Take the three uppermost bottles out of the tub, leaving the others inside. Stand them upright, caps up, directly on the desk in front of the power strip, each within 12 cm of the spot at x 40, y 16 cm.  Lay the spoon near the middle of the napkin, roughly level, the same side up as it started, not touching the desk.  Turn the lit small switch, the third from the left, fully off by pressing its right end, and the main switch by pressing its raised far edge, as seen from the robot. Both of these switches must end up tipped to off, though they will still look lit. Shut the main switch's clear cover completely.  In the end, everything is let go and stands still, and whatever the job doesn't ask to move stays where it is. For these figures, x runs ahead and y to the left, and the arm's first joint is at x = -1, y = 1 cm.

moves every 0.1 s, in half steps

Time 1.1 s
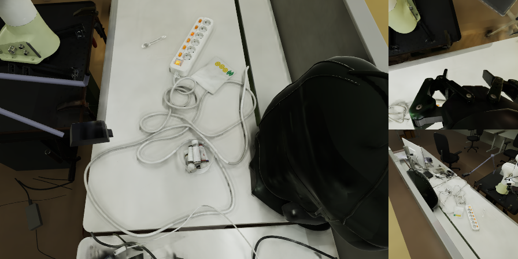C565 R423633488479596520518483597087e329537433

R511508495500494500460
R522514493499490498460
R550532482498476497460
R581548471497464495460
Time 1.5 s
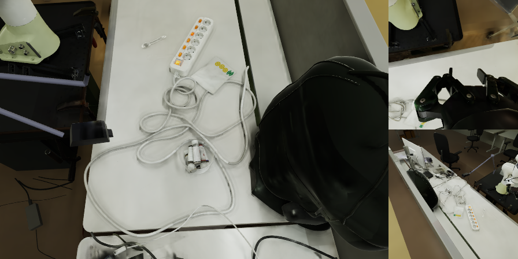C565 R425636487479596519512484598059e333536433

R614568459497448495460
R639582452497440495460
R652592451497434495460
R659596451497430495464
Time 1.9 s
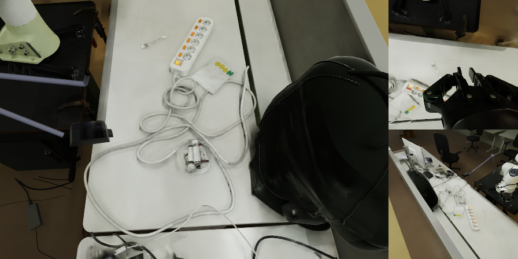C565 R442647480479597510482486597021e351534437

R660598452495428496474
R660596452497428495484
R660594452497428495493
R662594451496428493500
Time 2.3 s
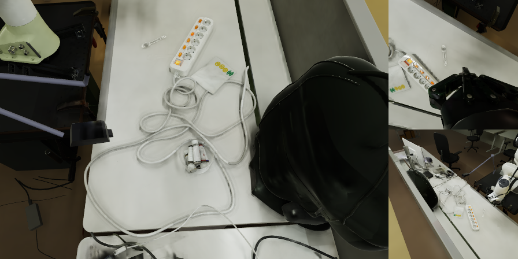C565 R462661472479598501449489585000e375537441

R661594450496428493500
R662594451496428493500
R657592452497432492500
R656588453497434492500
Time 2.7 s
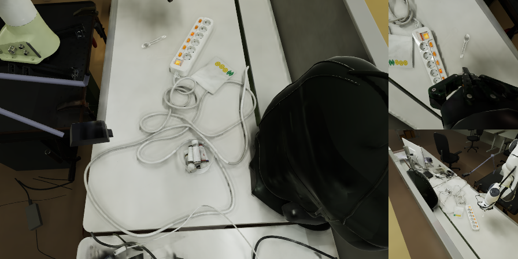C565 R482674465484598492422492562000e394545443

R633574458497444492500
R614560466498452494500
R583540477498466494500
R559522485499476496500
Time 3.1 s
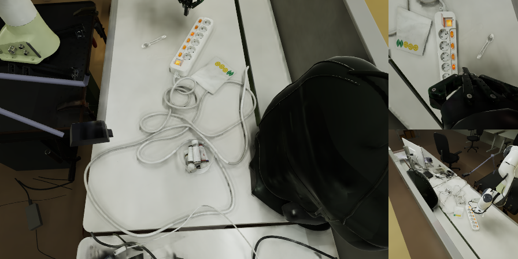C565 R496684460487599489410493544000e406553443

R539506491498486497500
R527498494498492497500
R520494494498494497500
R516494495
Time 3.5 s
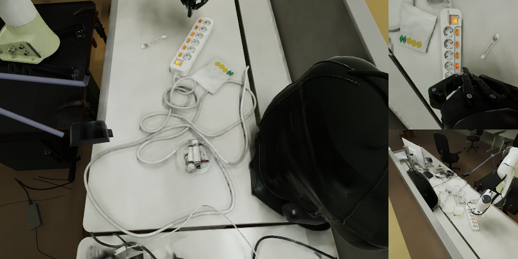C565 R498685460488599488409494541000e408555443

R511496495
R511496495
R508498495
R507500496
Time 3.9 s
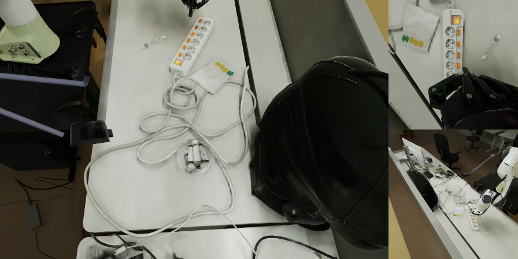C565 R500684460489599488408495540000e408555443

R503500498
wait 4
R499518498505500497500
R497534499509500496500
R493570497516502492500
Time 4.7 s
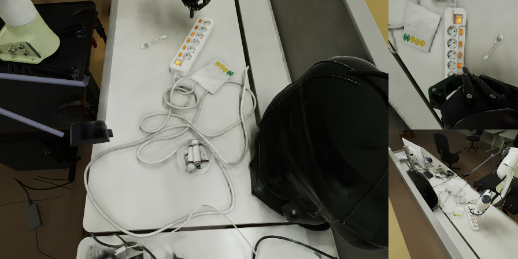C565 R501686459491599488408496539000e409556442

R487596499523502492500
R483598499526502492500
R482588502524502494500
R487560509518502495500
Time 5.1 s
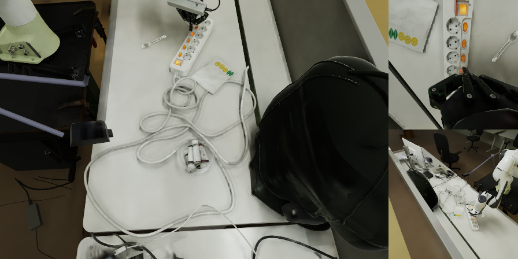C565 R500700457494600497408496538000e413560440

R490538514512502497500
R490522518509502496500
R492516520508504497500
R492518517506504498500
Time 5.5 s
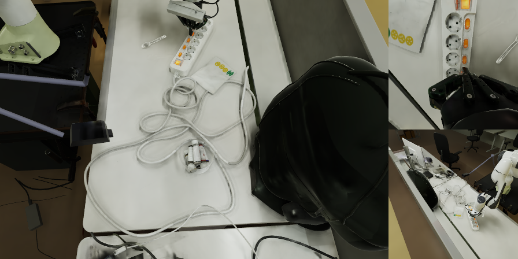C565 R500705457495600499407496538000e415562439

R490520514507504500500
R492522513507504500500
R494524513506504498500
R494518513506504498500
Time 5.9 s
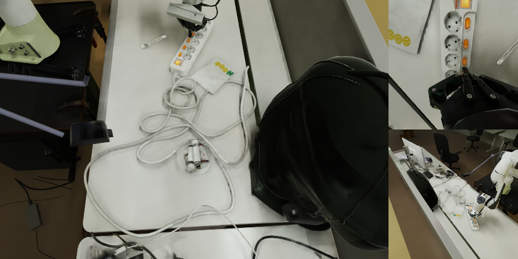C565 R499707457495600499408496538000e416563439

R495516515506504498500
R494512513506504498500
R493512514506504498500
R493512514504504499500
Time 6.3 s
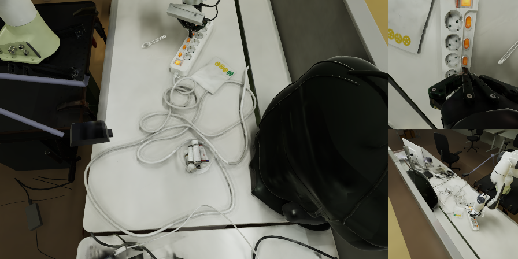C565 R500708457496600500408496538000e416564439

R492512513506504501500
R492512513
R490512511
R490512511
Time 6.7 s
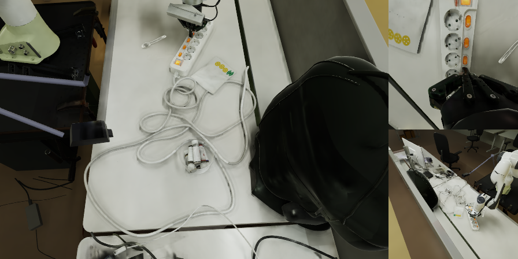C565 R500708458496600500408496539000e416564439

R490512511
R490492511
R490472511
R476454475
R462436439505500504500
R442438385504500507500
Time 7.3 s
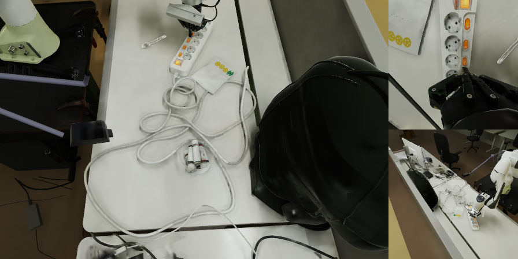C565 R499706457496600502408496539000e416563438

R423446350504500509500
R413458342503500512500
R409468354503500512500
R428480394505498511500
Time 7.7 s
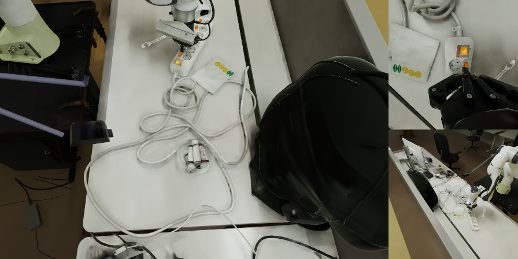C565 R492703433493600503409493540000e410557428

R448488429504498509500
R473498463503498508500
R489506483
R501514494
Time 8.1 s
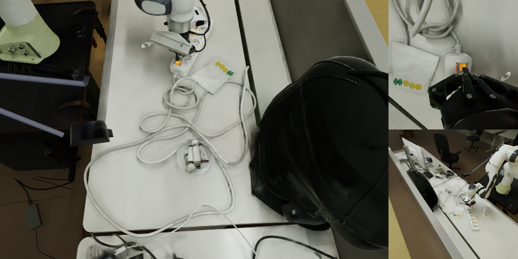C565 R487705423491599504409490539000e410557424

R508520495
R511514495
R510506493
R507496493
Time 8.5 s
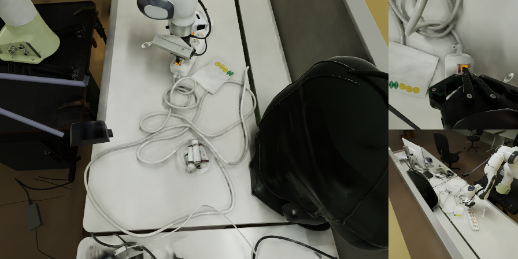C565 R487708423490599505409489539000e412559423

R506490494
R503488493
R498492497
R494494499
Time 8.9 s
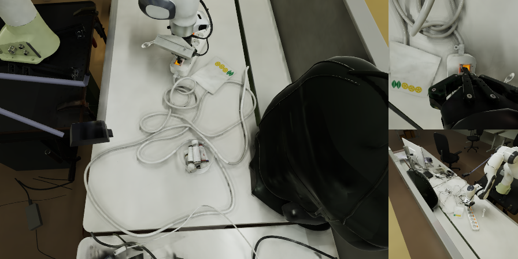C565 R489707422490599505409489539000e412559423

R496494501
R496496501
R497496502
R497496502
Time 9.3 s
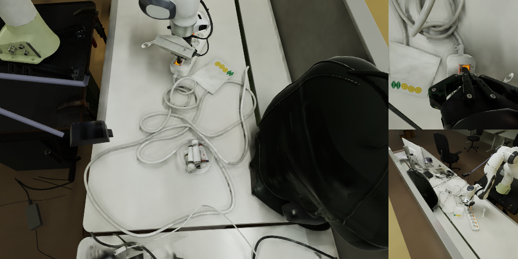C565 R488707422489599505409488539000e412559423

R497496502
R498496501
R498496501
R498496501
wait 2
R497500499
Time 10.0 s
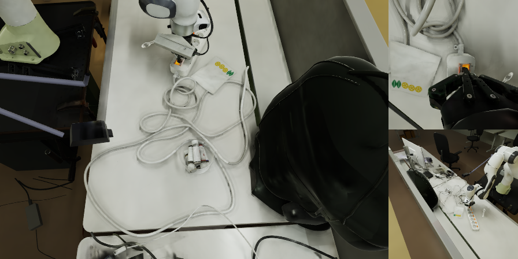C565 R489707422489599505409488539000e412559423

R496502501
R496502501
hold
hold
hold
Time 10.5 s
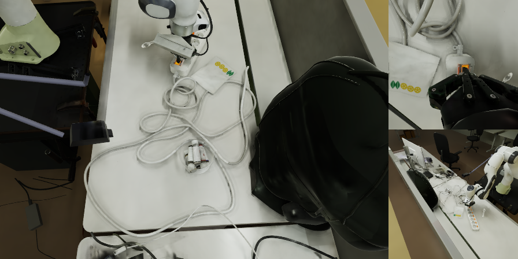C565 R488707422488599505409488539000e412559423

hold
R502502499
R502506499
R503510498
R504514499
R506516498
R506520498
R507522500
R509524499
R512528500
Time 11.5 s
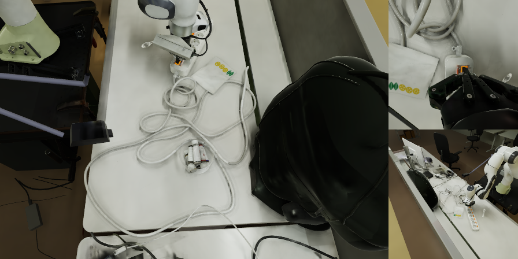C565 R487708422488599505409487539000e412559423

R512528500
R513526498
R516524499
R518520498
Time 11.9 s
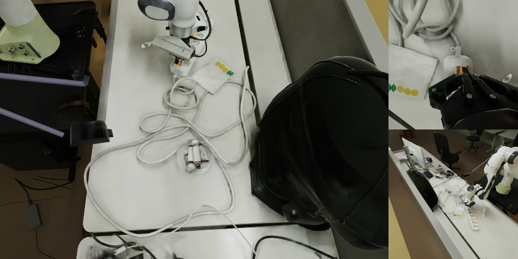C565 R486708422487599505409486539000e412559423

R518520498
R518520498
R516520499
R513518498
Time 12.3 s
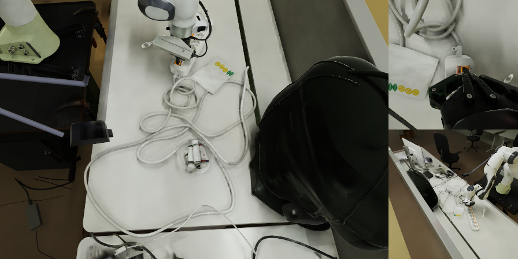C565 R487709422488599505409487539000e412560423

R512518500
R512518500
R512518500
R509500499499500496500
R509482499
R503460498498500494500
R497436499497500492500
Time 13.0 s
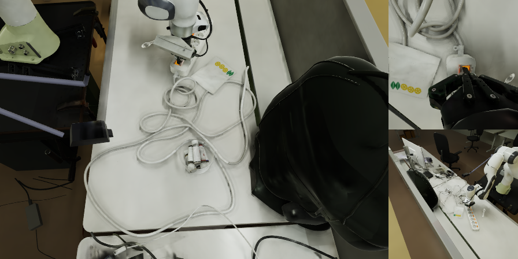C565 R489707422490599504409489539000e412559423

R501420497497500492500
R501412494497500492500
R517430486
R530454480
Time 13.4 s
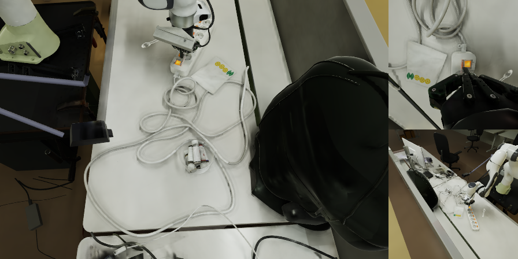C565 R492698421496600503408495539000e407555424

R535486477
R541512475
R528538481
R517558489
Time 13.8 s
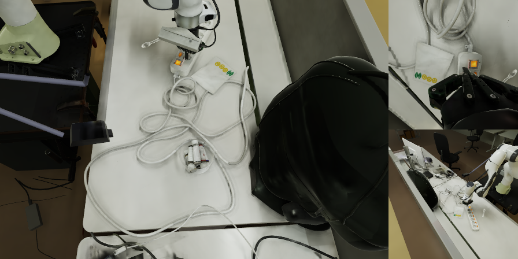C565 R497698418496600503408495539000e409556424

R494554499
R482540505
R475520509
R468506514
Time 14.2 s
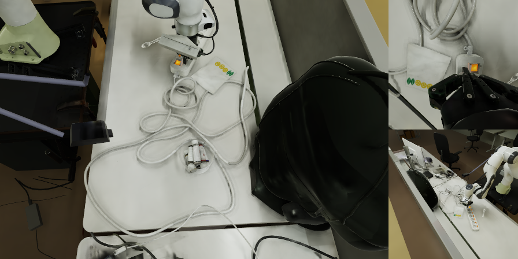C565 R494704419494600503408493540000e412559423

R465498516
R462494518
R460490516
R460488516
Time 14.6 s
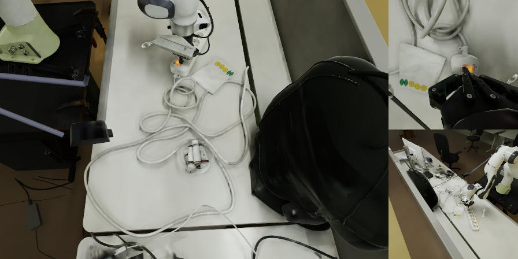C565 R491706420493600503408493539000e411559423

R465490516
R468494514
R477500513
R482506509
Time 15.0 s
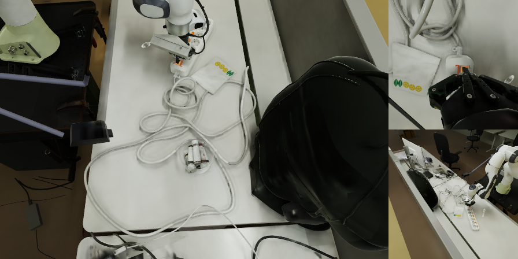C565 R487707422493600503408493538000e410557424

R488510508
R493512507
R494510506
R494510506
R494510506
R494510506
R494510506
R494510506
R494510506
R494510506
R494510506
R494510506
R494492506
R494472506
R478448529499512498500
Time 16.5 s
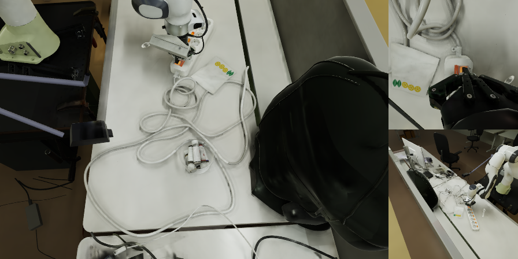C565 R487707422494600503408493538000e409556425

R463424553498522497500
R431428595496540498500
R405440629496552498500
R390456649495560496500
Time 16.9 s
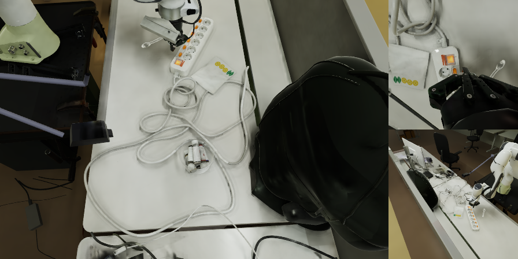C565 R482700431495600503414495551000e404551429

R382468652497562495500
R391474629497558495500
R404476606497554495500
R430478568497542495500
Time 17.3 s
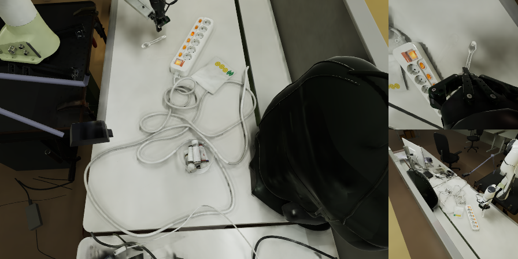C565 R466698456497600502433497574000e395545439

R453480541497532495500
R473482513498520497500
R487486499498512497500
R493488493498508497500
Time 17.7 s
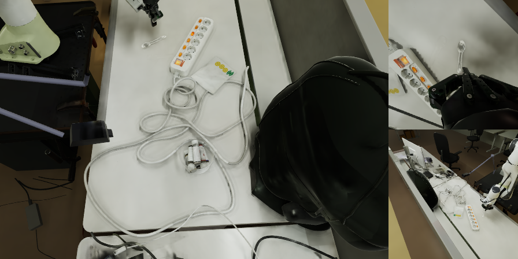C565 R462697460499600501440498580000e391543441

R496490493499506498500
R495490496
R494490499
R494492499
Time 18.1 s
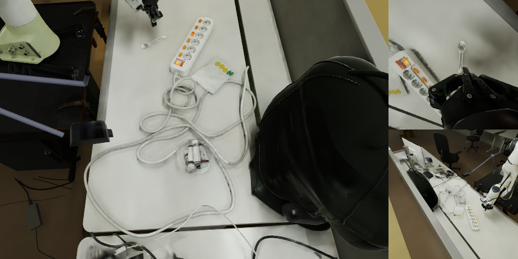C565 R462696460499600501442498581000e390543441

R494494499
R496496498
hold
hold
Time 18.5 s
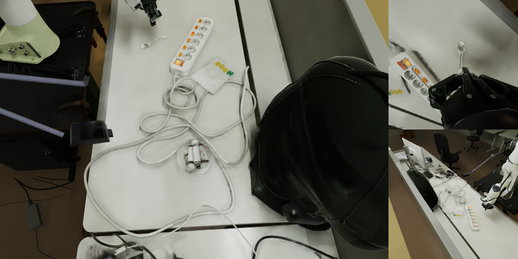C565 R461695459499600501442499582000e389542441

hold
hold
hold
R499520498500500500533
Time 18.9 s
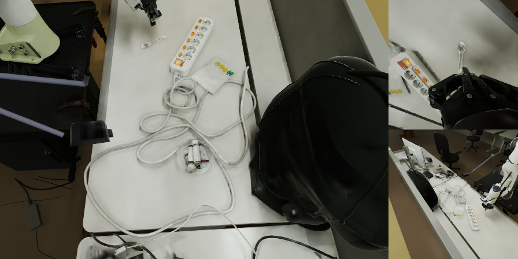C565 R461695459499600501442499581001e390542441

R496538498500500500533
R494572494500502500530
R492602491500502500521
R495606489500502500512
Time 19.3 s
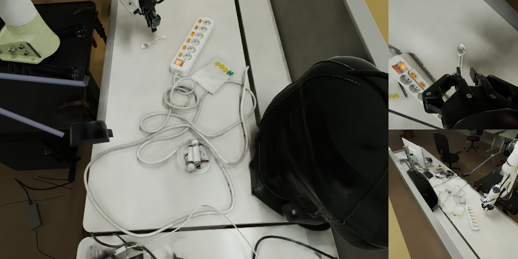C565 R459702459500600501442499582031e394545441

R498598489
R505576492
R511556498
R517542501
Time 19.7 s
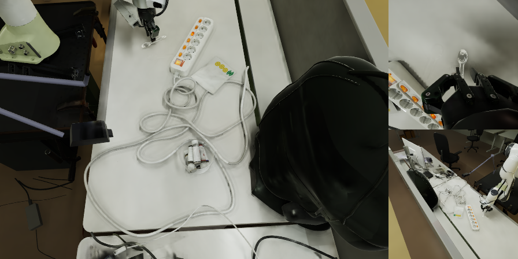C565 R457712458499600501443499582033e402550442

R517538501
R516536499
R513538498
R513532498
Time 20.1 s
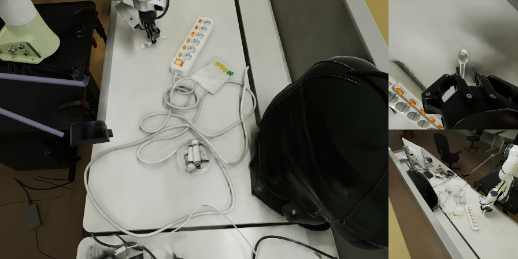C565 R458715458500600501443499582033e405552443

R513526498
R513520498
R515516497
R512514497
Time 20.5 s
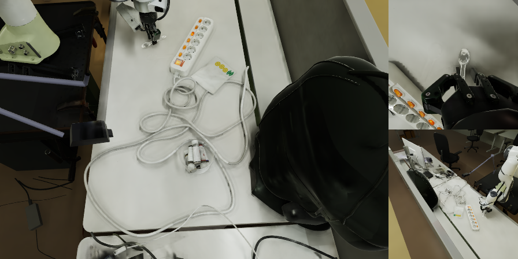C565 R458716458500600501443499582033e406554444

R511514498
R506512498
R504508499
R500506500
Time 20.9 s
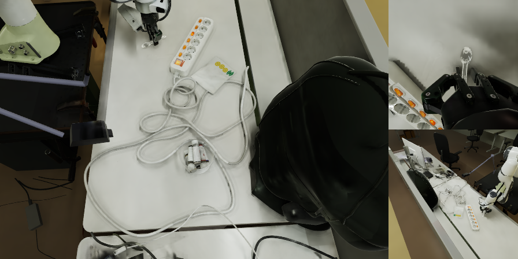C565 R460717458500600501443499582033e407554444

R499506498
R497506499
R497506499
R497506499501502502467
R497506499501502502467
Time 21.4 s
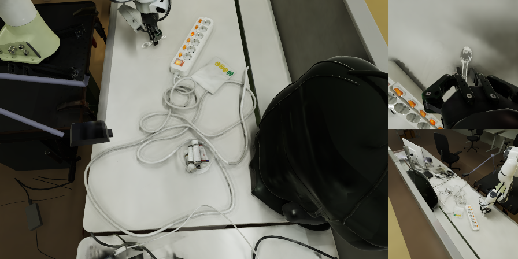C565 R460717458500600501443500582025e407554444

R497506499501502502470
R500500500500500500500
R500500500500500500510
R500500500500500500512
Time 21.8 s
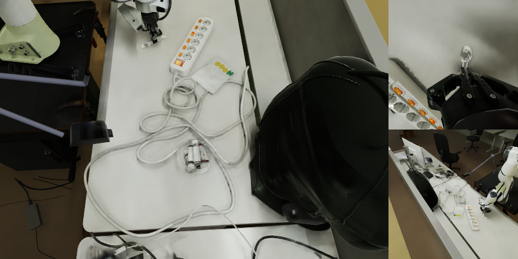C565 R460717458501600501443500582013e407554444

R500500500500500500512
hold
R497500502
R497500502
R497500502
R497498502
R497498502
R497498502
R497498502
R497498502
R497498502
R497498502
R497498502
R497498502
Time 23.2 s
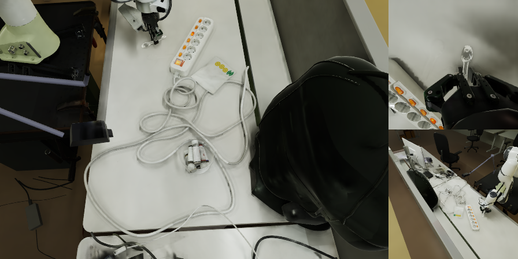C565 R460717458501600501443500582021e407554444

R497498502500500500479
R497498502500500500479
R496498501500500500482
R496492498500500500491
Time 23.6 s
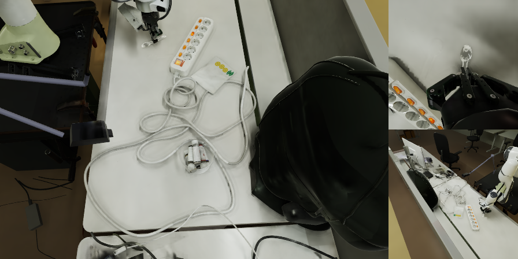C565 R460717459501600501443500582009e407554445

R495492496500500500491
R495492496500500500491
R495492496
R495492496
R495492496
R495492496
R495492496
R495492496
R496492498
R498494497
R501494497
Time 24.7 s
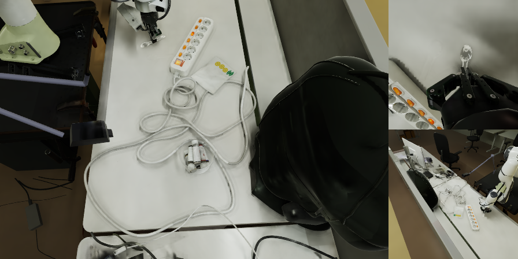C565 R459717459500600501442500582009e406554445

R503494498
R504494499
R504496499
hold
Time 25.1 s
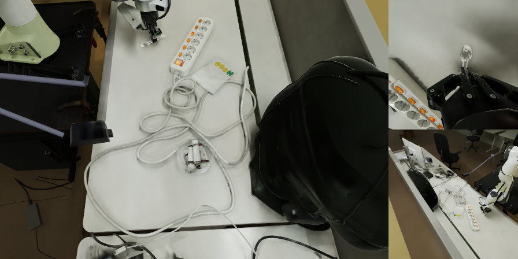C565 R460716458501600501443500582009e406553444

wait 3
R500482500
R500462500
R502416499
R501376497
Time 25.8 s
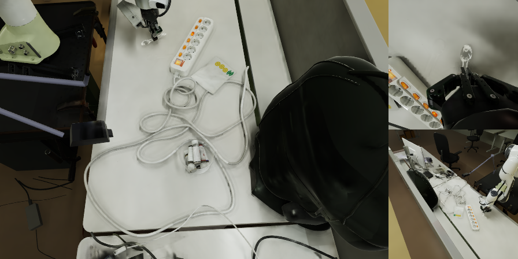C565 R461711458502600501443500582009e402551443

R536372471499494503491
R572384446499490503491
R607426418502486503491
R633468408503484505491
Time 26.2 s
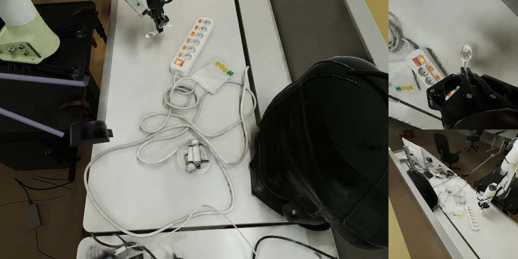C565 R471694449503600499439502580009e393544438

R649500407503482505491
R658520413504480507491
R666530418504480507491
R670534420504480507491
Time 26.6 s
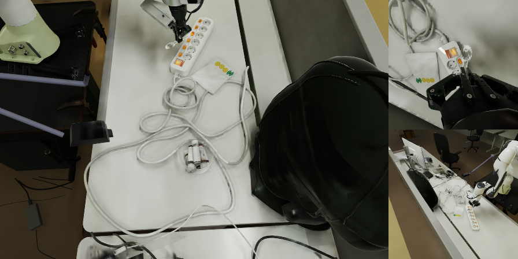C565 R491691432502600499433502574009e401549432

R674534419504480507491
R676532418504480507491
R661540425506480506491
R650550433506482506491
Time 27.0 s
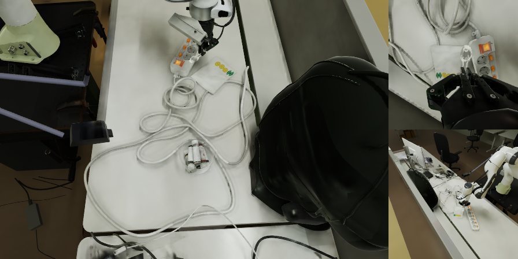C565 R513692417501600499427502568009e413560426

R606578461506486506491
R568602487505490504491
R537606509505494504491
R519600521505496504491
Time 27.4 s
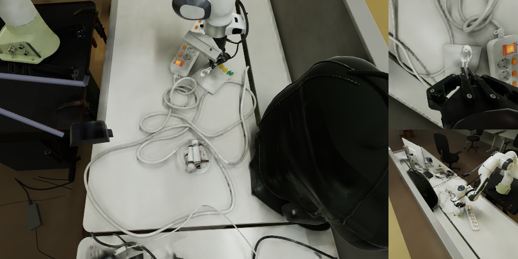C565 R521702411498600499425499566009e422572422

R519576521
R522556519503496498491
R523544521502496496491
R522538519502496496491
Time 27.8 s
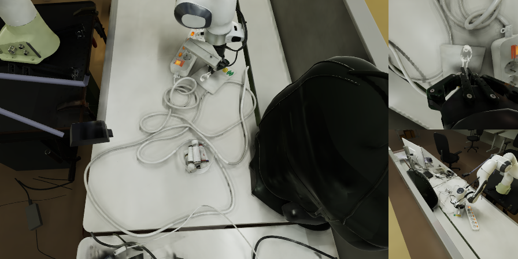C565 R521708411497600500425498566009e424576422

R520534520502496496491
R519530518502496496491
R519526518
R516522518
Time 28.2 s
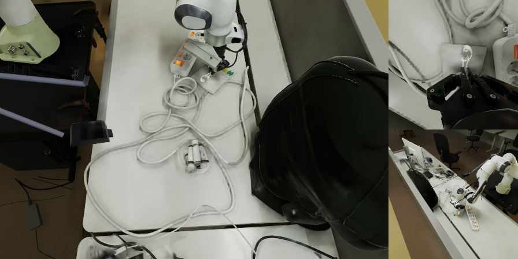C565 R521710411498600500425498566009e425577422

R516522518
R516522518
R515520516
R510516512
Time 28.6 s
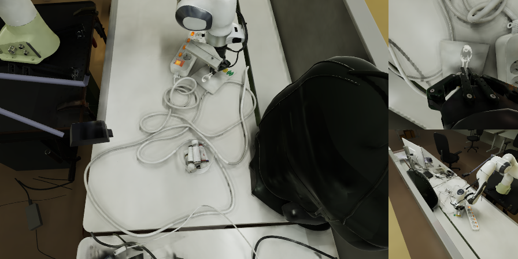C565 R522711413499600500424499565009e425579422

R507508507
R504502502
hold
R499494498
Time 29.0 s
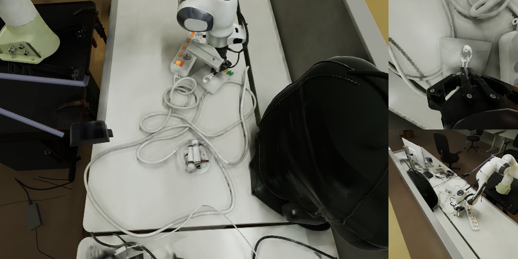C565 R524713414499600500423499564009e426580422

R497496499
R494496499
R494498499
R494498499
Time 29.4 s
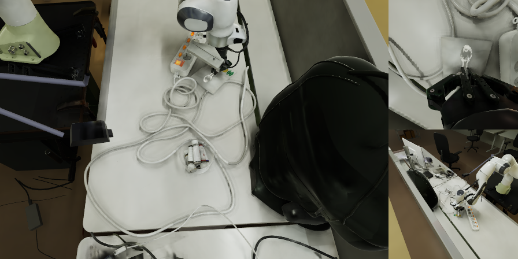C565 R524713414499600501423499564009e426580422

R494498499
R494498499
R494498499
R494498502
R494498502
R494498502
R494498502
R496496501
R496496501
R498496501
R498496501
hold
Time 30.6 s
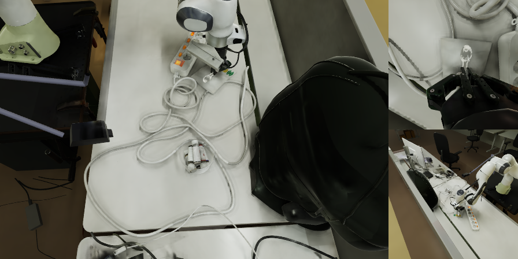C565 R523713414499600501423499564009e426580422

hold
hold
hold
hold
R498500501500500500527
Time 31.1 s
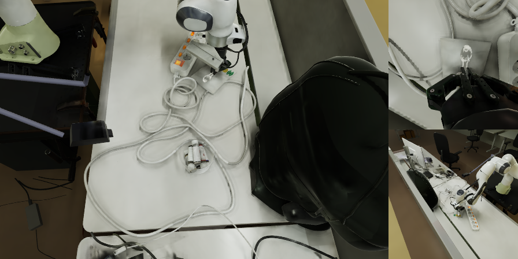C565 R523712414499600501423499564009e426580422

R498502504500500500527
R498500504500500500526
R499500503500500500517
R501480502500500500508
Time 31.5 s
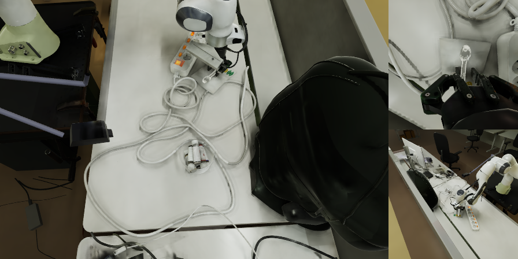C565 R523712414499600501423499564036e426579422

R501462502
R500420500
R497384499
R492362481501506502500
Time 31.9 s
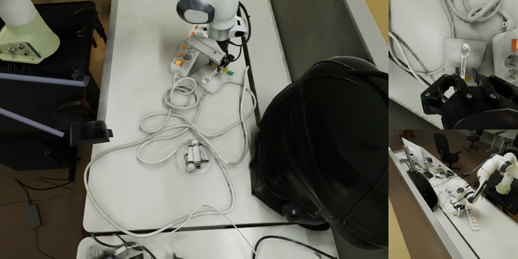C565 R524702413499600501424499564036e423574423

R488352463500512500500
R480384444500534500500
R476420430499554498500
R473460415499572498500
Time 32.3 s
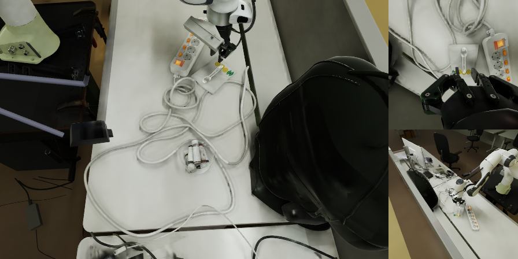C565 R523684406501600501435500576036e417565422

R473484408499580498500
R476496401498582497500
R480498396496584498500
R483496394497584495500
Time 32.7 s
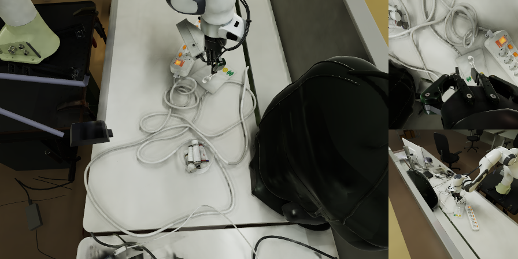C565 R518682391501600501469500595036e414563420

R488494393496584493500
R488492393496584493500
R490492394495584492500
R492492393495584492500
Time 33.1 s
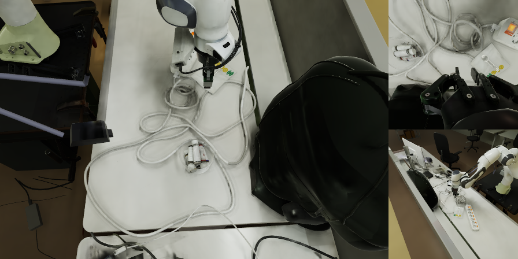C565 R514681376502600499510501600036e414563417

R495492393493584493500
R498492391493584493500
R501492389493584493500
R503494388493584493500
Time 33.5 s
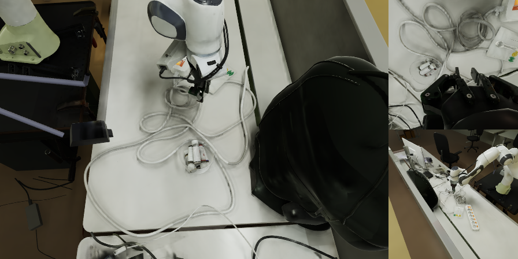C565 R511679362503600497545501589036e413562416

R504500385494582494500
R504504385495582496500
R504506385496582498500
R504504385496582498500
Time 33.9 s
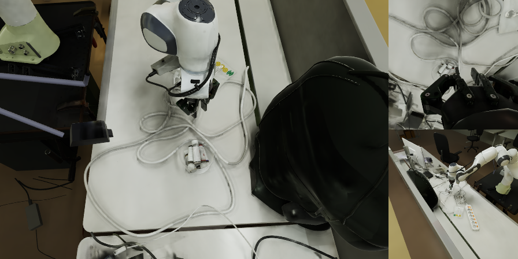C565 R507677344504600494580500560036e414565412

R505504384494582499500
R506504393494578499500
R508504399494572499500
R513508422496556501500
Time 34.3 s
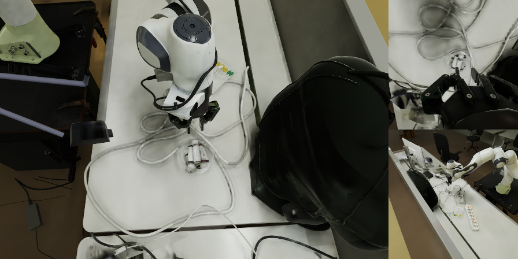C565 R504676330503600492597499526036e416569408

R515508440496542501500
R519510459497528502500
R519510474497518502500
R520510482497512502500
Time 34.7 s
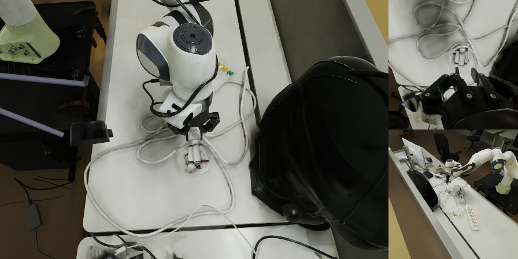C565 R504676325503600492599498513036e417573406

R518510488497508502500
R517508489497504502500
R515508490495504503500
R515508490495504503500
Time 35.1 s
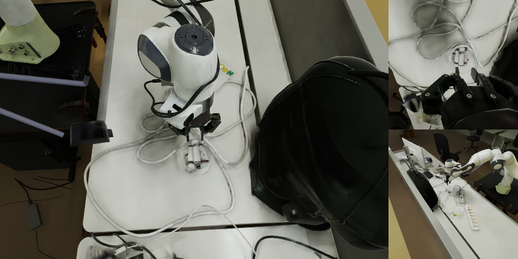C565 R505676324503600492599498511036e418574406

R513508491
R512504492
R507500496
R503498498
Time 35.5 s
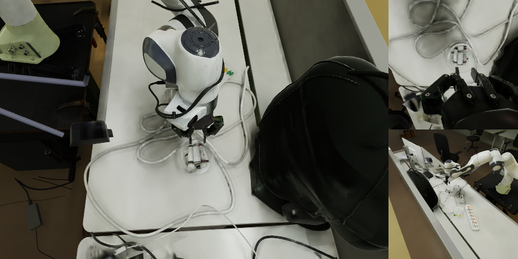C565 R507677323502599490600499509036e419576405

R500496500
R496496501
R494496499
R496498501
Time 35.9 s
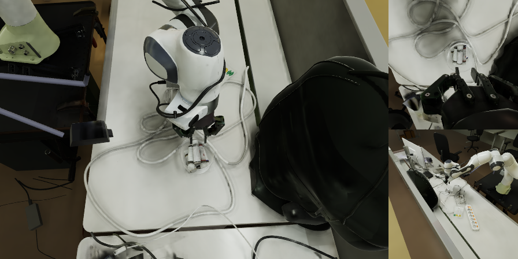C565 R507677323501599490600500509036e420577406

R496498501
R497498502
R497498502
R497498502
R498498504
R498498504
R498498504
R498498504
R498498504
R498498504
R498500504
R498500504
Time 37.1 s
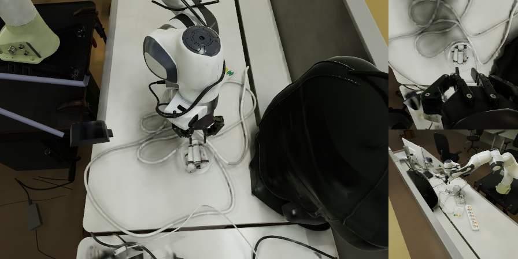C565 R506677323501599489600500510036e420576406

hold
hold
hold
hold
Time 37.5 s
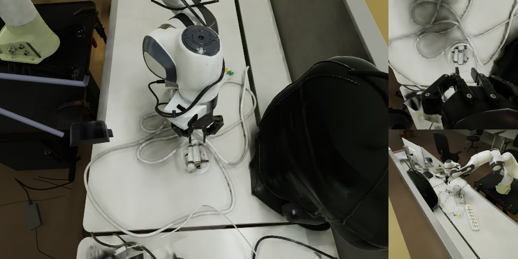C565 R506677323501599490600500510036e419576406

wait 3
R500518500
R501536504500498500500
R499572510
R502600511499496498500
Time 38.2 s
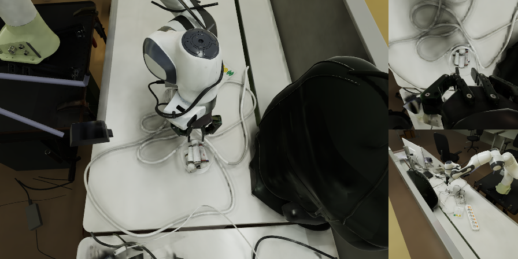C565 R505681326500600491600501510036e420576406

R505606504498496497500
R506602498498496497500
R508584490497496495500
R512566485497498495500
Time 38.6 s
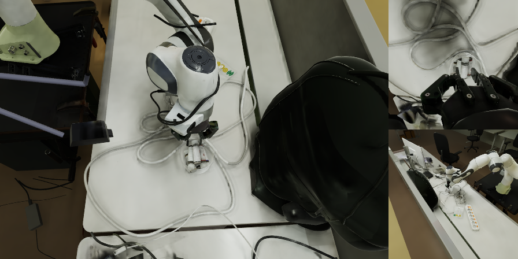C565 R504695328499600491599502511036e422580406

R513552484498498494500
R513544484498498494500
R515540483498498494500
R517538482498498494500
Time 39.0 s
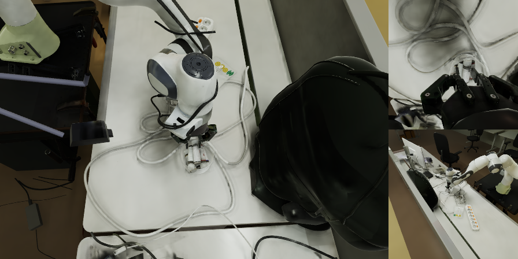C565 R503699328499600491599502511036e423583405

R518536484498498494500
R518536484500500493500
R520536482500500493500
R520536482500500493500
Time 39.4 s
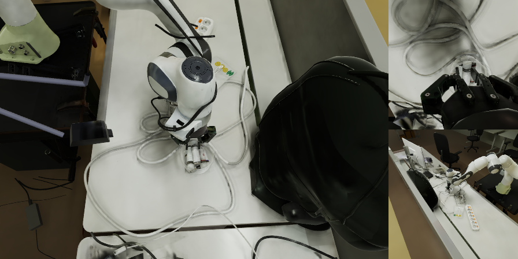C565 R503703328499600491599502511036e423584405

R518530481498498494500
R518526481498498494500
R518520481498498494500
R518518481498498494500
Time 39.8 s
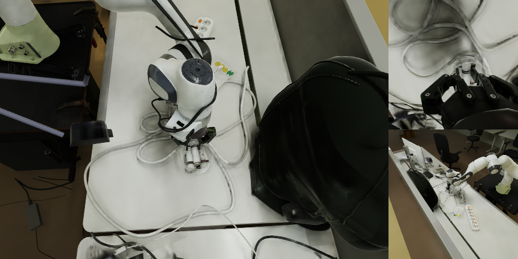C565 R503704328499600491599502511036e424585404

R518518481498498494500
R518516481498498494500
R515516483
R511512488
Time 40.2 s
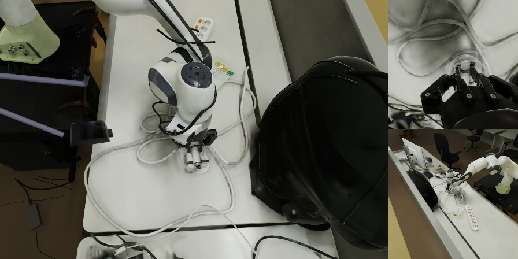C565 R505706327501600490599500512036e424587404

R507506493
R503500498
hold
hold
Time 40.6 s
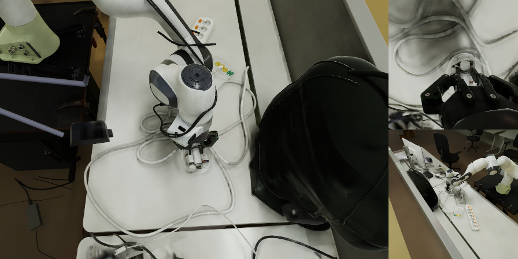C565 R506706326502599490599499512036e424588403

hold
R498500501500500500464
R498500501500500500464
R498500504500500500467
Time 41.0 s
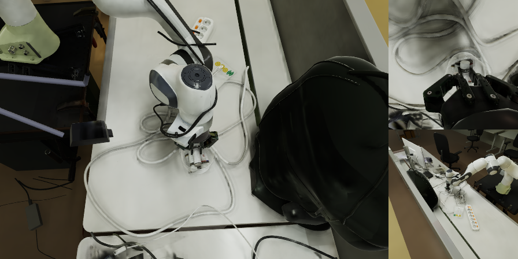C565 R506706325502599490599499512024e424588403

R496504505501502502476
R496504505501502502476
R496504505501500502476
R496504505
R496504505
R496504505
R496504505
R496504505
R496504505
R496504505
R496504505
R497488502
R497474502
R497456499
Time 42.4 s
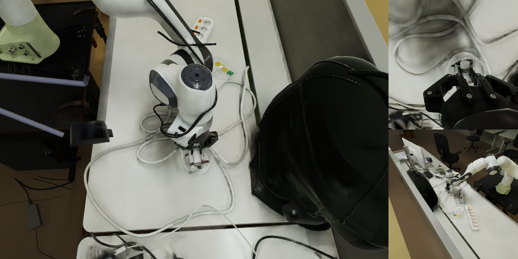C565 R506706325502599490599499512024e424588403

R497438499
R499412498
R496390498
R488360518502500503490
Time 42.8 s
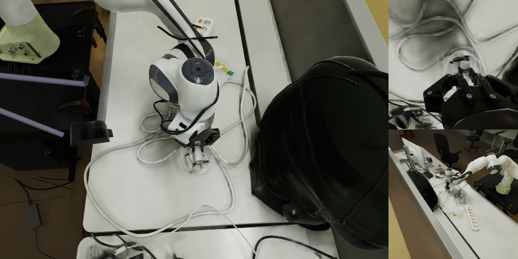C565 R507699325503599490599498512024e423585404

R479340538506500506490
R461364590515498509490
R443394635524496511490
R429428666529496515490
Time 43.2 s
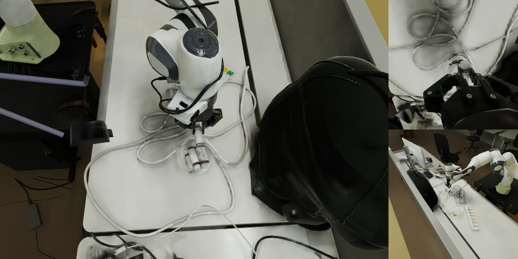C565 R506683336501600498599499513024e419574409

R423450682532494512490
R423458689534494511490
R424458691535496510490
R423454689535496510490
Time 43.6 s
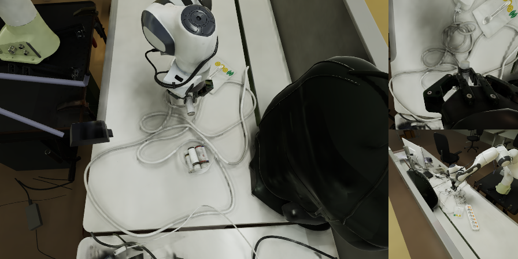C565 R499681363494599514598503518024e414563416

R424452686534498509490
R425452685534498509490
R427456684534498509490
R428460681533498510490
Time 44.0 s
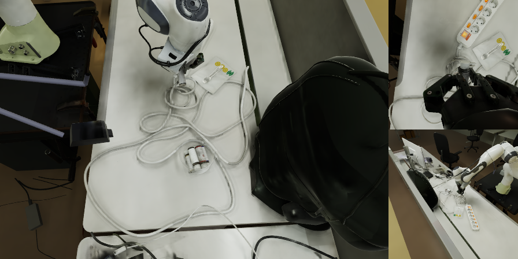C565 R491679390489595530598505522024e408556421

R429464680533498510490
R430470677538498511490
R431474676543500510490
R434480673546498513490
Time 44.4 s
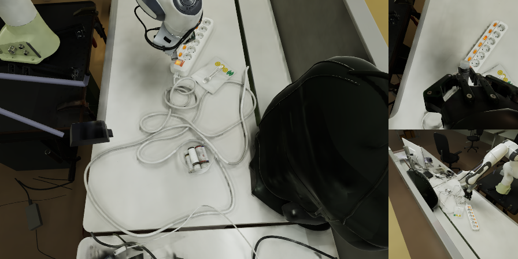C565 R483679418483586548597506524024e404552424

R434484670550498510490
R438490668551496512490
R439496666553496511490
R444502663553496511490
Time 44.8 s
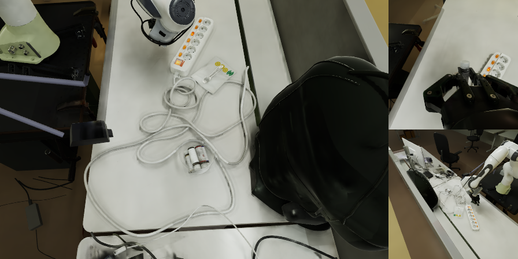C565 R474680446477569568596505527024e405552426

R448508661553496511490
R449512660553496511490
R451514659553498511490
R453512658555498512490
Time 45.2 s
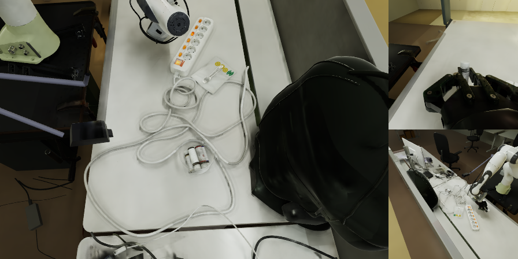C565 R466684472473548583596504529024e411558427

R454512657555496512490
R463520634550496510490
R472530611542498509490
R489546571529498505490
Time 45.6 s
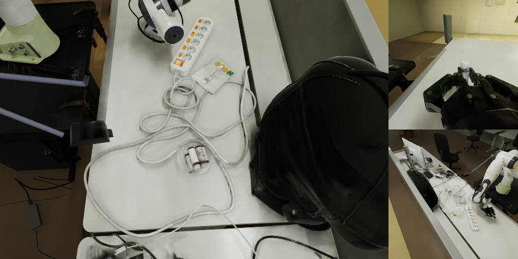C565 R458690494469527591595502531024e419567429

R502558544518500502490
R511558521510500501490
R515556512507500500490
R518542505
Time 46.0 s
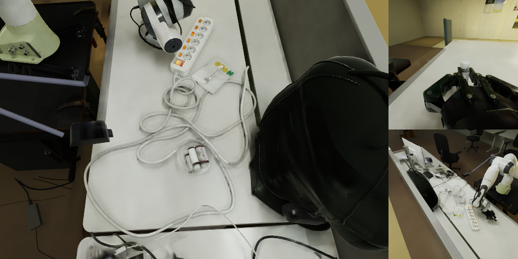C565 R456700498469521593595502531024e425577428

R517528503
R517518501
R517512501
R514512500
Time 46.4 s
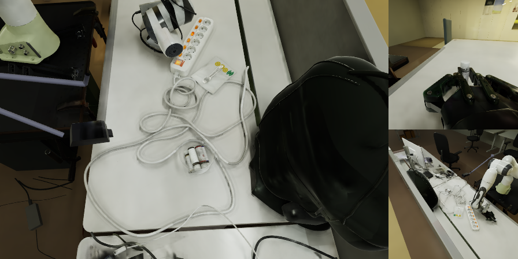C565 R457704499469520593595502531024e428582428

R513516498
R511516498
R511516498
R509516496
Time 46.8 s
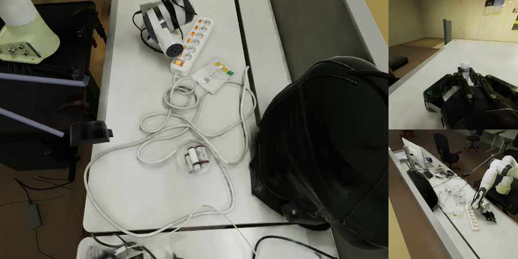C565 R457704499469520593595501531023e428582428

R509516496
R509516496
R509516496
R509516496
R508516495
R502508499496500498528
R494500502496500498528
R494500502496500498528
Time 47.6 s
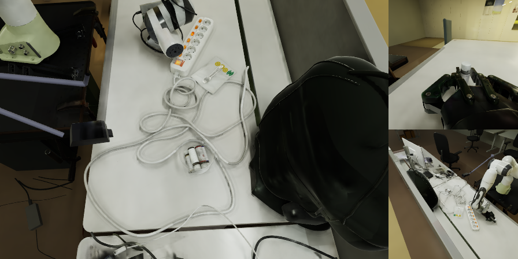C565 R457705499469520593595501531036e428582428

R495498503498500497520
R503480491498500497511
R510464479
R516446463
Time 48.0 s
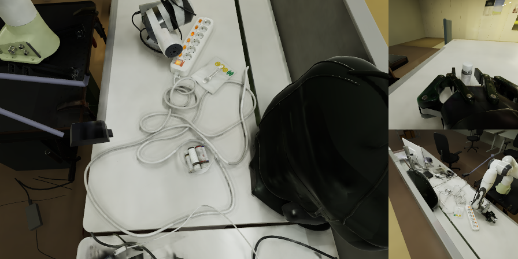C565 R457704499469520593595501531052e428582428

R518430447
R519424423495488484500
R516422404493478471500
R519424380491466453500
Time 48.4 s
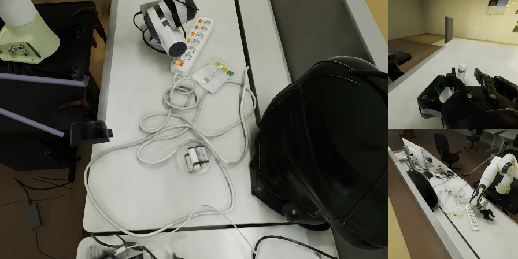C565 R461698490468524591593492535052e425577426

R526426364490458442500
R531430353491454434500
R533432349491452432500
R531434350490452430500
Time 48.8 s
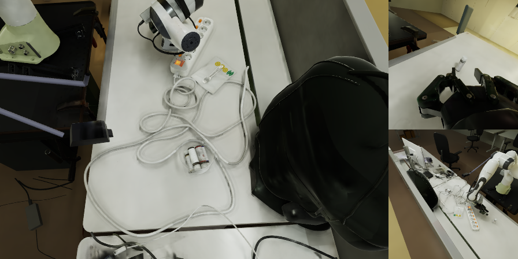C565 R466692471461541582577465554052e420569423

R528434350490452430500
R528436350488452431500
R530438349488452431500
R533442349487452429500
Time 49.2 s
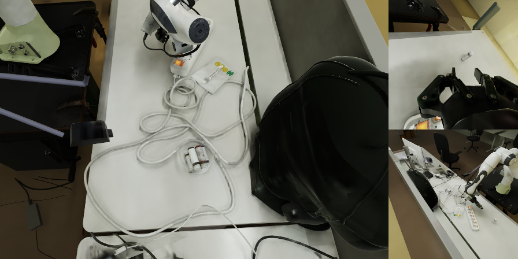C565 R471685453460555573551447568052e415563421

R536448347486454428500
R536454347486454428500
R535456346486454428500
R533462347486454428500
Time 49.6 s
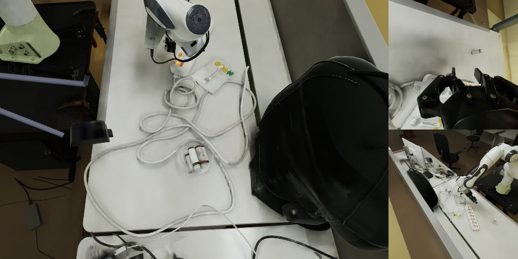C565 R479680429470573561508438578052e408557417

R532466345485454426500
R530470342486446438500
R526474339485436448500
R531480336486428457500
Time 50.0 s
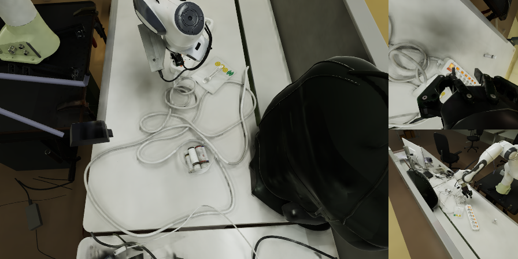C565 R483677407480583551468445577052e405555413

R544486333486424461500
R550498328486422464500
R552506327486420468500
R551514326487420470500
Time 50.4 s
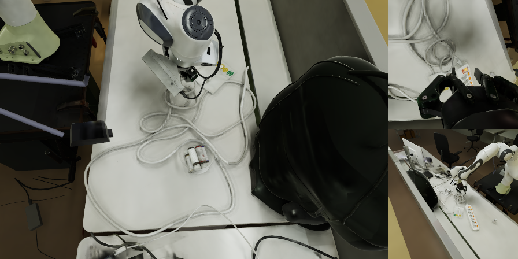C565 R489678385481590538432460561052e408560408

R550516324489420472500
R551516323489420472500
R551514323489420472500
R554512323487420470500
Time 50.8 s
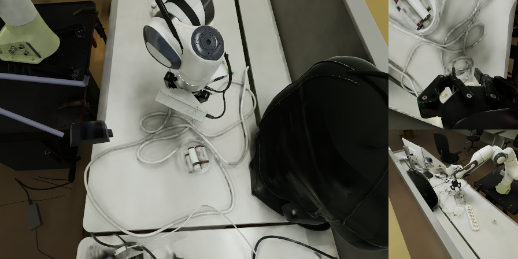C565 R495682361482595526408474530052e412569400

R559512323487422470500
R561512326486424468500
R564514327486424468500
R556512348487436470500
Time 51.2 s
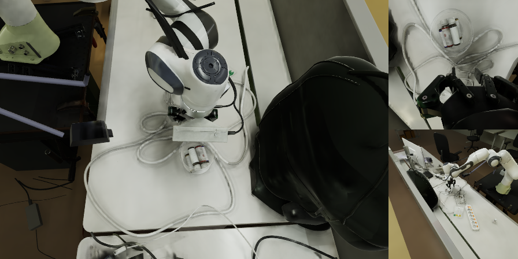C565 R501685339488598517401489493052e414580392

R550508369488446474500
R540500404491462482500
R533494433492476488500
R525488457493486493500
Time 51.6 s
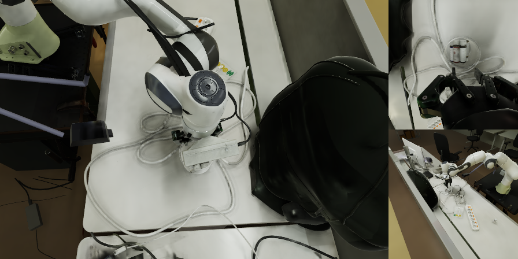C565 R505688327495599513403498475052e415589386

R517484472495492496500
R509480477496496498500
R503478479
R499478479
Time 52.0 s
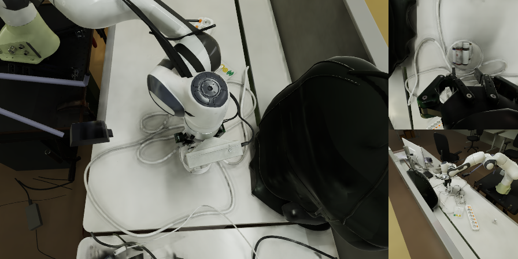C565 R507688326496599512404499474052e415591386

R498480482
R497482485
R496488491
R498496497
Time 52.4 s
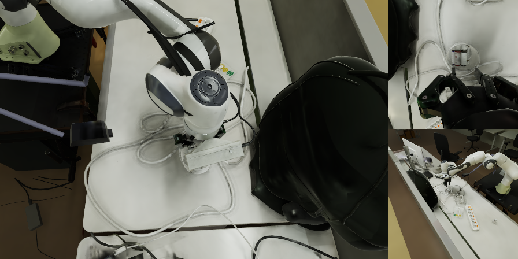C565 R507686323496599511404499473052e415591385

hold
R501504504
R502504503
R501502502
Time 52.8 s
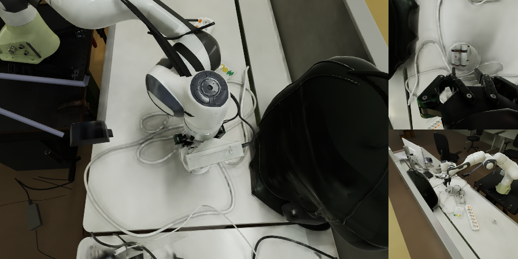C565 R507686324496599511404499473052e415592385

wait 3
R501514497498498501500
R501532494
R502562489
R505586482499496498500
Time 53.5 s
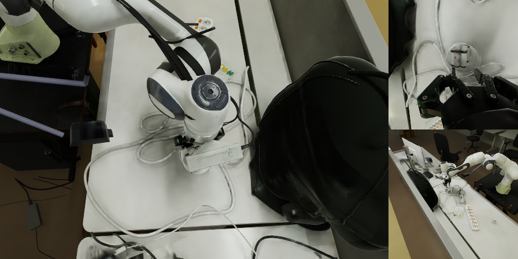C565 R506690324494599512404498472052e415595385

R508586480
R510578479498496497500
R513562480495498496500
R514548481494498494500
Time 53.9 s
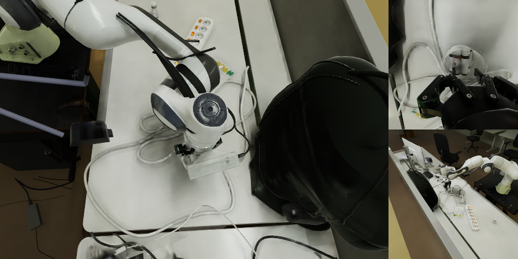C565 R506702323493599512404497471052e417603383

R515538483494498494500
R515532486497498495500
R513526487497500495500
R512526490497500495500e499522496
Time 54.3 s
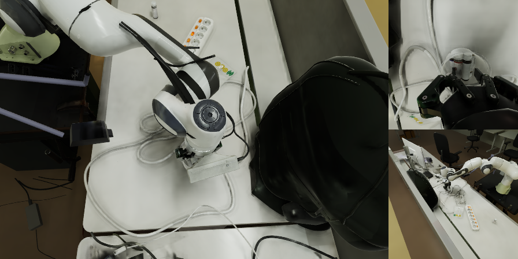C565 R506706322493599512405497470052e417607383

R511524491
R512524492
R512524492497502495500
R509526492
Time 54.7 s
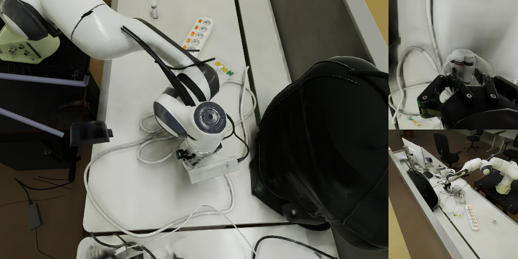C565 R506709322493599512405497470052e417610383

R508522490
R508516490
R509510492
R509508492
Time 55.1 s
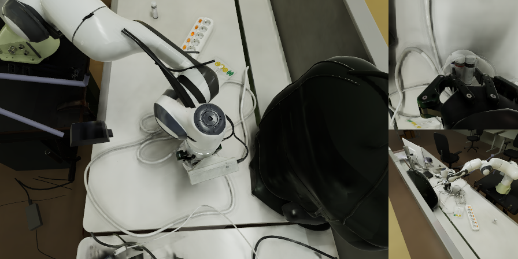C565 R506710322493599512405497470052e417611383

R509508492
R509508492
R507508493
R505506497
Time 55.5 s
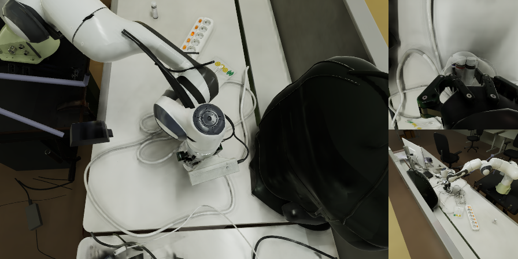C565 R507710321495599511405498470052e417611383

R502506499
R500506500
R498504501
R498504501
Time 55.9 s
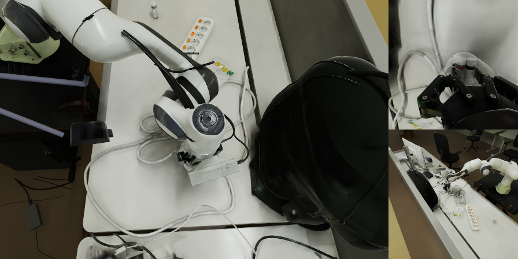C565 R508710321496599510404499471052e417611383

R498504501
R498504501
R498504501500500500460
R498504501500500500460
R498504504500500500460
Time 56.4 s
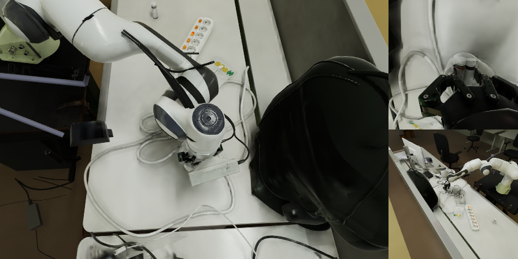C565 R508710320496599510404499471046e417611383

R496506505501500502460
R494506506501498502460
R494506506501498502460
R494506506
R494506506
R494506506
R494506506
R494506506
R494506506
R494506506
R494506506
R494506506
R494506506
R494506506
R494506506
R494506506
R494506506
R494506506
R494506506
R494492506
R494476506
R494458506
R494440506
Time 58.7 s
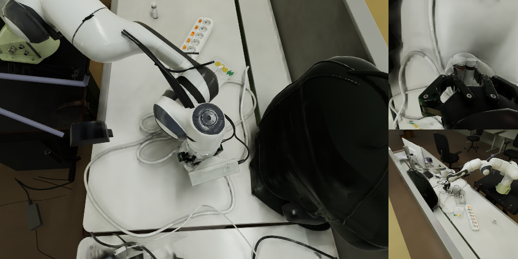C565 R508710320496599510404499471046e417611383

R493412507
R491388508
R484352520
R474324534505500504490
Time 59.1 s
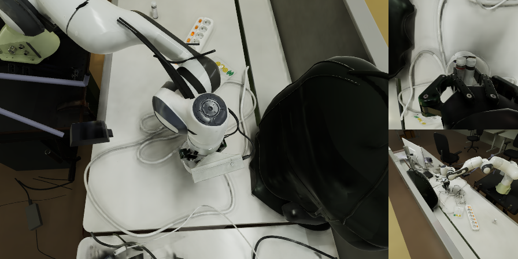C565 R510699319499600508404501471046e417604383

R455340570508522516490
R436366604512544526490
R421408638515562533490
R412440661516570535490
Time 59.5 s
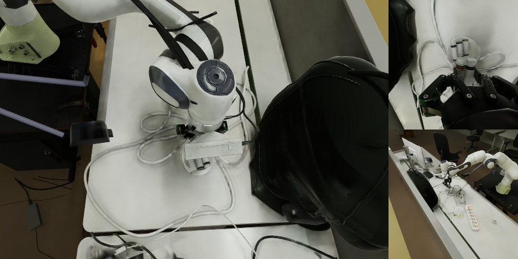C565 R507683330493599512401494491046e415588387

R404456668517574537490
R396458666515576538490
R391452662512578537490
R392446659511578536490
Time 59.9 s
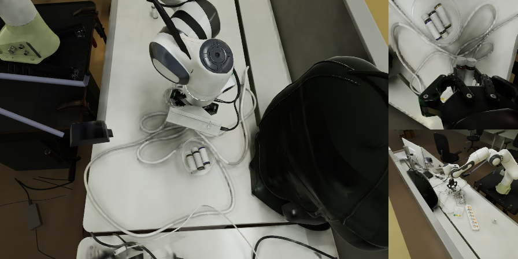C565 R499683353483596523406477527046e413575394

R393442658511580536490
R395442657513580534490
R397446656512580533490
R398450655512580533490
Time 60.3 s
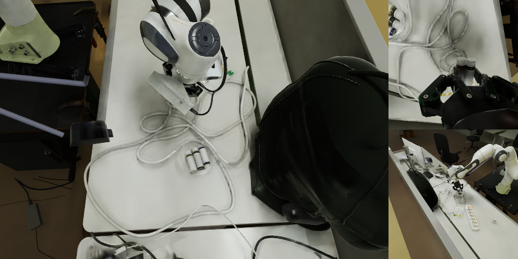C565 R489680376479591536429461558046e408564402

R401454656510580534490
R406458652509580532490
R413464648506576534490
R415468644505572537490
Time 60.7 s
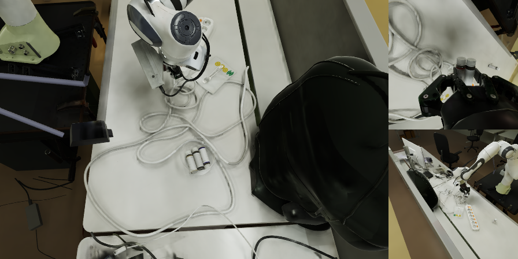C565 R478679398477585548463447576046e403555409

R418474642503564548490
R422476640503558555490
R425480638504554562490
R428480638508552564490
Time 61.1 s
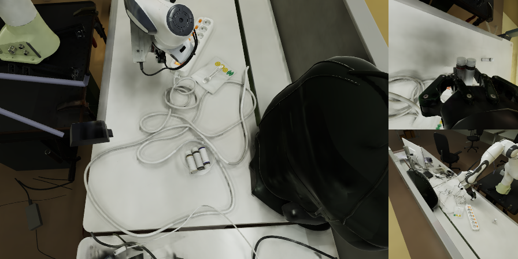C565 R468680419469577555502442582046e402552414

R430480637511552567490
R433484635512550569490
R436490635512550569490
R440494638512550569490
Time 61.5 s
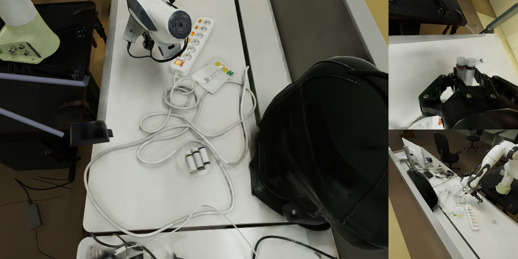C565 R458683439460564566540448575046e404553417

R442496638513550571490
R442494638513550571490
R444492637513548571490
R446492636513548571490
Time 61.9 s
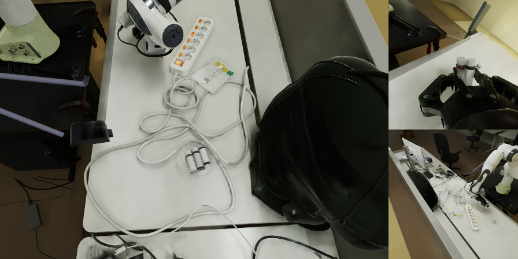C565 R449687459458547578572465560046e409557419

R447490635513550571490
R450490635513550571490
R459500616512544562490
R469510595511538553490
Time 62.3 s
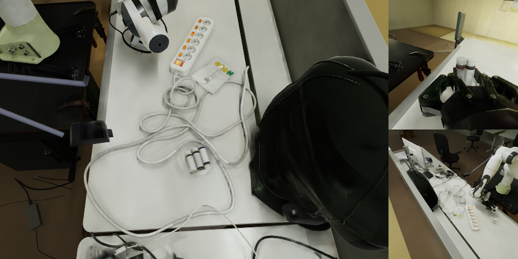C565 R441690478463530588591491541046e413561421

R483534566507528533490
R496552545505518518490
R507558529503512508490
R513558520502508503490
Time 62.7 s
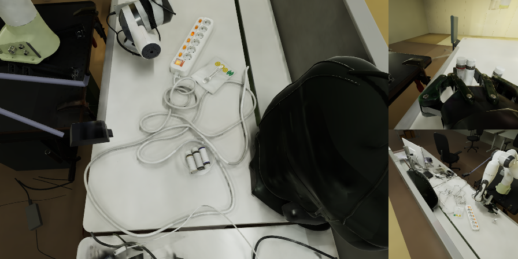C565 R436699485466525591594502534046e419568421

R520542513504506499490
R524526508505506497490
R528516506504506495490
R527510504504506495490
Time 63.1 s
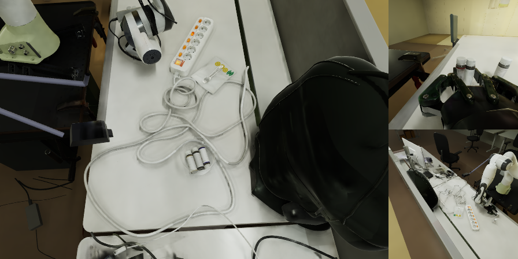C565 R436705486466525591594503534046e423574421

R527506504504506495490
R525512502504506495490
R523510502502506496490
R522510500502506496490
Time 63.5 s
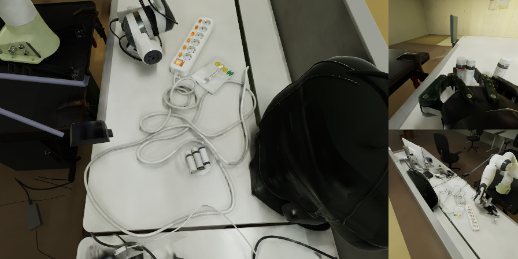C565 R436706487466524591594503534046e423575421

R521510499501506494490
R521510499501506494490
R521510499501506494490
R521510499502506496490
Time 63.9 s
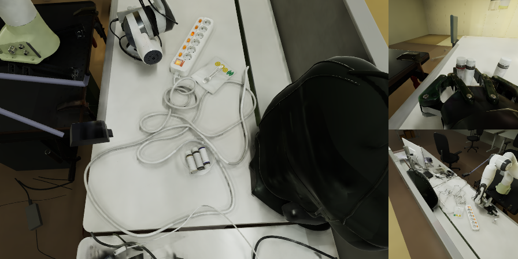C565 R436706487466524591594502534046e423575421

R521510499501506497490
R521510499501506497490
R507506500501506497526
R494502502501506497526
R494502502501506497526
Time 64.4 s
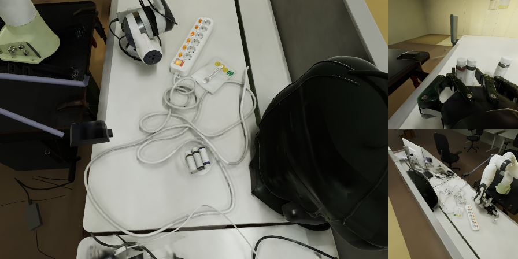C565 R435707487466524591594503534056e423575421

R497498502502506496520
R509476492501506494511
R518458484501506494500
R524440470501506494500
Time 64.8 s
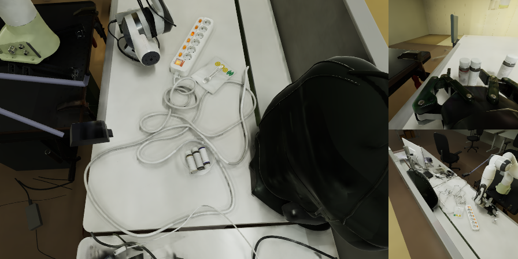C565 R434707487466524591594503534072e423575420

R526422459501506494500
R525400450502506496500
R522380442
R520364439
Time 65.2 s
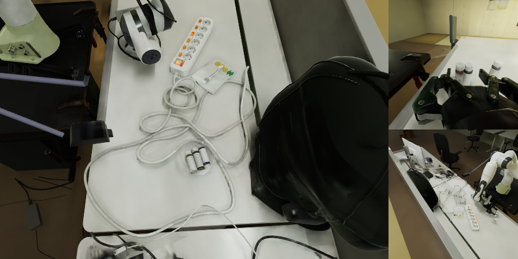C565 R438699482468525591595501533072e419569419

R519354437
R514368448
R507388460
R498418475
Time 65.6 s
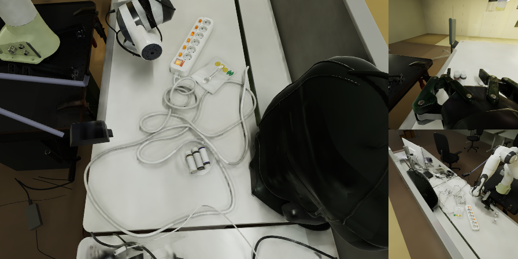C565 R441686475469526592595500532072e412561418

R493442486
R492456491
R493462493
R497462492
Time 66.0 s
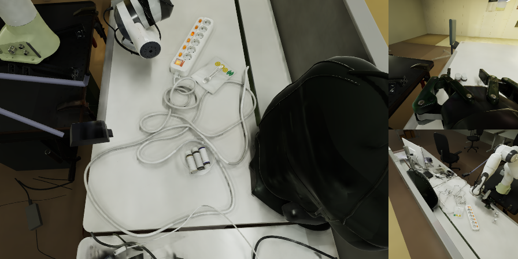C565 R440683474469525592595501532072e410558418

R500466493
R501474494
R502484499
R499494503
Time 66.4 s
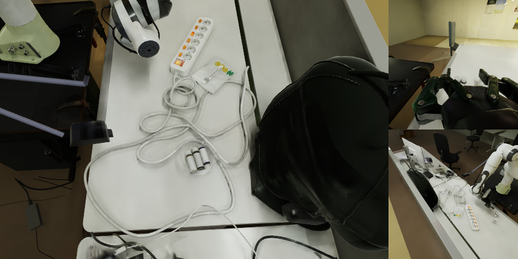C565 R440679473469524592595500531072e408556419

R501502504
R501506504
R502508503
R503508501
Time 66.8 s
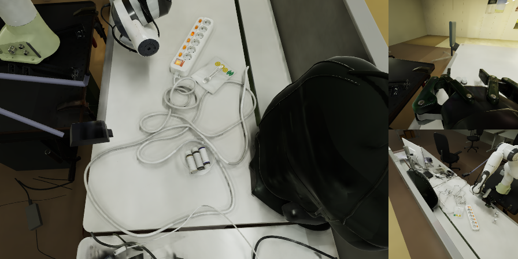C565 R440679473469524592595501532072e407556419

R504508499
R504506499
R504506499
R506506501
R506506501
R506504501
R506504501
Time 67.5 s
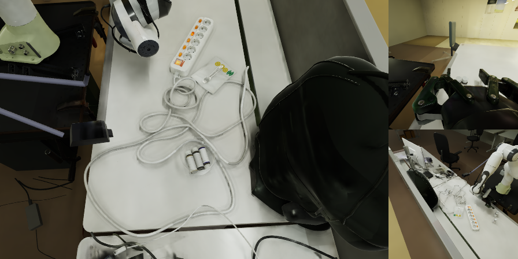C565 R440680473469524592595501532072e408556419

R506502501
R504502499
hold
hold
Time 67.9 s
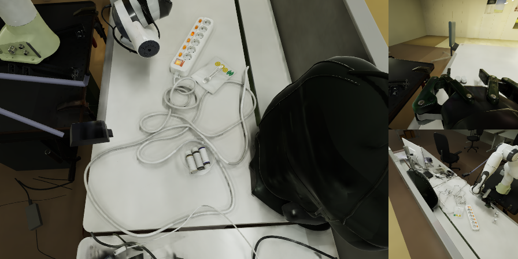C565 R440680473469524592595501531072e408556419

hold
hold
hold
hold
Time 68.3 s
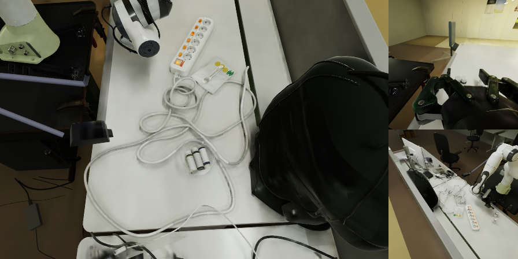C565 R440680473469524592595501531072e408556419

hold
hold
hold
hold
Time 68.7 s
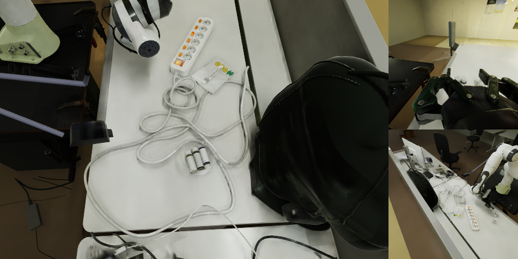C565 R440680473469524592595501531072e408556419

hold
hold
hold
hold
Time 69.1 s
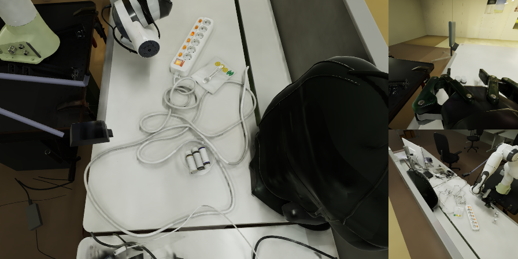C565 R440680473469524592595501531072e408556419

done
